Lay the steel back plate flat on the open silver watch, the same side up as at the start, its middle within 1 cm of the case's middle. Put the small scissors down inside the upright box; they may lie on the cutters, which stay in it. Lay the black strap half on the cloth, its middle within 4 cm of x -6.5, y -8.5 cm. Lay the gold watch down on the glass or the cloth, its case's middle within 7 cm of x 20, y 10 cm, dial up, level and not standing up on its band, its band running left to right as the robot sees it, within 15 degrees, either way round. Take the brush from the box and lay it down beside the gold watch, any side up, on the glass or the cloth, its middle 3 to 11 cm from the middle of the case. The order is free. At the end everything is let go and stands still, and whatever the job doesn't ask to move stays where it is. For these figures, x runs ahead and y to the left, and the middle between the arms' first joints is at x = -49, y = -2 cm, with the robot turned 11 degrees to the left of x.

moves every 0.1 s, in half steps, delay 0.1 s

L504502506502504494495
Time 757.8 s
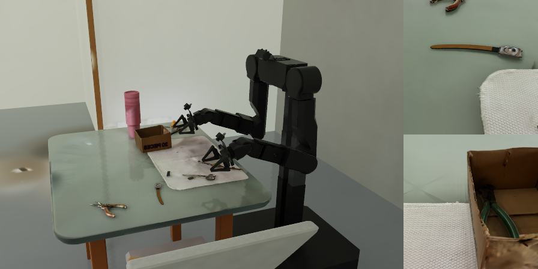C520 R467669735412536469467499594099e574680785 L505670627412538470467498594099e619680655

R501504503 L508502514505508487495
R501504503 L517496530506514483490
R501504503 L525488541503518480490
R501504503 L534488553503518480490
R501504503 L538490565503518480490
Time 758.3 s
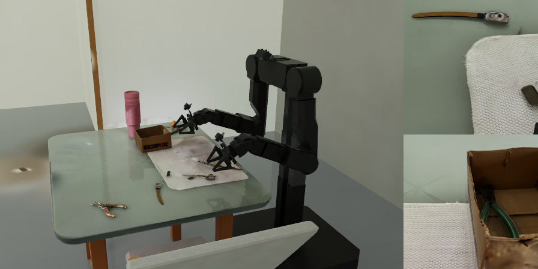C520 R467669735412536469467499594099e574680785 L510673633418554480475497597084e620680653

L536494558504516484490
L540500559502516484490
L546506562502516477490
L538502559502516484490
L538500559500516483490
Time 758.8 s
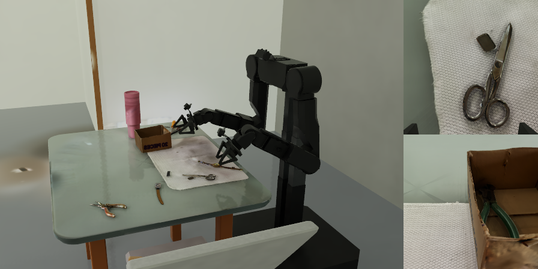C520 R467669735412536469467499594099e574680785 L519673646428569493487498599063e622680653

L546506566501518475490
L533500555502516484490e504498489
L532500552500516483490e499496480
L544508559498522471490
L537502561497524473493
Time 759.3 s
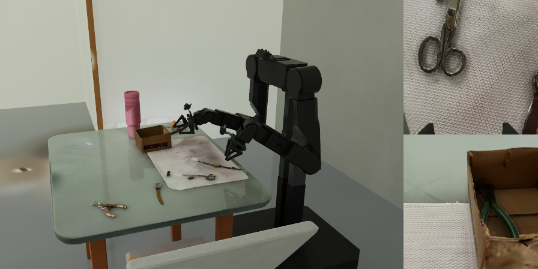C520 R467669735412536469467499594099e574680785 L528676660444583504498495600042e619677647

L541502540481536470500e300308203
L531502531487524478500e338354327
L541514539489524472500e338364396
L540516532489528472500
L517502517490520486500
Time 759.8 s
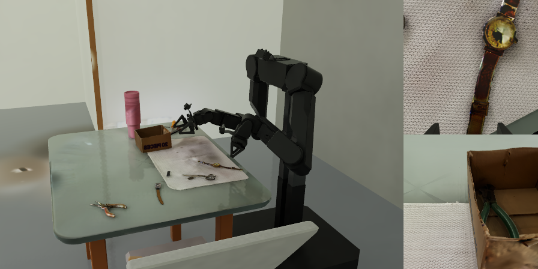C520 R467669735412536469467499594099e574680785 L535677670465593507514497599037e589649605

L518508520495514483500e427450495
L520512522494518481500e427450501
L499498515493516491500
L503508516495512490500
L507518511496510488500e463476508
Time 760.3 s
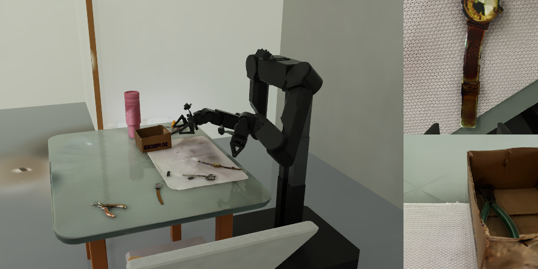C520 R467669735412536469467499594099e574680785 L539679673480598506526499597037e572636602

L497512501496506492500e463468501
L487506495
L496514500
L500520500
L502514501e480486503
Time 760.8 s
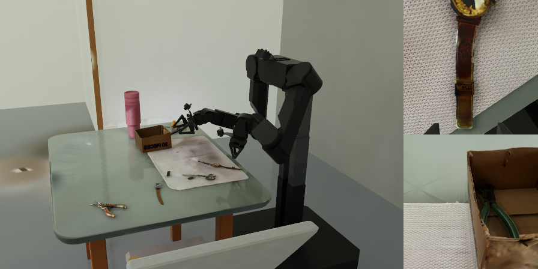C520 R467669735412536469467499594099e574680785 L539681674483598505529500596037e568633602

L506512502e480486503
hold
L494498504
L494498504
hold
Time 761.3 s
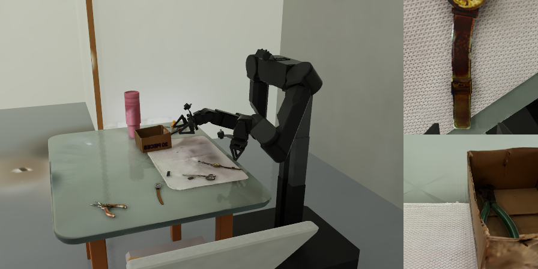C520 R467669735412536469467499594099e574680785 L540683674486599505529499596037e566631602

hold
hold
hold
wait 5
L496514499498500495500
L491526497497502490500
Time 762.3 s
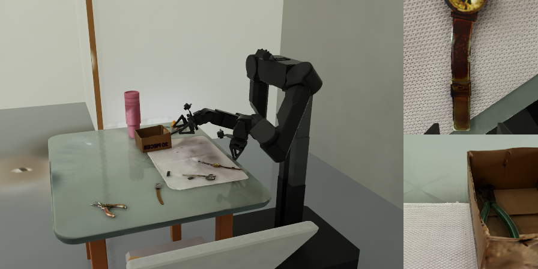C520 R467669735412536469467499594099e574680785 L540683674486599505530499596037e565631603

L488536493496502488500
L486534491495498490500e474482507
L491524497498498493500e470474506
L489514496
L497520497
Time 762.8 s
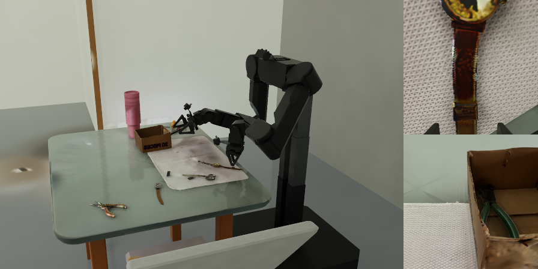C520 R467669735412536469467499594099e574680785 L537690674492600503531500595037e561629604

L509526499
L511524500e494500504
L516526504e493502506
L508520501
L498508499
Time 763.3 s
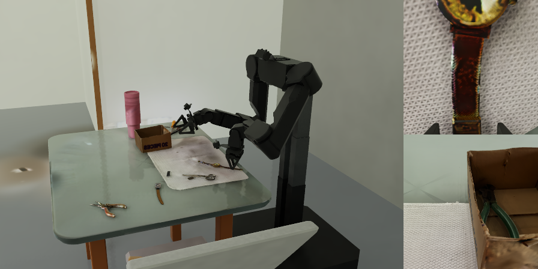C520 R467669735412536469467499594099e574680785 L537695673493600503531500595037e561628605

L503510499
L504514501
L506512500
L508508501
L510508502
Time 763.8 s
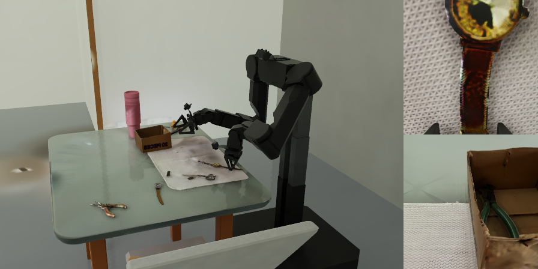C520 R467669735412536469467499594099e574680785 L535695673492600502531500595037e560629605

L510508502
L510508502
L509508503
L509508503
L510508502
L509508503
L509508503
L509508503
L509508503
L509508503
L510506502501500498495
L509504503501500498495
L512504502501500496490
L509504503501500498490
L508504503501500498490
L511504504501500496490
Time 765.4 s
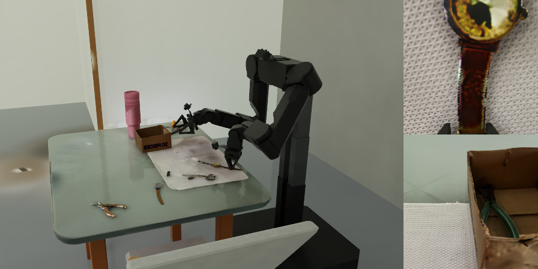C520 R467669735412536469467499594099e574680785 L535695673492600502531500595021e560628605

L506484502501500498493e489484500
L503462503501500498495e482470498
L477434504500508500495
L446412512502514505495
L428408512504514508505
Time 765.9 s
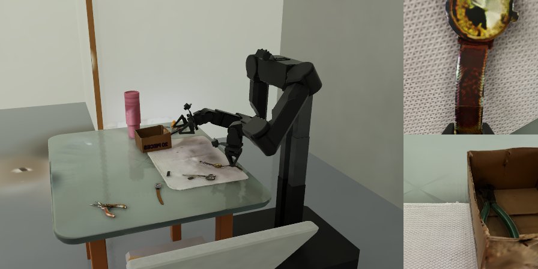C520 R467669735412536469467499594099e574680785 L535690673496600501532500595018e557623605

L428416510502512507500
L437434504500510506500e464424504
L444446503500510504500e468424505
L451456495497512508500
L470472495499510504500
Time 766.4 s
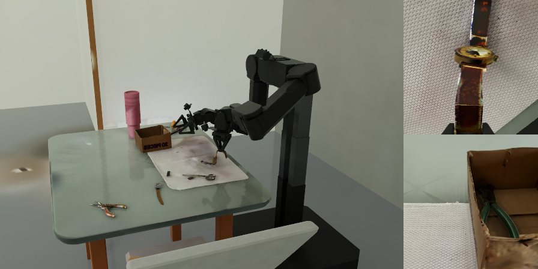C520 R467669735412536469467499594099e574680785 L522673676494600504544499590018e549608605

L484484496
L487486495e493474502
L491490497e493478502
L489490494
L492494499
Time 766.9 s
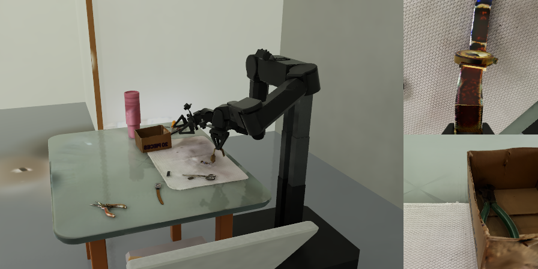C520 R467669735412536469467499594099e574680785 L520671675494600504548499588018e548603605

L494494500
L494494498
L496494499
L496496499
L498498499
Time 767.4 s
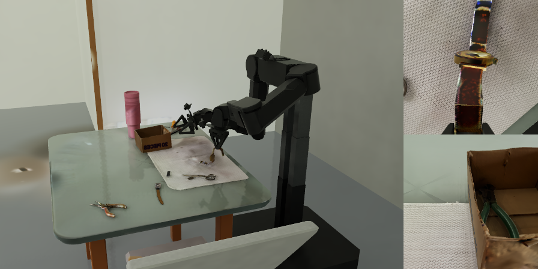C520 R467669735412536469467499594099e574680785 L519671675493600504548500588018e548602606

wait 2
L492500499496504500500
L484500498491508501500
L456500497486514503500
L432500494483518506500e461452537
L444500490487510506500e467454531
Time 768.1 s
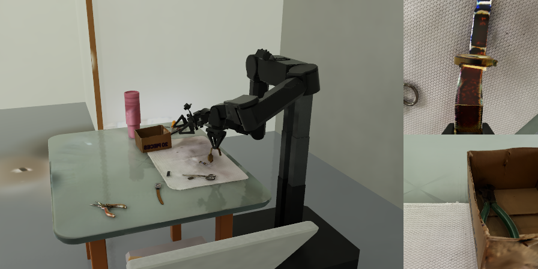C520 R467669735412536469467499594099e574680785 L514671675492600498555506583018e545599609

L445500488488508504500
L441506491489512502500
L422506491485510505500
L445500493490506505500
L443500487491506507500
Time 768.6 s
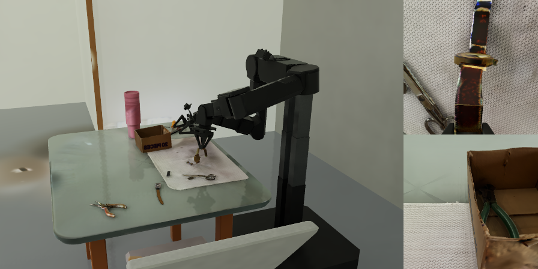C520 R467669735412536469467499594099e574680785 L499671675488599490564516575018e537591617

L436504489489512507500e477476532
L419504487486512508500e471476545
L443498492489508507500
L447504487492504505500
L438508488489512507500
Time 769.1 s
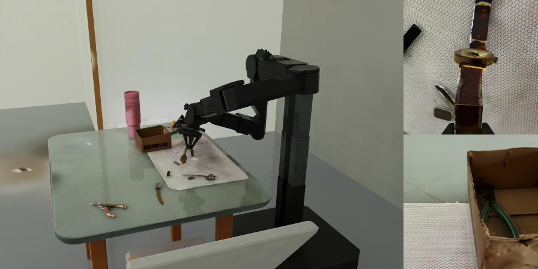C520 R467669735412536469467499594099e574680785 L485671673482597484570525567018e532587625

L419504489486512510500
L443498492491506507500
L443500487491506507500
L435504487488514508500
L420504486487512512500e483522534
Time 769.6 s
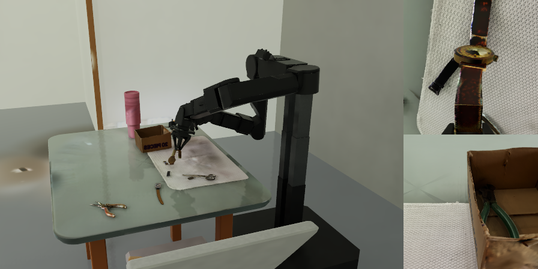C520 R467669735412536469467499594099e574680785 L471672672474594479576533556018e529586632

L446502491493506508500e491524518
L453516489499502504500
L449534488492512504500
L438534488488514508500
L452544469492508505500e491546524
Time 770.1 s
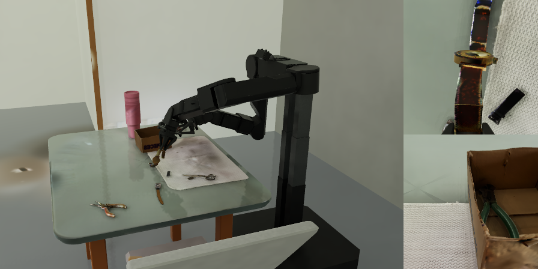C520 R467669735412536469467499594099e574680785 L454671670462589475578545542018e525589639

L463556450492504504500e498556510
L480556463502500501500
L487552455497500501500
L489548455495506502500
L500548464
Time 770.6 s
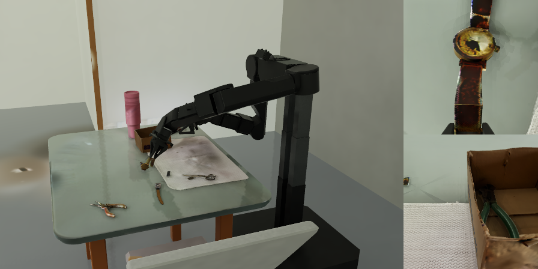C520 R467669735412536469467499594099e574680785 L444679661455585474578552534018e524596643

L508552473497502497500e507542494
L504546482e507542494
L506548483505498498500
L507534486
L507528488
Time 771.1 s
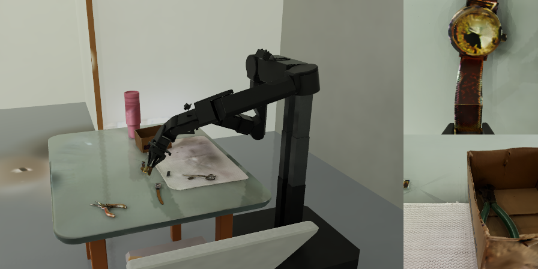C520 R467669735412536469467499594099e574680785 L442686655453584473579554531018e525602643

L505530491
L505534491
L508536495
L508536495
L508536495
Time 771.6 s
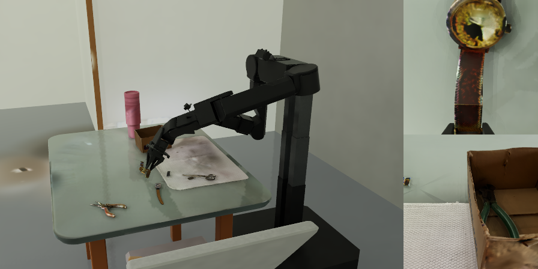C520 R467669735412536469467499594099e574680785 L441687652453584474578554532018e524603645

L509536493
L511530498e504526501
L513526500
L514526509505498498500
L512522502
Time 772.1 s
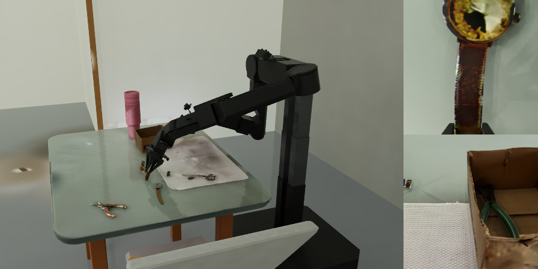C520 R467669735412536469467499594099e574680785 L440689651453584473578554530018e524606646

L514524503
L513524505
L511518504
L506508500
hold
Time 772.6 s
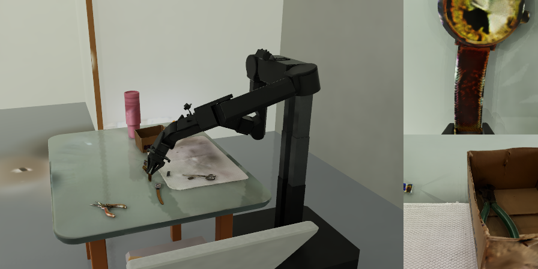C520 R467669735412536469467499594099e574680785 L441692652454585473579553531018e525607646

hold
L500500504
hold
L501500503500500500518
L499500502500500500517
L499478502500500500511
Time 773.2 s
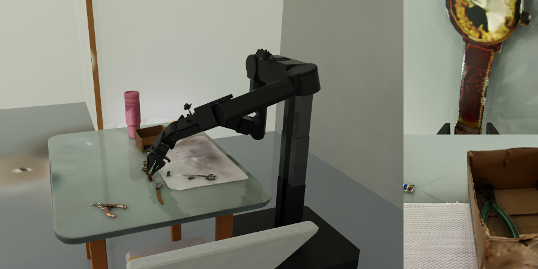C520 R467669735412536469467499594099e574680785 L442692652454584473579553531028e525607646

L501456498
L501446503505490498500
L495434492509476499500
L507436494511468500500
L527444497514464497500
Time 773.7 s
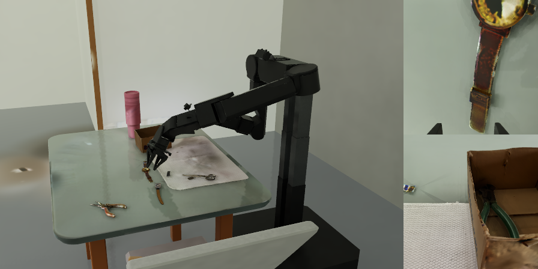C520 R467669735412536469467499594099e574680785 L444685652460587470576549542034e526603642

L541456498516466497500
L545460499515466499500
L554470505516468497500
L555478507516468497500e530516447
L559490509518468498500e531520452
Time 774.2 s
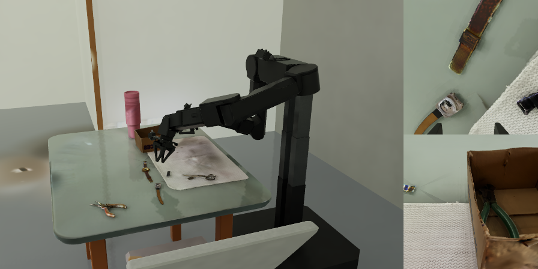C520 R467669735412536469467499594099e574680785 L455676650474591468557541571034e531603629

L562506512520468499500
L565510509516468497500
L560506509518468498500
L556506510517468500500
L556506506517466500500e520500473
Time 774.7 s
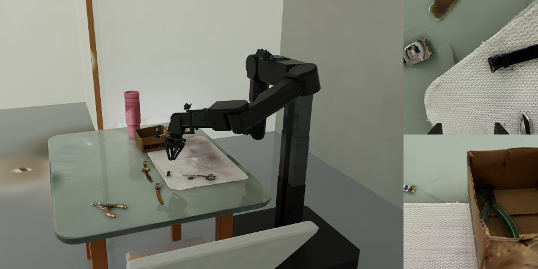C520 R467669735412536469467499594099e574680785 L469675650483595473529531591034e538607619

L553510507516468502500e517494476
L546502496509470503500
L541500498513468505500
L544506503515466506500
L547514507516466504500e516510485
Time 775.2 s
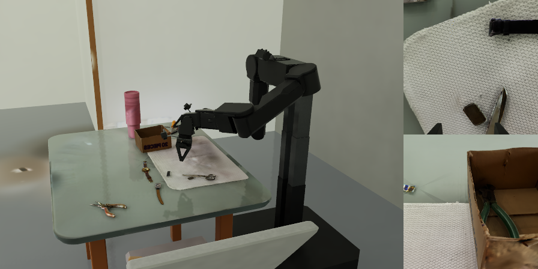C520 R467669735412536469467499594099e574680785 L479675650486597481495519598034e542609614

L542512507515468506500e514506486
L531504497507468509500
L530510498510466508500
L524516505508482501500
L519516505508484503500
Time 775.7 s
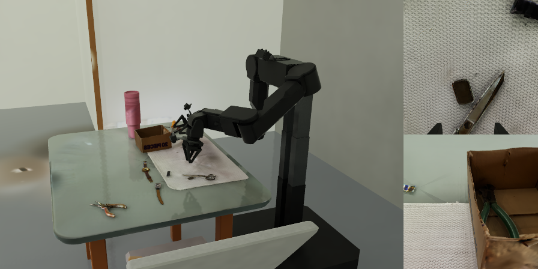C520 R467669735412536469467499594099e574680785 L487677650484598487464507593034e546615611

L511508498507472509500
L516512504507482505500
L513516505504488501500
L503510499502486505500
L501514503503492503500
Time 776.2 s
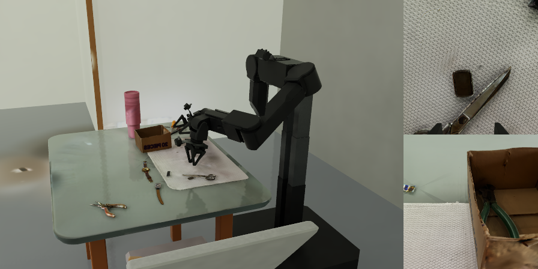C520 R467669735412536469467499594099e574680785 L490679650481597488448501586034e549621611

L505522504
L503518499
L501512496
L500508496
L500506496
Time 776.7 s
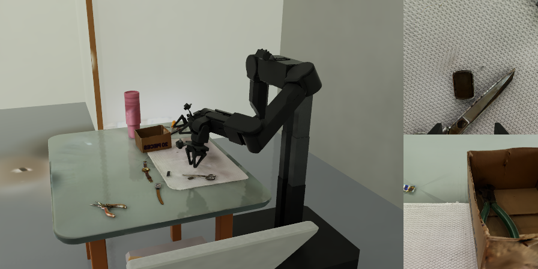C520 R467669735412536469467499594099e574680785 L491682650480597488446499584034e551624611

L500506496
L500506496
L500506496
L500504496
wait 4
L496514494501494498500
L490526488501490498500
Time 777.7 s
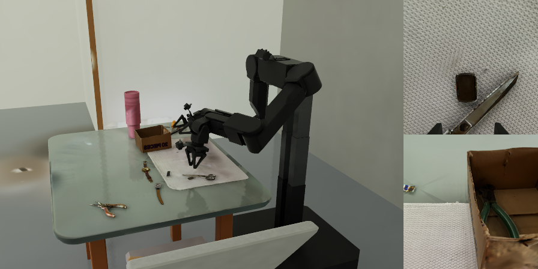C520 R467669735412536469467499594099e574680785 L490683649481597488445500584034e551625611

L490536486501488498500
L493532489501490498500
L495526492500494500500
L494518493
L497516497
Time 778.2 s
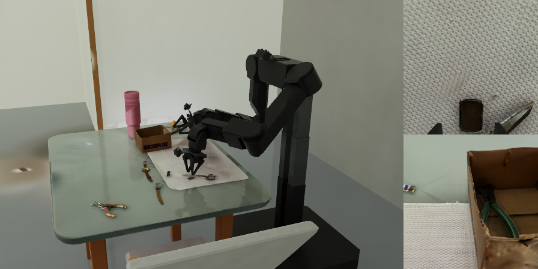C520 R467669735412536469467499594099e574680785 L488689647482597487440500580034e551630614

L499516497
L498512499
L500512500
L497512501e507520509
L497512501e507520509
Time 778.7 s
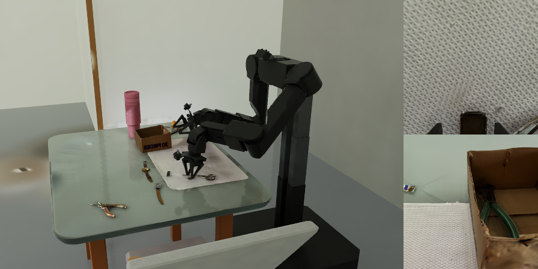C520 R467669735412536469467499594099e574680785 L487692646481597486440500580034e552632614

L504514506
L503504503
hold
L501498503
L500498504
L500498504
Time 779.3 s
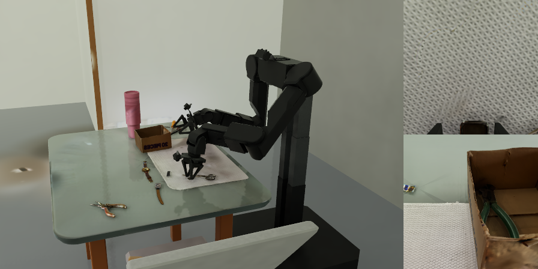C520 R467669735412536469467499594099e574680785 L487694645481597485439500580034e553635615

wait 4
L499502502
L503508503
L503510503
L505514504
L506514502501500498495
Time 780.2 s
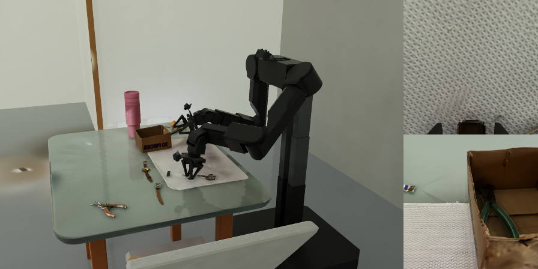C520 R467669735412536469467499594099e574680785 L487694646481597486439499580034e553635615

L504510500501498498495
L506508496501498498492
L505510498501498498492
L505510498499498497492
L505508498499500497495
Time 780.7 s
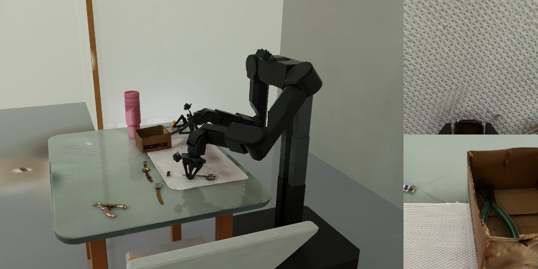C520 R467669735412536469467499594099e574680785 L487695646481597486439499579021e553635616

L502504501
hold
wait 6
L501488498e503500499
L503474499e500492494
L497458501501500503495
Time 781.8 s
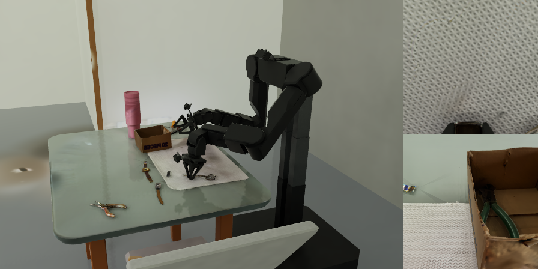C520 R467669735412536469467499594099e574680785 L488695646484598486439501579018e553635616

L493442502500502504495
L482434502498504510495
L480438497498504510506
L491464497500502506500
L491476495500502506500
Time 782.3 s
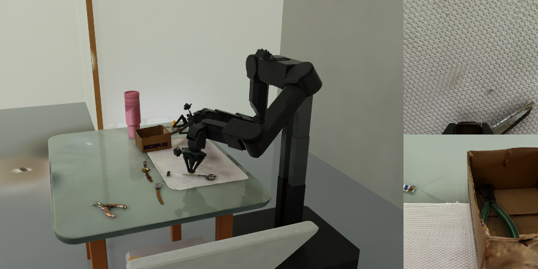C520 R467669735412536469467499594099e574680785 L488688648484598487439500579018e551631615

L492478499500502506500
L492478497500502506500
L492478499
L492480497
L492482497
L494486498
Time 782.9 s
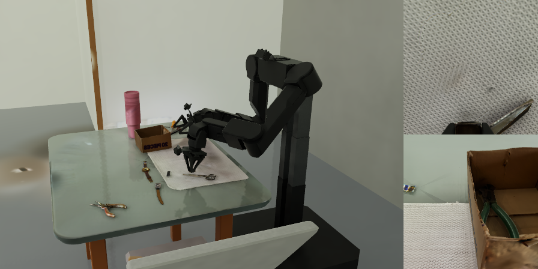C520 R467669735412536469467499594099e574680785 L489687648483598487440500580018e551631614

L496492499
L498496499
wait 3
L486482493
L474464488
L445442471497496501500
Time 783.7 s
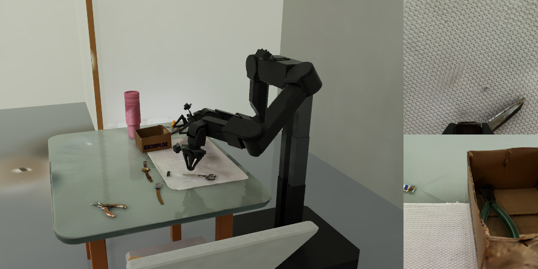C520 R467669735412536469467499594099e574680785 L487683648481598488440498580018e550628614

L428442463
L426462458496494499500
L430482470
L452500480501494496500
L450504473501492496500e469474527
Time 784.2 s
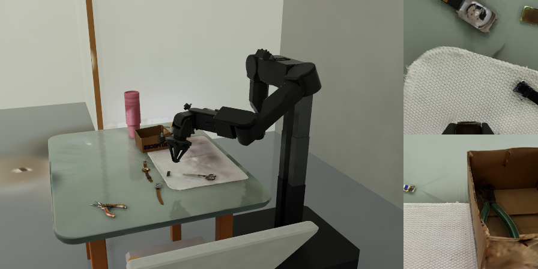C520 R467669735412536469467499594099e574680785 L471672639481597486440499580018e544617615

L444506473501494498500e467472531
L457500471494494500500
L471514481497494497500
L474526484
L473522486500494496500
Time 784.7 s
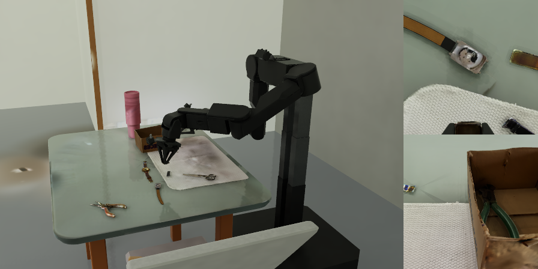C520 R467669735412536469467499594099e574680785 L460672634480597486439499579018e538613620

L485512494
L491514495
L494518498
L497524501
L498528506
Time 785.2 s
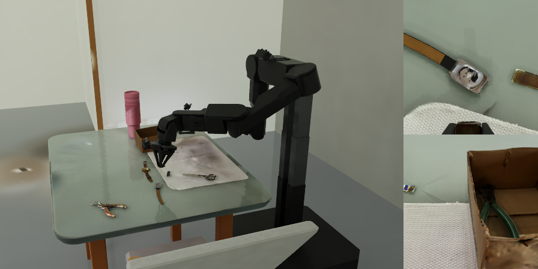C520 R467669735412536469467499594099e574680785 L457674632481597485438500578018e536613624

L502524505
L506528507
L506532507
L508536507
L511534510502498494500
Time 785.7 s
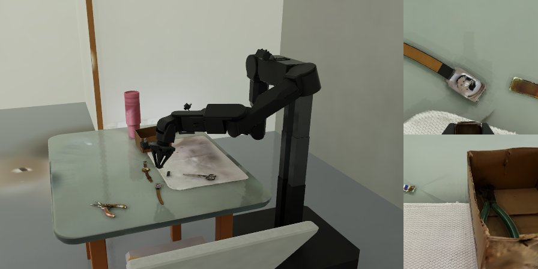C520 R467669735412536469467499594099e574680785 L455675631480597485437499578018e535614625

L513530511502498494500
L511526510
L509526510
L509526510
L508520507
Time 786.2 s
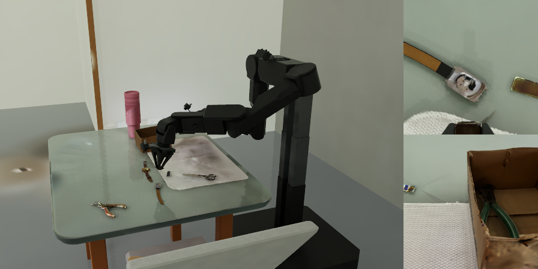C520 R467669735412536469467499594099e574680785 L456677632481597485437500578018e535614625

L505510504
hold
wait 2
L497508497500508500500
L493514495500516500500
L489528483500524500500
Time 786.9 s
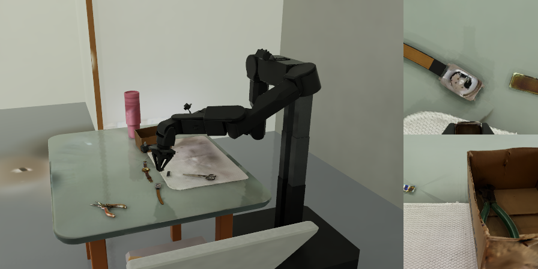C520 R467669735412536469467499594099e574680785 L455679633481597487441499581018e535616626

L487538472499528497500
L498534470497512497500
L500528472497510497500
L493526491499520497500
L498520489498510499500
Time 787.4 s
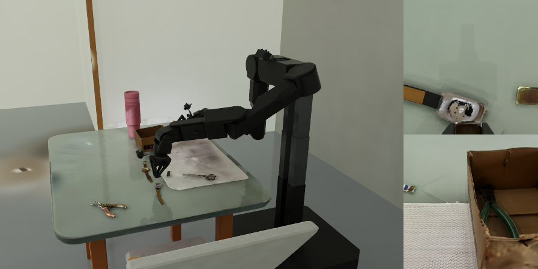C520 R467669735412536469467499594099e574680785 L452686630478597492459499591018e535616627

L502516488
L503518492
L503522491
L501522498
L502512501
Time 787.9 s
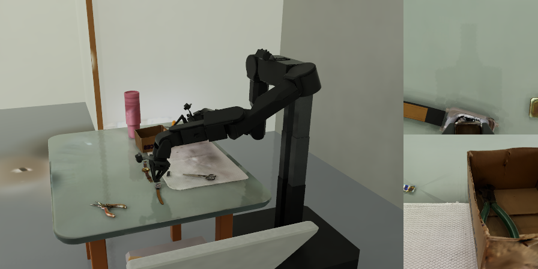C520 R467669735412536469467499594099e574680785 L451690628478597492462499592018e535617628

L503512499
L501514498
L503516497
L504510501
L502504501
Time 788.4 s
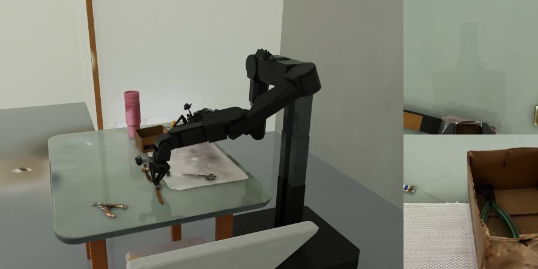C520 R467669735412536469467499594099e574680785 L451693629478597492462499592018e534618630

hold
hold
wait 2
R502500490501492496495 L500500500500500500514
R501502481503486492495 L500500500500500500513
R496502460505480491490 L500490500500500500508
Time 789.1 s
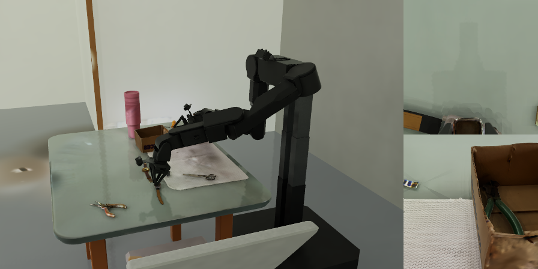C520 R468670734414539467464500593095e573680785 L451693629479597492461499592025e534618630

R490500435505474491490 L500480500
R493502433503476492490 L498474499
R492510440505482493490 L492464505
R494514434506480489490 L496460494
R495514421506478489490 L494452487
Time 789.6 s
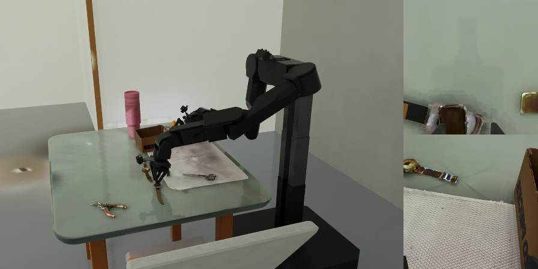C520 R467671720424547454447499585076e563679784 L452692632480598493462499592029e534618630

R493502444504486495490 L490454488496502505500
R497510444505484493490 L489450490496504505500
R500514432505480491490 L495446492
R496512418503478491490 L495438483
R495504438502486494490 L493446485498502506500
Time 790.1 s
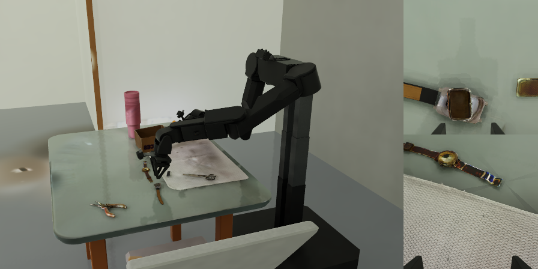C520 R467673705436554445434498575056e553678779 L453685631481598493462499592029e536616626

R498510442505484491490 L497450484498502506500
R500514432508478490490 L504452482
R496510420507476492492 L505448476496502505500
R494508419508476490500 L507448470496502505500
R499518421510474489500 L510452474496504505500
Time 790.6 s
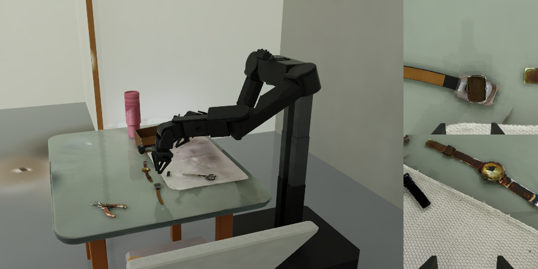C520 R466674689449560439422498563038e541674771 L456678627481598494461498592029e539613620

R497516439509480493500 L509462476
R500518442510478491500 L511466476
R501520445510474489500 L511466476
R496516454509480493500 L508470477
R497514463508482495500 L506472477
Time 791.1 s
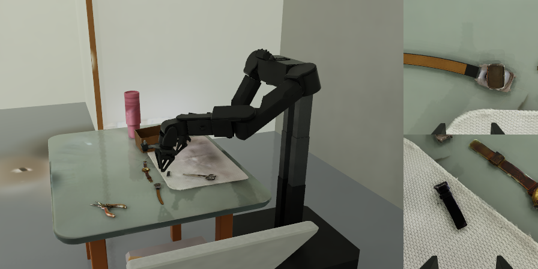C520 R465677675466569435411499545038e529669764 L460674623480598493462498592029e543611613

R504520467511480493500 L506474483
R500520470511482493500 L506474483
R498510476506486496500 L504478484
R501512485506490496500 L504480484
R503518491506490496500 L504480484
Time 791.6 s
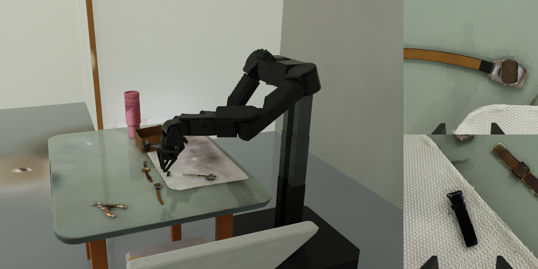C520 R465680669478574437405499532038e521663760 L462673620480598493462499593029e546611610

R503516491506490496500 L506480485
R500514494503494497500 L506482485e507478486
R498512495 L505482487e507478488
R501516498 L502478484
R500514500 L498476489
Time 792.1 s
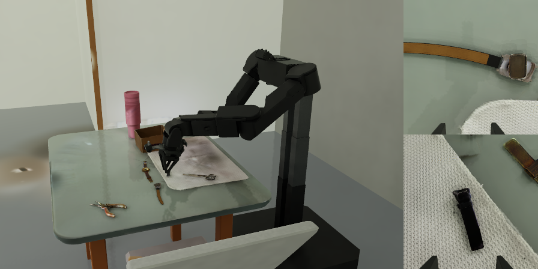C520 R465683667482576437404500527038e519662759 L464673618480598494462498593029e547609608

R500508500 L496478492
R502506501 L495478492
R500504500 L495480490
R500504500 L495480490
R500504500 L496484492
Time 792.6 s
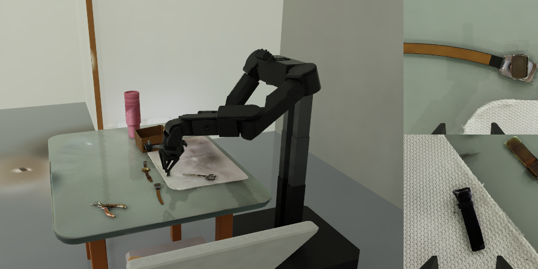C520 R466684667483576437404500527038e519662759 L464672617480598493462499593029e547609608

L499492497
hold
hold
hold
hold
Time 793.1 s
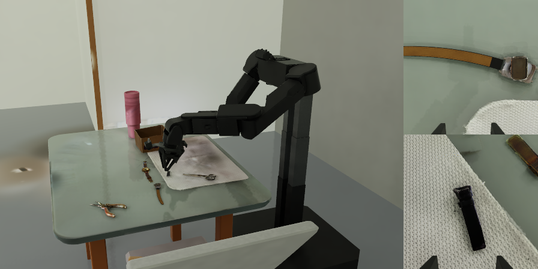C520 R466685667483576438404500526038e519661759 L464671617479597493463499593029e548608607

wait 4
R497508486500496500500
R491514471500490500500
R490522464501490498500
R490524462501490498500
R498532471501494496500
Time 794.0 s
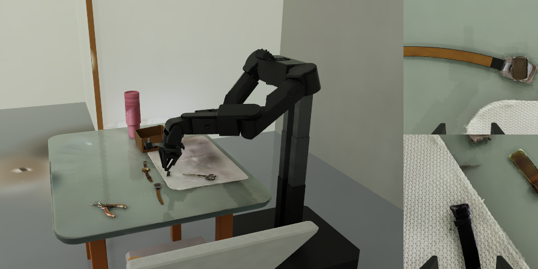C520 R463687662486576436402499520038e515658756 L464670617479597492463499593029e548608607

R499536480
R504534484
R505530487
R503520491
R502514494
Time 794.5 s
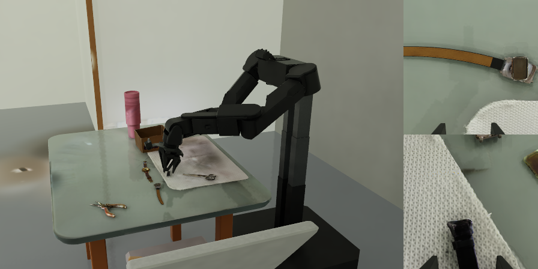C520 R463694658488576436402500518038e513655752 L464670617479597492463499593029e548608607

R501508496
R503508497
R505508498501500498495
R507508498501500498495
R507508498501500498490
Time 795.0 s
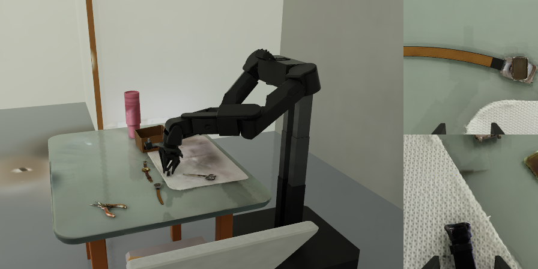C520 R462694657488576436402500518034e513654751 L464670617479597492463499593029e548608607

R506506500501500498490
R504504500500500500490
R503502499500500500490
R500500500500500500490
R500500500500500500493
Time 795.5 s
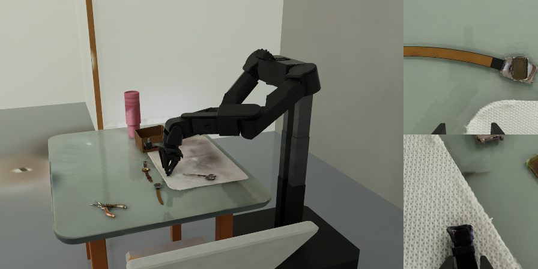C520 R463694657488576436402500518015e513654751 L464670617479597492463499593029e548608607

hold
hold
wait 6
Re492494505
R500486500e491494507
R501474503
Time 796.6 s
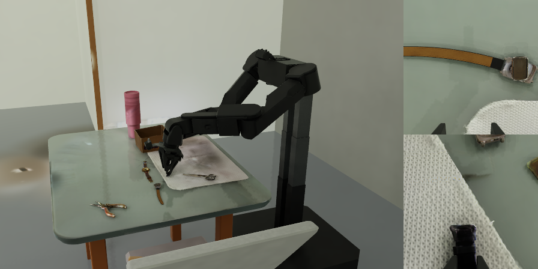C520 R463694656488576436402500518012e512654751 L464670617479597492463499593029e548608607

R493456506499502502495
R493440502495502502495
R492442497493500502495
R492454499495502502505
R493474502
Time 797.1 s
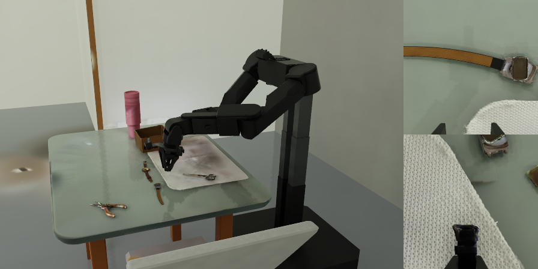C520 R464688657489578439401500517011e512654751 L464670617479597492463499593029e548608607

R494478500493502502500
R494486500
R493486502
R493486502
R495488502
R495492502
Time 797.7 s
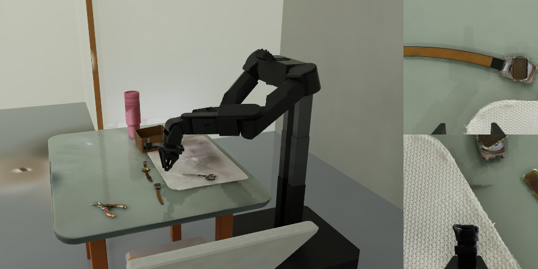C520 R464686657489577438402500518011e512654751 L464670617479597492463499593029e548608607

R497494503
hold
hold
hold
hold
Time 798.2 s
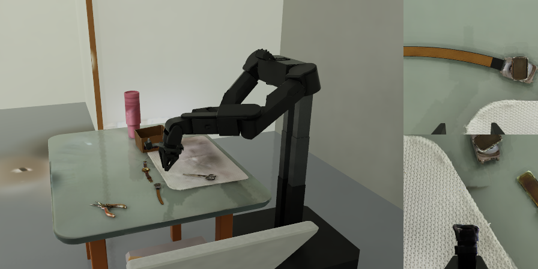C520 R463685657488577437402500518011e512654753 L464670617479597492463499593029e548608607

R507498522
R514496543
R519500564
R527508572
R529500571500500500506
R520494539
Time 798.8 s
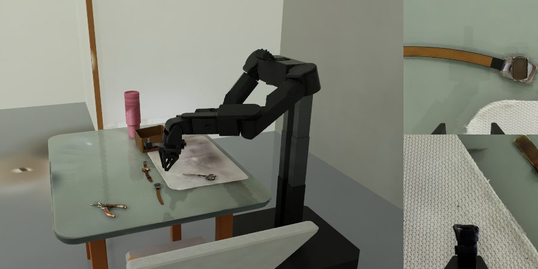C520 R467684670488577437402500520011e516659763 L464670617479597492463499593029e548608607

R518492539
R524494551
R525496571
R518508556
R521500548
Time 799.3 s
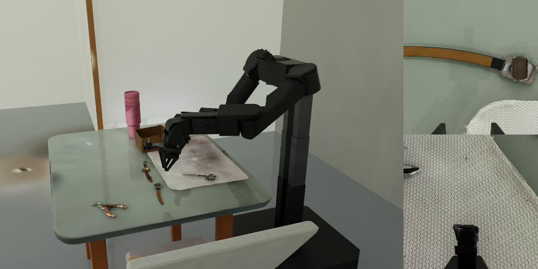C520 R471683684487577437402500520011e522663775 L464670617479597492463499593029e548608607

R527494553
R526496569
R516506549
R518504543
R526500550
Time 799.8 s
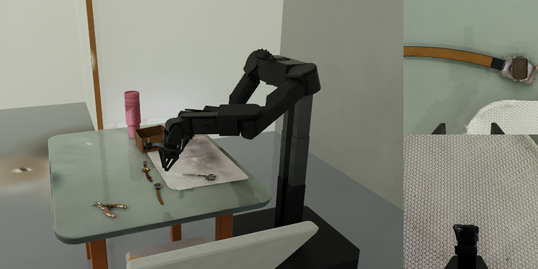C520 R475683697487577437402500520011e528664787 L464670617479597492463499593029e548608607

R521504559
R523518566
R525514554e528490557
R519512541e519490546
R513522535
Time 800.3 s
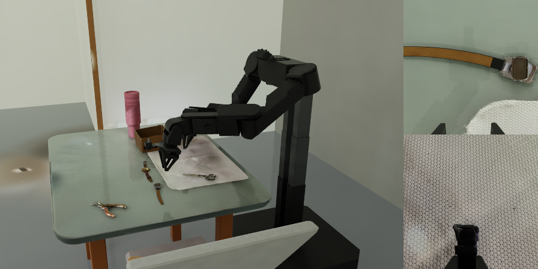C520 R480684710487576437402500520011e533664799 L464670617479597492463499593029e548608607

R516522521
R517528523
R508522520
R500520511
R499522504
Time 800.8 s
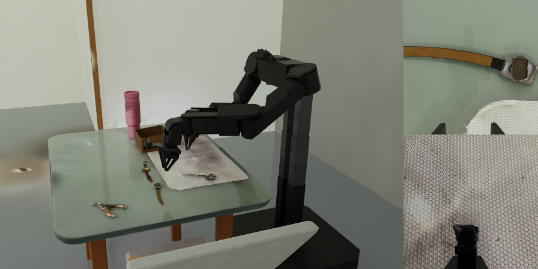C520 R482687715488576436402500519011e537663804 L464670617479597492463499593029e548608607

R500526504
R504530506
R504528506
R505528504
R501528503
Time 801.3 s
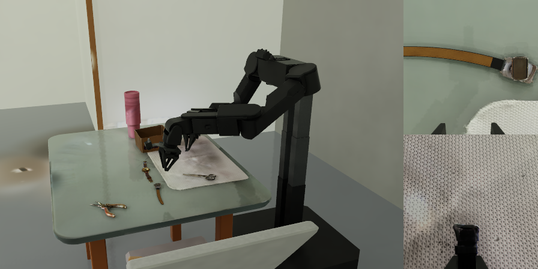C520 R482689715487575436402499519011e537663805 L464670617479597492463499593029e548608607

R503530503
R506526502
R506520500
R507518498
R506516500
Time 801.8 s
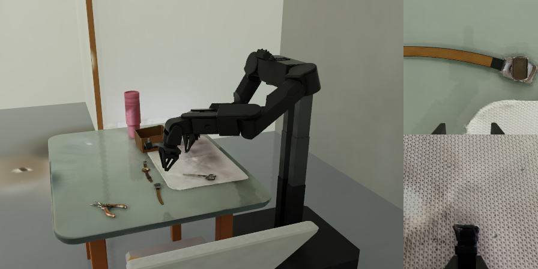C520 R482691716486576436402499519011e538663805 L464670617479597492463499593029e548608607

R506516500
R507516498
R505514498
R503506497
hold
hold
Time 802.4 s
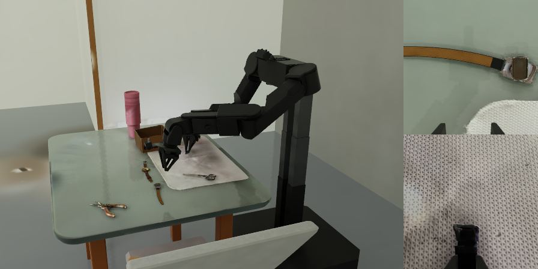C520 R482692716487576437402499519011e538663804 L464670617479597492463499593029e548608607

hold
R500502500500500500516
R500500500500500500516
R500480500500500500511
R500460500
R496426499504492501500
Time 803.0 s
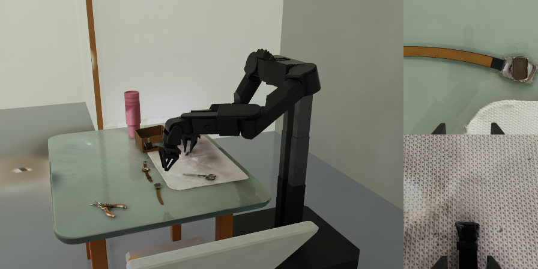C520 R483693716488578438402501519025e537663804 L464670617479597492463499593029e548608607

R494402500510484502500
R465378513514482507500
R455374524516478508500
R439398544519478507510e397378543
R425420560519480507510e404362546
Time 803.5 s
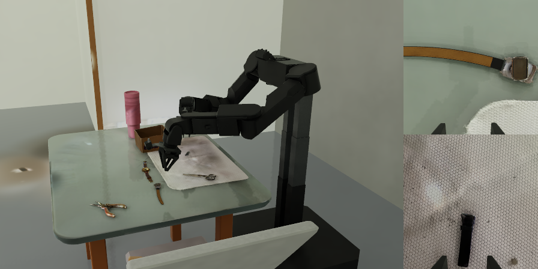C520 R480670719500584446400502504027e524652806 L464670617479597492463499593029e548608607

R420460577526486505506
R428484563518492502500
R445498550514490497500e461426507
R462496535510496497500e469430514
R447486551514496503500
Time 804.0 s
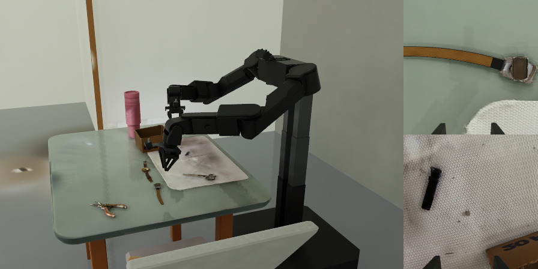C520 R466663731505591459401500489034e508630810 L464670617479597492463499593029e548608607

R445490550514488503500
R442498549513494500500
R440496546513492500500e465434485
R443498545516486502500e462428475
R447494546518494504500
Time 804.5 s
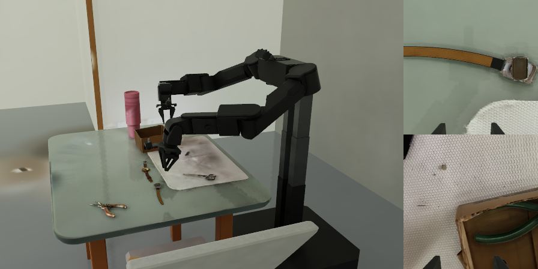C520 R454663742507595471403500476034e501617808 L464670617479597492463499593029e548608607

R451498542514496503500
R460506534516486504500
R466506524512492502500e479466471
R466496522509494505500e482466479
R469492527512488507500
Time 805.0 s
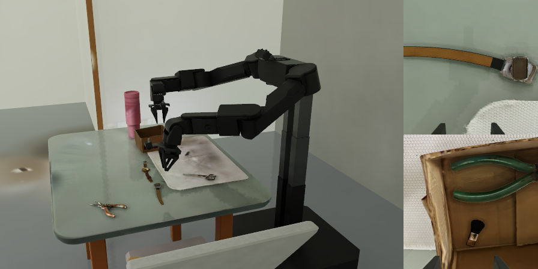C520 R445665751506599484406500466034e495609802 L464670617479597492463499593029e548608607

R475498516509492503500
R483490506507494505500
R486494503506492507500
R492506504505492504500e495480492
R497504497506492502500
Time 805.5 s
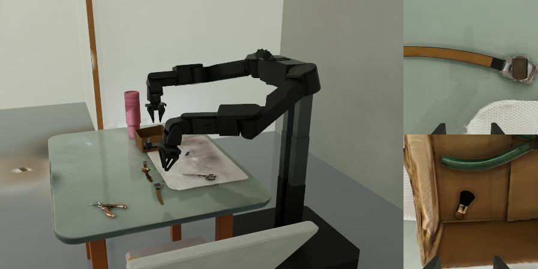C520 R440667756504600492408501460034e493601799 L464670617479597492463499593029e548608607

R494496493504494506500
R496500488
R498502493e497480497
R499496491e497476497
R503492503
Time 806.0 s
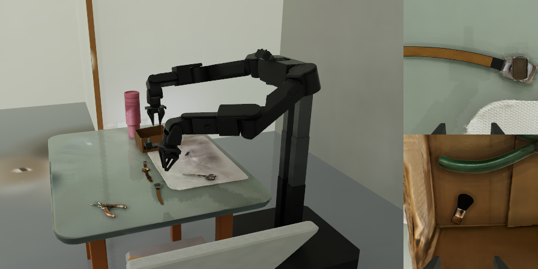C520 R440670756504600494409501458034e492600797 L464670617479597492463499593029e548608607

R497486497
R496486499
R496486500
R496490500
R498494499
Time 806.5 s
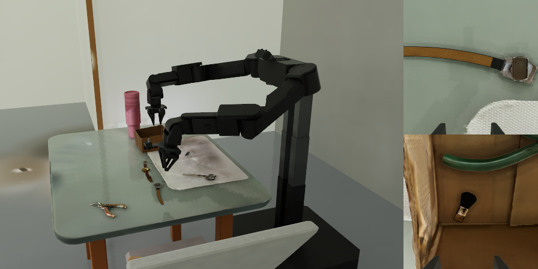C520 R440669756503600495410500457034e492598797 L464670617479597492463499593029e548608607

hold
hold
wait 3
R495520492500498500495
R492542482498498499495
R494562470499498497492
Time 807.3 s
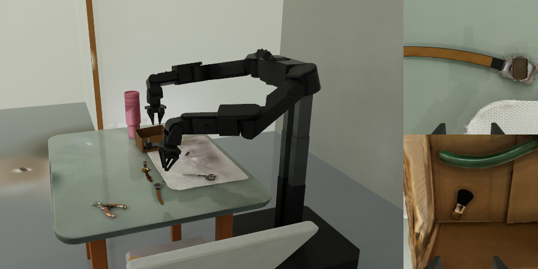C520 R439670756501600494410499457032e491598796 L464670617479597492463499593029e548608607

R502576471501498496495e483514447
R507560488502500494500e489502462
R503548514510500497500
R494538511506502500500
R501542503
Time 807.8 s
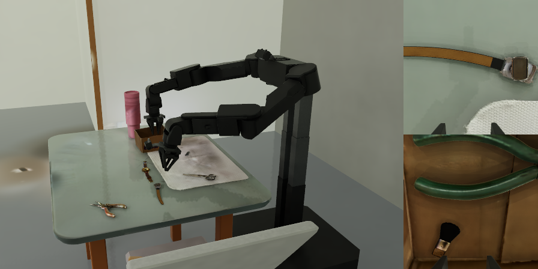C520 R438681751502600492410498456025e489600789 L464670617479597492463499593029e548608607

R504532500
R507532505
R504530506e495500483
R504532506e494500481
R505526504
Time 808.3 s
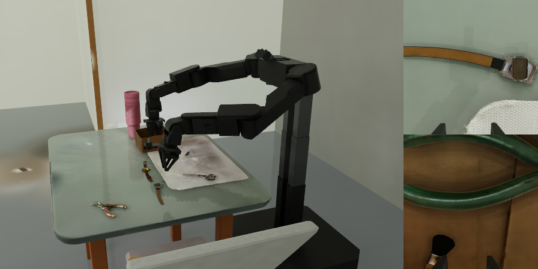C520 R438687751503600492410499456025e489602787 L464670617479597492463499593029e548608607

R497516501
R499516502
R499520504
R501522503
R504518501
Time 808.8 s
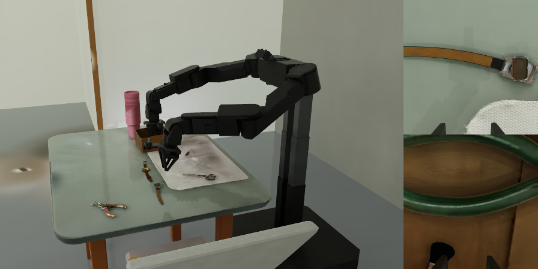C520 R438689751502600492410499456025e488602785 L464670617479597492463499593029e548608607

R505518504
R503514503
R503514503
R503514503
R503514503
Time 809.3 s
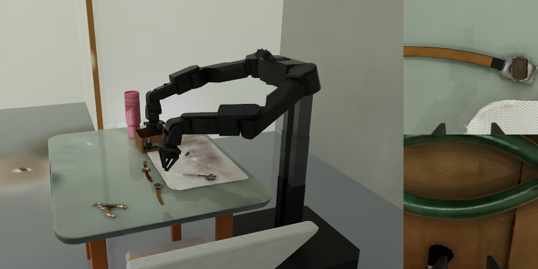C520 R437690750502600492410499456025e488602784 L464670617479597492463499593029e548608607

R504510501
R503506503
hold
R499508502
R499516502
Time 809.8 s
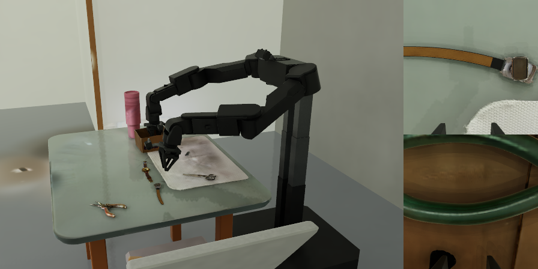C520 R438692751503600493410500456025e488603783 L464670617479597492463499593029e548608607

R502518501
R502514501
R500506500
R500506500
R495506490
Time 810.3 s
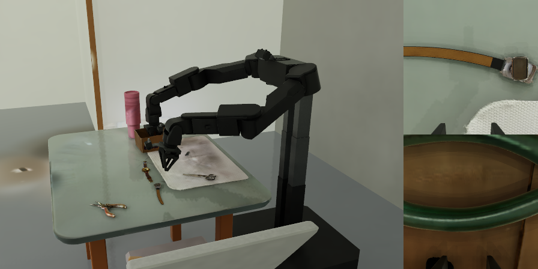C520 R438694751503600493410500456025e488604782 L464670617479597492463499593029e548608607

R490506481
R489506477
R493506478
R499504487
R502502490
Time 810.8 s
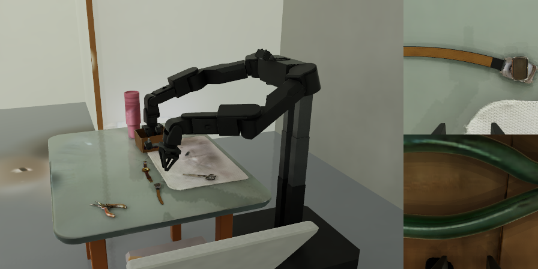C520 R435694748503600493410500457025e487604777 L464670617479597492463499593029e548608607

R505484491500498500511
R506466489498498499511
R511442493496498500507e501462539
R507424509e505452555
R499422521
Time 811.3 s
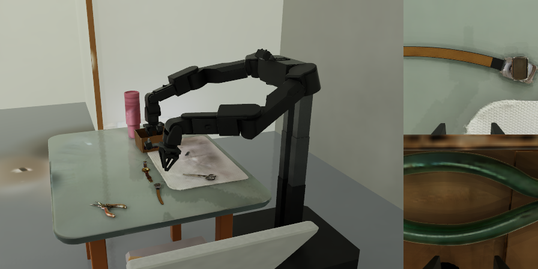C520 R438689748504600495410501457034e487602779 L464670617479597492463499593029e548608607

R503442510
R507470494
R504484489
R503490491
R503492492
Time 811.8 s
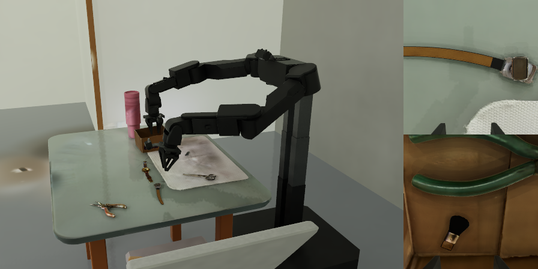C520 R437681751502600496410500457034e488596786 L464670617479597492463499593029e548608607

R503492492
R501492492
R501494496
R501496498
R500496500
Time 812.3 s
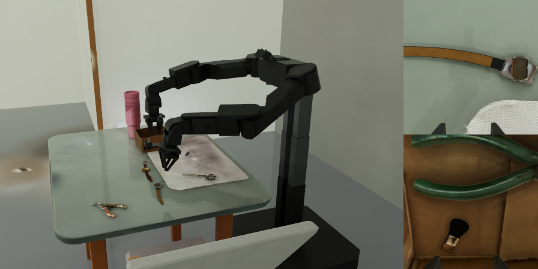C520 R438680750502600495410500456034e488596787 L464670617479597492463499593029e548608607

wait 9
R504516508500502500500
R510530514500506500500
R512544515
R516556510
R511544506
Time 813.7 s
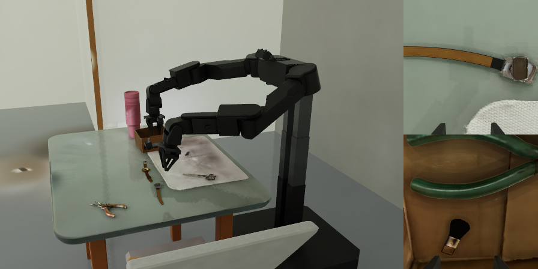C520 R438683751501600492409498459034e489597788 L464670617479597492463499593029e548608607

R506534502e495508479
R501534496e494506475
R506534502505498498500
R500526500
R499524504
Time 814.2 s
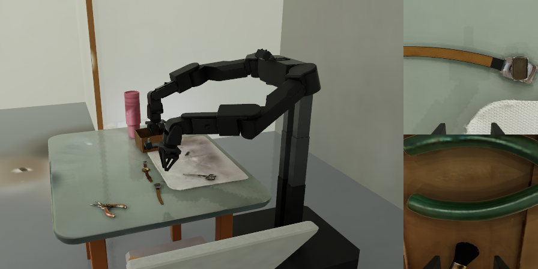C520 R440689751502600492409499458034e488600786 L464670617479597492463499593029e548608607

R500528504
R505528504
R505528504
R502528505
R502524505
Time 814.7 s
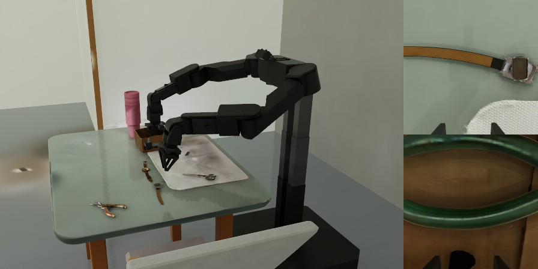C520 R439692750502600492409498458034e488601785 L464670617479597492463499593029e548608607

R506520507
R504516506
R503514503
R503514503
R502514505
R503510503
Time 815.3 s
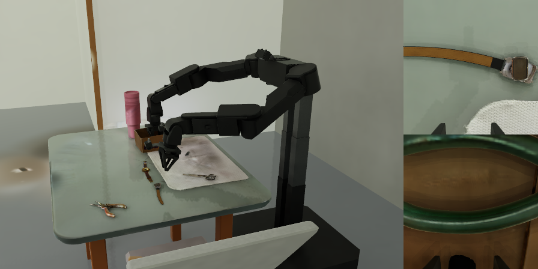C520 R439693751502600493409499458034e488602784 L464670617479597492463499593029e548608607

R501506503
hold
hold
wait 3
R500502500500500500495
R500502500500500500495
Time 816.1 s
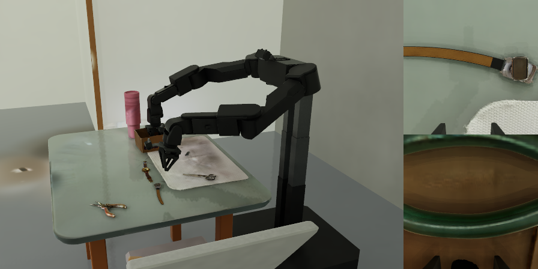C520 R439694751502600494409500458034e488602783 L464670617479597492463499593029e548608607

R502502501500500500490
R502502501500500500490
R503502499500500500490
R502502501500500500490
R503502499498500499491
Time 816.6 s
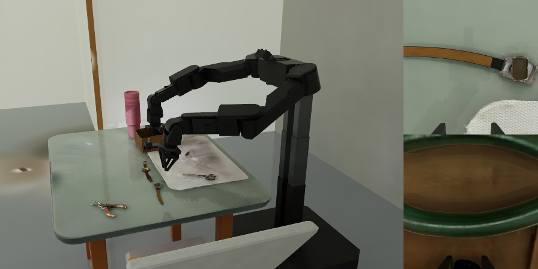C520 R439694751502600494409499458018e488602783 L464670617479597492463499593029e548608607

R503500499500500500492
R501480503500500500495
R501460503498500499495
R497428503498500499505
R489400502
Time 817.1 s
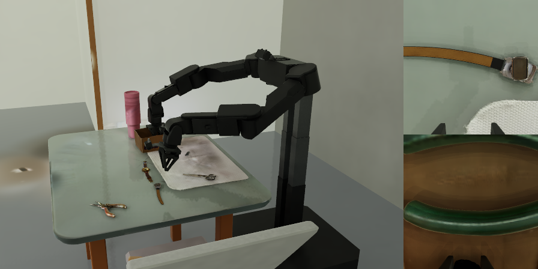C520 R441693753504600496409502458017e488601785 L464670617479597492463499593029e548608607

R479386492495500507500
R483396494494500504500
R492428497e502450511
R492446499e502456505
R492464505
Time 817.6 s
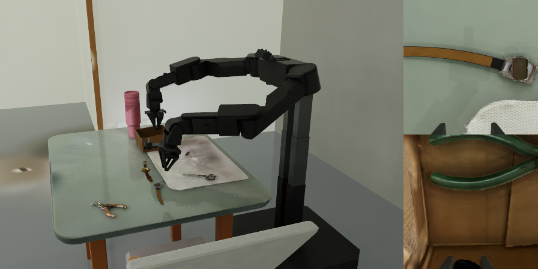C520 R440674752504600494409501459017e489591790 L464670617479597492463499593029e548608607

R495480502
R497488503
R499488504
R499488502
R498488499
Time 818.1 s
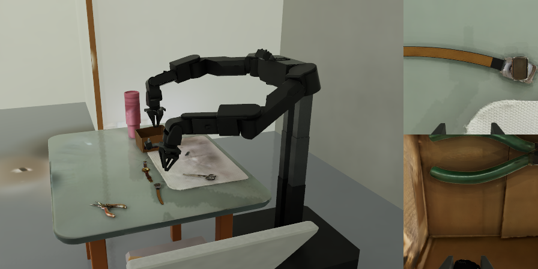C520 R439672753503600494409501459017e489589790 L464670617479597492463499593029e548608607

R496492499
R499496497
hold
hold
R502498488500490500500
R505498476500482500500
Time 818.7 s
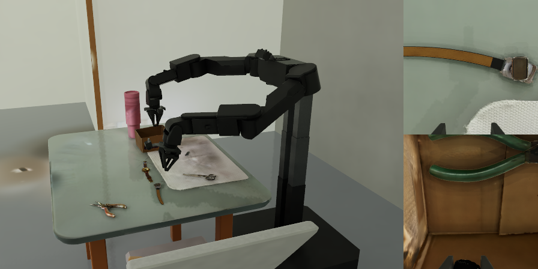C520 R439671753503600494409500458017e489588790 L464670617479597492463499593029e548608607

R509496448501478503500
R513494418499474502500
R516494410499472502500e487482438
R514494416500476500500e487478436
R515494425502476501500
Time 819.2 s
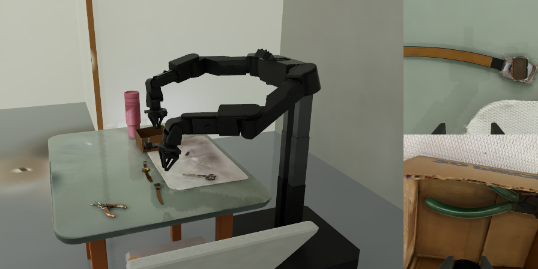C520 R442670740504600494419500442017e487586782 L464670617479597492463499593029e548608607

R512500426503478503500
R512502445502484501500
R510498444502484501500
R508496437501482503500e498482437
R510494421501478503500e500478423
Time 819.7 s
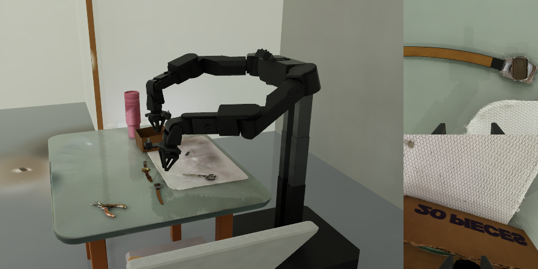C520 R445669724505600495429500430017e486584770 L464670617479597492463499593029e548608607

R506494443503484503500
R506498444501486503500
R506502444500486500500
R505500429501482503500
R506496438500484504500
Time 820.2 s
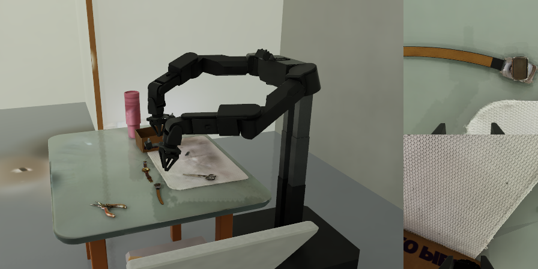C520 R449669709507600496441501419017e486582755 L464670617479597492463499593029e548608607

R501502445500486504500
R498512446501484503500e515502431
R503520433502482505500
R506512449502486505500
R504526461501486503500
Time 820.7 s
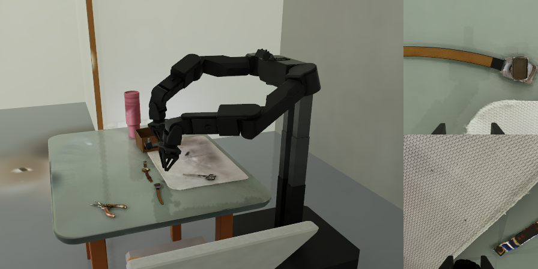C520 R453670692507600497455500411017e489582739 L464670617479597492463499593029e548608607

R493544468501482503500
R501548462504482501500
R515564465504478500500e513560458
R505564476501476503500e509562476
R509554482494488493500
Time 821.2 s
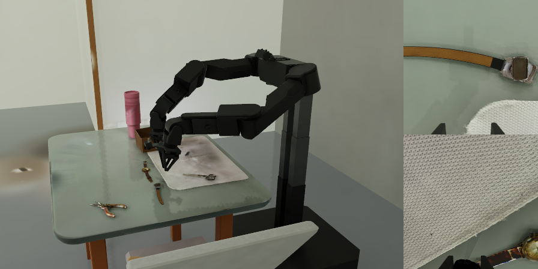C520 R452679684504600500474501404017e493588727 L464670617479597492463499593029e548608607

R502542494501486498500
R496536494501482503500
R497534497501484503500e503536499
R499526502503492503500e499534508
R516530491496500494500
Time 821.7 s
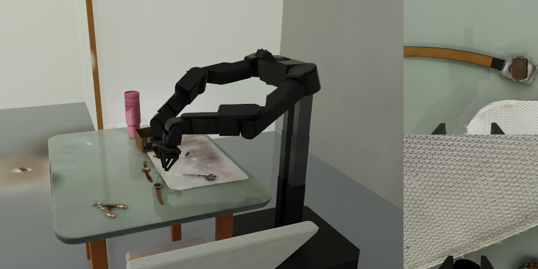C520 R451687683503600501489501401017e494596725 L464670617479597492463499593029e548608607

R504524500499496497500
R497520501
R497520503500498500500
R501522503
R502524501e504528500
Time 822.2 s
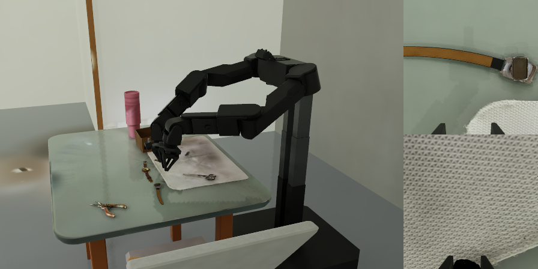C520 R453691682506600498491499400017e494600726 L464670617479597492463499593029e548608607

R503522499e504530500
R510520491497504497500
R507510494
R501504496
R501504496
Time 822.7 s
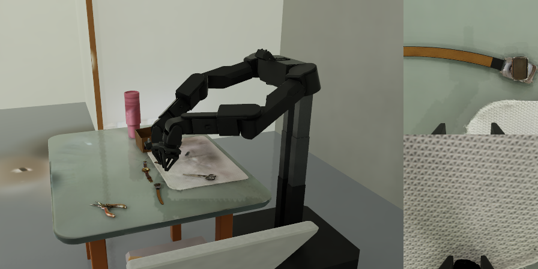C520 R453694683506600499491500400017e495603726 L464670617479597492463499593029e548608607

R502504494
R501504496
R501504496
R503506497
R503504499
hold
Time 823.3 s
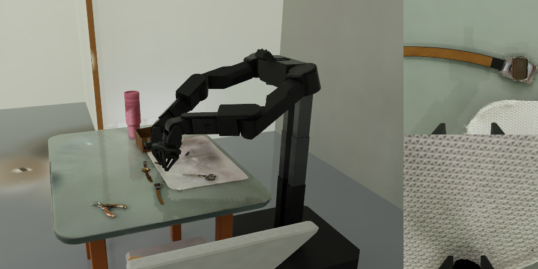C520 R453694682505600499491500400017e495603725 L464670617479597492463499593029e548608607

hold
hold
R499500502500500500514
R499498502500500500512
R499478502500500500508
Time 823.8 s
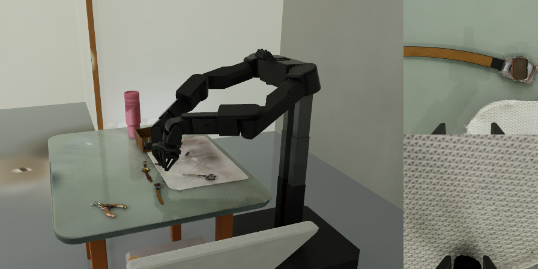C520 R453694682506600499491500400024e495603726 L464670617479597492463499593029e548608607

R500456500
R499426504
R491400507497502501500
R492396533496504500505
R496404556496502499505
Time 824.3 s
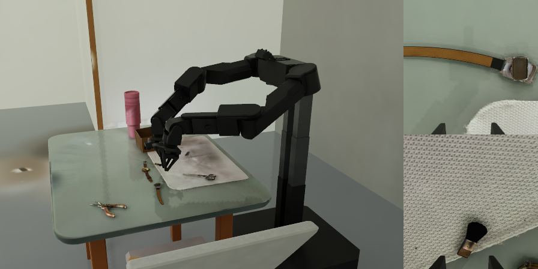C520 R452681685505600500488501401028e491594732 L464670617479597492463499593029e548608607

R501436573500500496500
R502462571499502497500
R508476565e487482581
R510484542
R504492548
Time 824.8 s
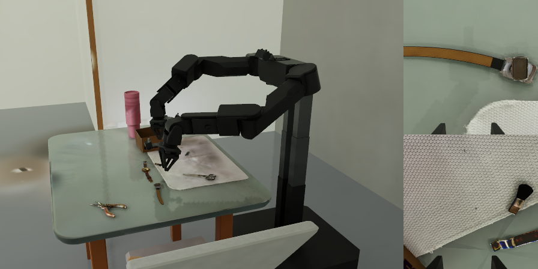C520 R450668701505600499485500401031e486583752 L464670617479597492463499593029e548608607

R505496557501500498500
R500494575501504498500
R492490557
R497490554
R502494558498500499500
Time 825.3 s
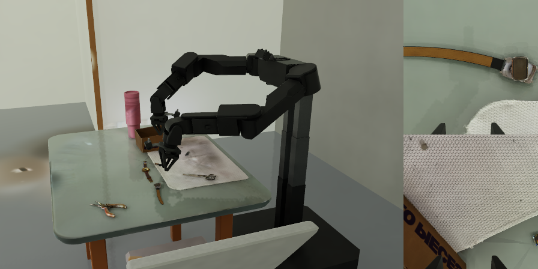C520 R450667715507600499483500401031e486582766 L464670617479597492463499593029e548608607

R499496578
R494498564
R496496556502502501500
R499494555
R497494578502502501500
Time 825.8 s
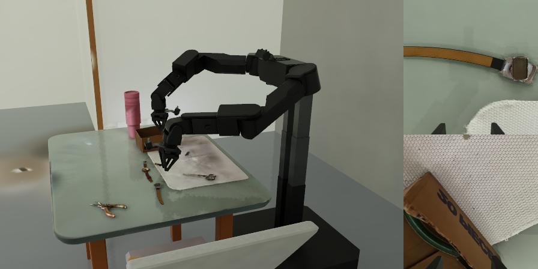C520 R449667729507600498482499402031e487581777 L464670617479597492463499593029e548608607

R495496566
R500498558
R500498558500498500500
R497496578500504500500
R495496564
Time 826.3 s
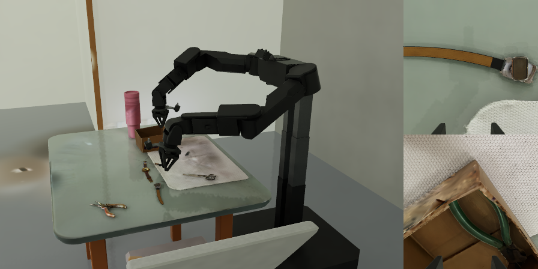C520 R448667744506600498481500402031e489579788 L464670617479597492463499593029e548608607

R500496558
R500496558500498500500
R499496578500504500500
R497498565502506501500e519506547
R499498559e518508543
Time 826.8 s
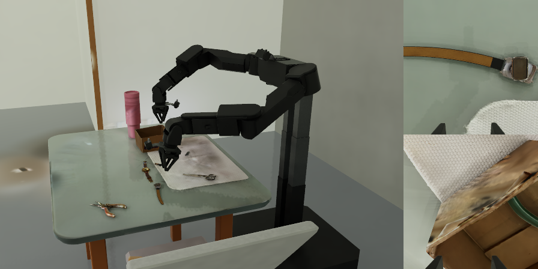C520 R446667761505600499478500403031e493578799 L464670617479597492463499593029e548608607

R502500552497502497500
R503506573
R501504562
R498502563500506500500
R493500570e523510541
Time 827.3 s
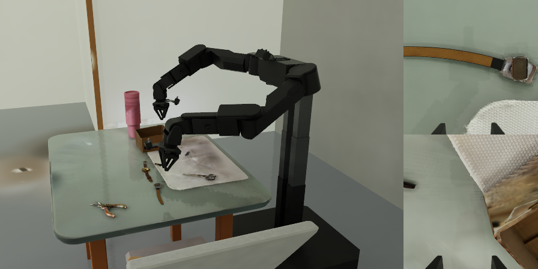C520 R447667773507600498478499403031e498579808 L464670617479597492463499593029e548608607

R493500589502508501500e528512546
R495502566500512500500
R499506559501506498500
R496502563500502500500
R495502588502508501500
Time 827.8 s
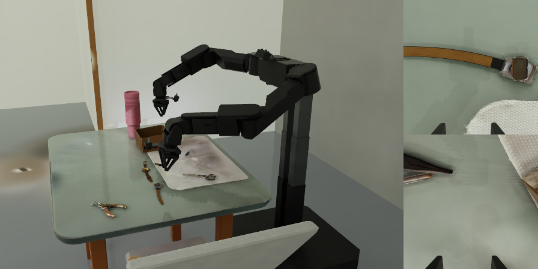C520 R445666786506600497477499403031e502580816 L464670617479597492463499593029e548608607

R498502576503510499500
R496502569503508499500
R494504568e517514523
R494504585502508501500e519516528
R502508565498512499500
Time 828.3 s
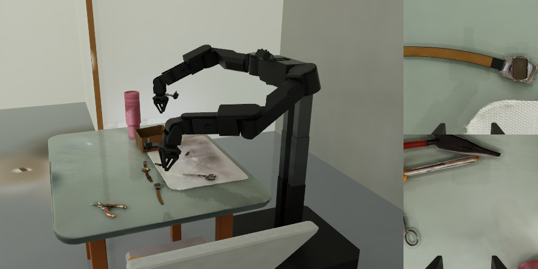C520 R443666802506600498476500403031e505581821 L464670617479597492463499593029e548608607

R499508559500510500500
R496514563
R499516568501506498500
R500524577503512499500
R501532573503510499500
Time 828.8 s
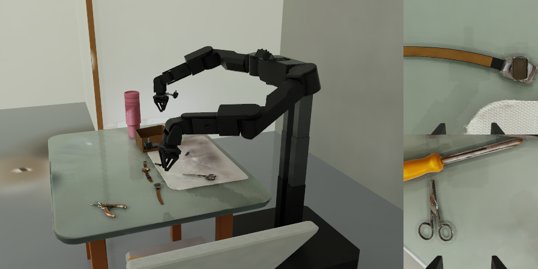C520 R442669816506600497472499404031e507583824 L464670617479597492463499593029e548608607

R504528553503508499500
R500528534501508498500
R499530521498506499500
R502534524501506498500
R500518511
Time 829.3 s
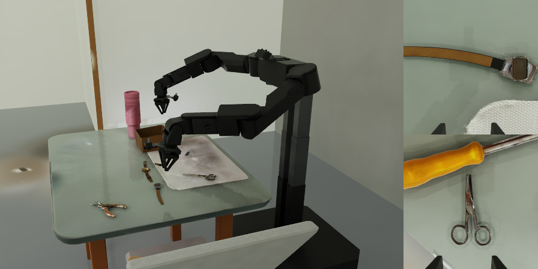C520 R443676826507600498468501405031e506588823 L464670617479597492463499593029e548608607

R495514502
R495516496497504501500
R500520496
R501518498
R498512499
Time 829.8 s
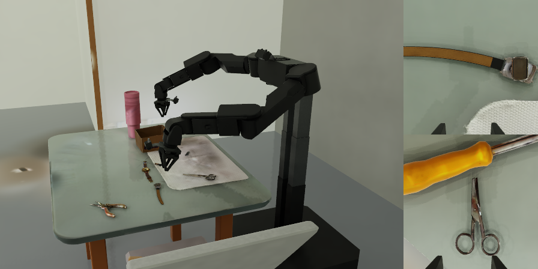C520 R443680828507600498467501406031e505590821 L464670617479597492463499593029e548608607

R498512499
R497514497
R499514497
R500510496
R500504496
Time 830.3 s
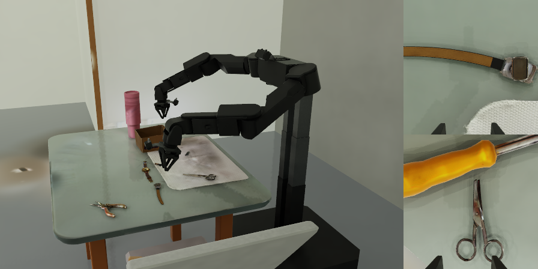C520 R443683828507600498466501406031e504592820 L464670617479597492463499593029e548608607

R498500495
R498500495
R498502495
R498502495
hold
hold
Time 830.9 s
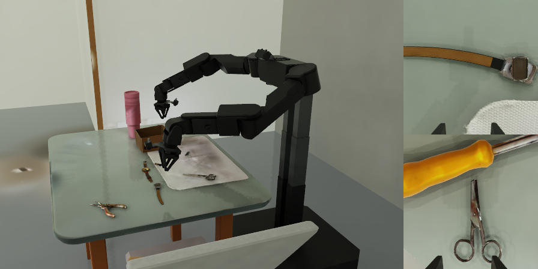C520 R442683827507600498466500406031e504593820 L464670617479597492463499593029e548608607

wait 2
R500514496500498500500
R501528492500492500500
R504538489501492498500
R503538492501494498500
R501532498
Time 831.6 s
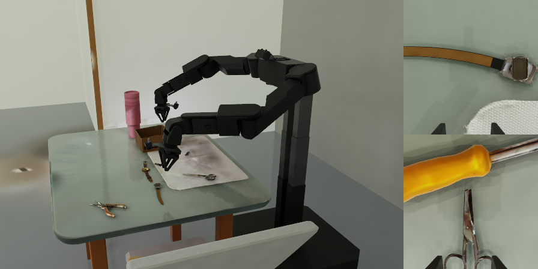C520 R442689826507600498470500405031e503596818 L464670617479597492463499593029e548608607

R501528503
R500524504
R501522503
R499516502
R499512502
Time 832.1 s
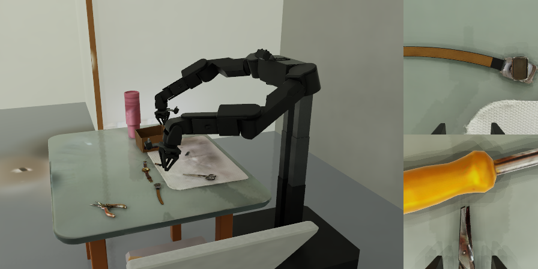C520 R443696825507600498471500404031e501601815 L464670617479597492463499593029e548608607

R497506501
hold
R502504501500500500495
R502504501500498500495
R503504499500498500490
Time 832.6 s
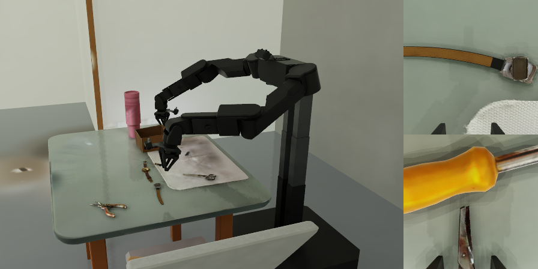C520 R442697826507600498471500404029e500602814 L464670617479597492463499593029e548608607

R503504497500500500490
R503502499500500500490
R503502499500498500491
R504502500501498498493
R504502500
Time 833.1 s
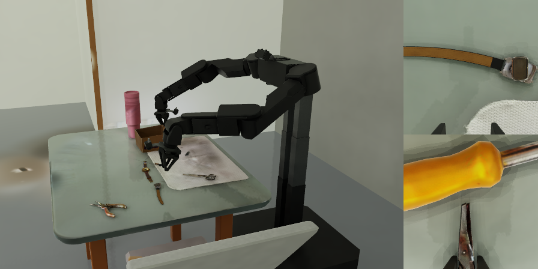C520 R442697826506600498470500405012e501602814 L464670617479597492463499593029e548608607

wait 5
R501500496
hold
R501486496
R501472496
R496454499499500502495
R492442510500502504495
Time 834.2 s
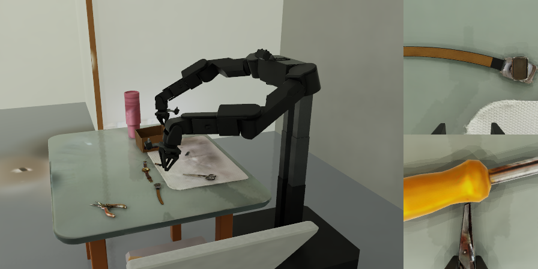C520 R443696824508600497473500404011e501600815 L464670617479597492463499593029e548608607

R489444517500504504495
R493456519501504503505
R494476515
R493482514503504503500
R493486519503506503500
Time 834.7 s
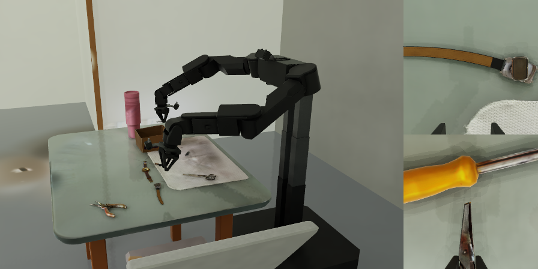C520 R443689823508600497473499404011e503595818 L464670617479597492463499593029e548608607

R493484519502504505500
R491484518502504505500
R493484519503504503500
R494488517
R496494511
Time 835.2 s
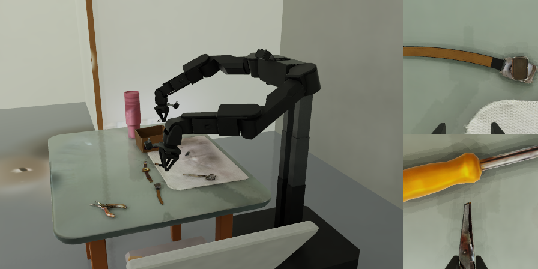C520 R443687824507600497473499404011e503594819 L464670617479597492463499593029e548608607

R499496508
R497498508
R499498504
hold
hold
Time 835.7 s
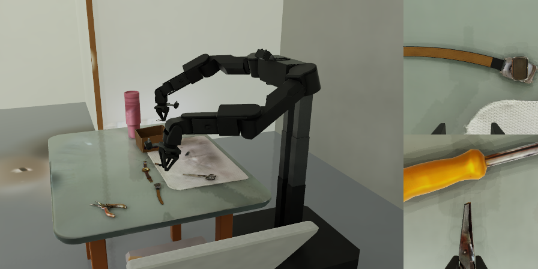C520 R443687825507600498472500404011e503594819 L464670617479597492463499593029e548608607

hold
R499486487500492500506
R497474473500486500500
R494450436496480500500
R496440407496476499500
R497448399494476500500
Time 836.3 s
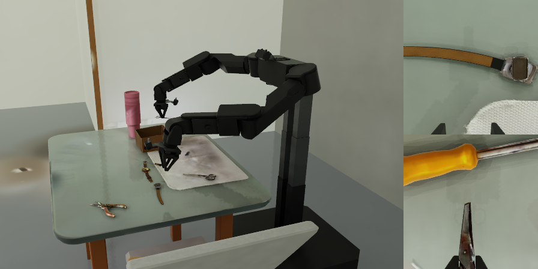C520 R441679820506600500479502402011e504590820 L464670617479597492463499593029e548608607

R498464408496478500500
R504474420499482497500
R504484437499486497500
R497484428498484499500
R497486422499484497500
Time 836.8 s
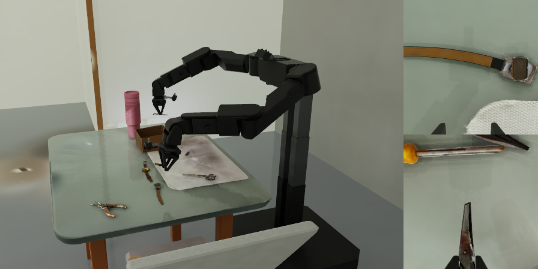C520 R440670804506600500492500400011e504584819 L464670617479597492463499593029e548608607

R497484409499482497500
R497488428498486499500
R500494432498486499500
R501498428498486499500
R496494411498482499500
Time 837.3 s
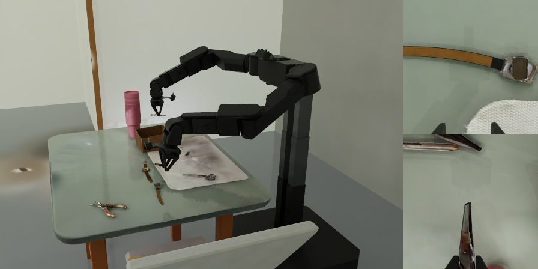C520 R439668790507600500501500400011e500582813 L464670617479597492463499593029e548608607

R499494423498484499500
R499496427498486499500
R499500427498486499500
R496502413500484500500
R499502427498486499500
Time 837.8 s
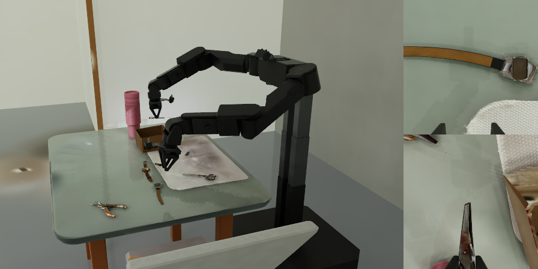C520 R438667775507600501511501401011e496582806 L464670617479597492463499593029e548608607

R500504432498486499500
R498508435498488499500
R497512416498484499500
R498508435498488499500
R500520447501488498500
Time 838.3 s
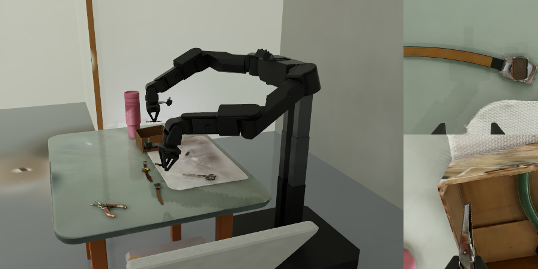C520 R437666758506600502523500403011e491582795 L464670617479597492463499593029e548608607

R498532448501488498500
R501534441501486498500
R504548442499482497500
R500554460499482497500
R501548481501492498500
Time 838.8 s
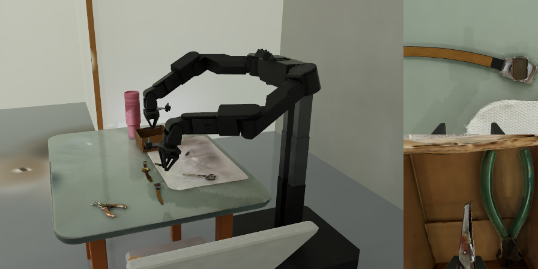C520 R436673746506600502536500407011e488586786 L464670617479597492463499593029e548608607

R504544489501496498500
R502540494
R502542494
R507532494
R507524492
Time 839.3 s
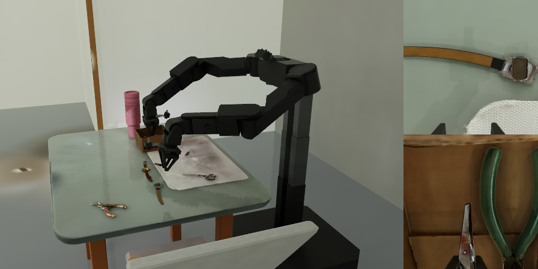C520 R435682745506600503538500408011e487592782 L464670617479597492463499593029e548608607

R503522492
R505526491
R508530490
R508520490
R505518491
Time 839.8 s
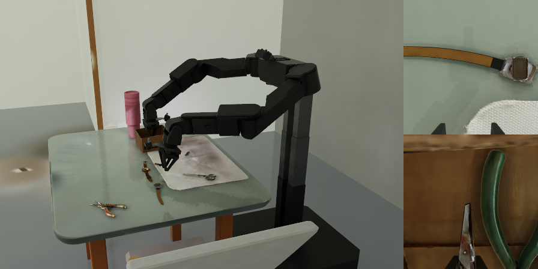C520 R435685745506600503538501408011e487594780 L464670617479597492463499593029e548608607

R505520493
R507524492
R508520490
R506512489
R505508491
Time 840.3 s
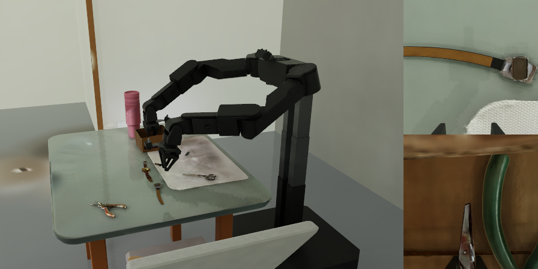C520 R435688745506600503538501408011e487596779 L464670617479597492463499593029e548608607

R505508491
R505508491
R505508491
R505506491
R504504495
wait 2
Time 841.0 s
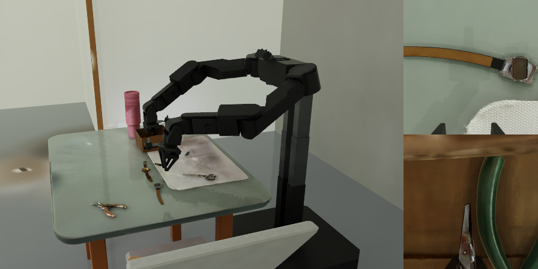C520 R436689744507600503539500408011e487596779 L464670617479597492463499593029e548608607

hold
R501500498500498500515
R501500498500498500515
R501478498500500500511
R501458498
R501428498
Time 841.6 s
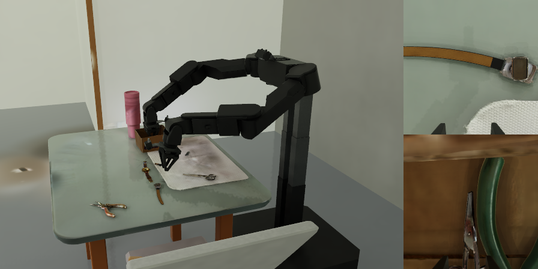C520 R436688744507600503539500408024e487595779 L464670617479597492463499593029e548608607

R493402502
R492400504
R499414504
R504442501
R503458503
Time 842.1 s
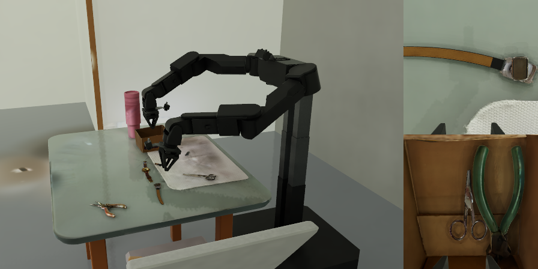C520 R436669743507600503539500408024e488585784 L464670617479597492463499593029e548608607

R504478506
R502488507
R500492506
R500494506
R500494506
R500494506
R500492504
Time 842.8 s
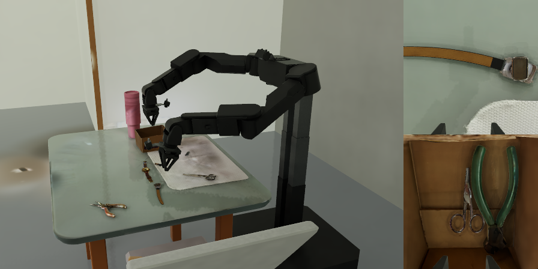C520 R436665743506600503539500408024e488582785 L464670617479597492463499593029e548608607

R499494502
hold
hold
hold
hold
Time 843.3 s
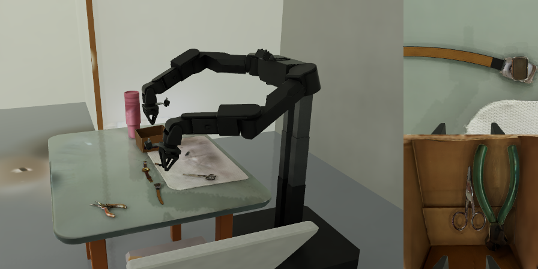C520 R436664744506600503539500408024e488581786 L464670617479597492463499593029e548608607

hold
hold
hold
hold
hold
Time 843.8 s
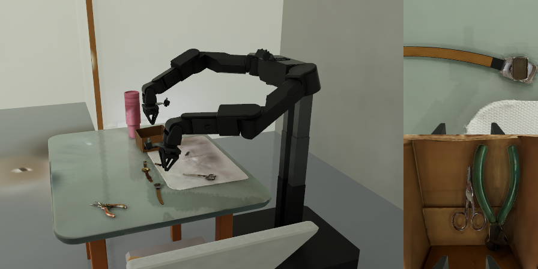C520 R436664744506600503539500408024e488581786 L464670617479597492463499593029e548608607

hold
hold
hold
hold
hold
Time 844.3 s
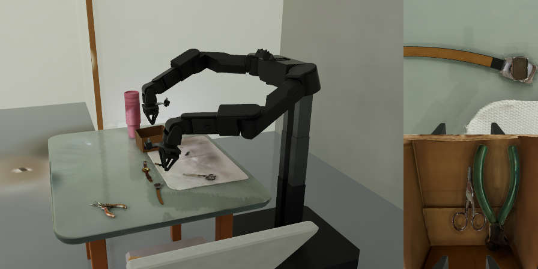C520 R436664744506600503539500408024e488581786 L464670617479597492463499593029e548608607

done
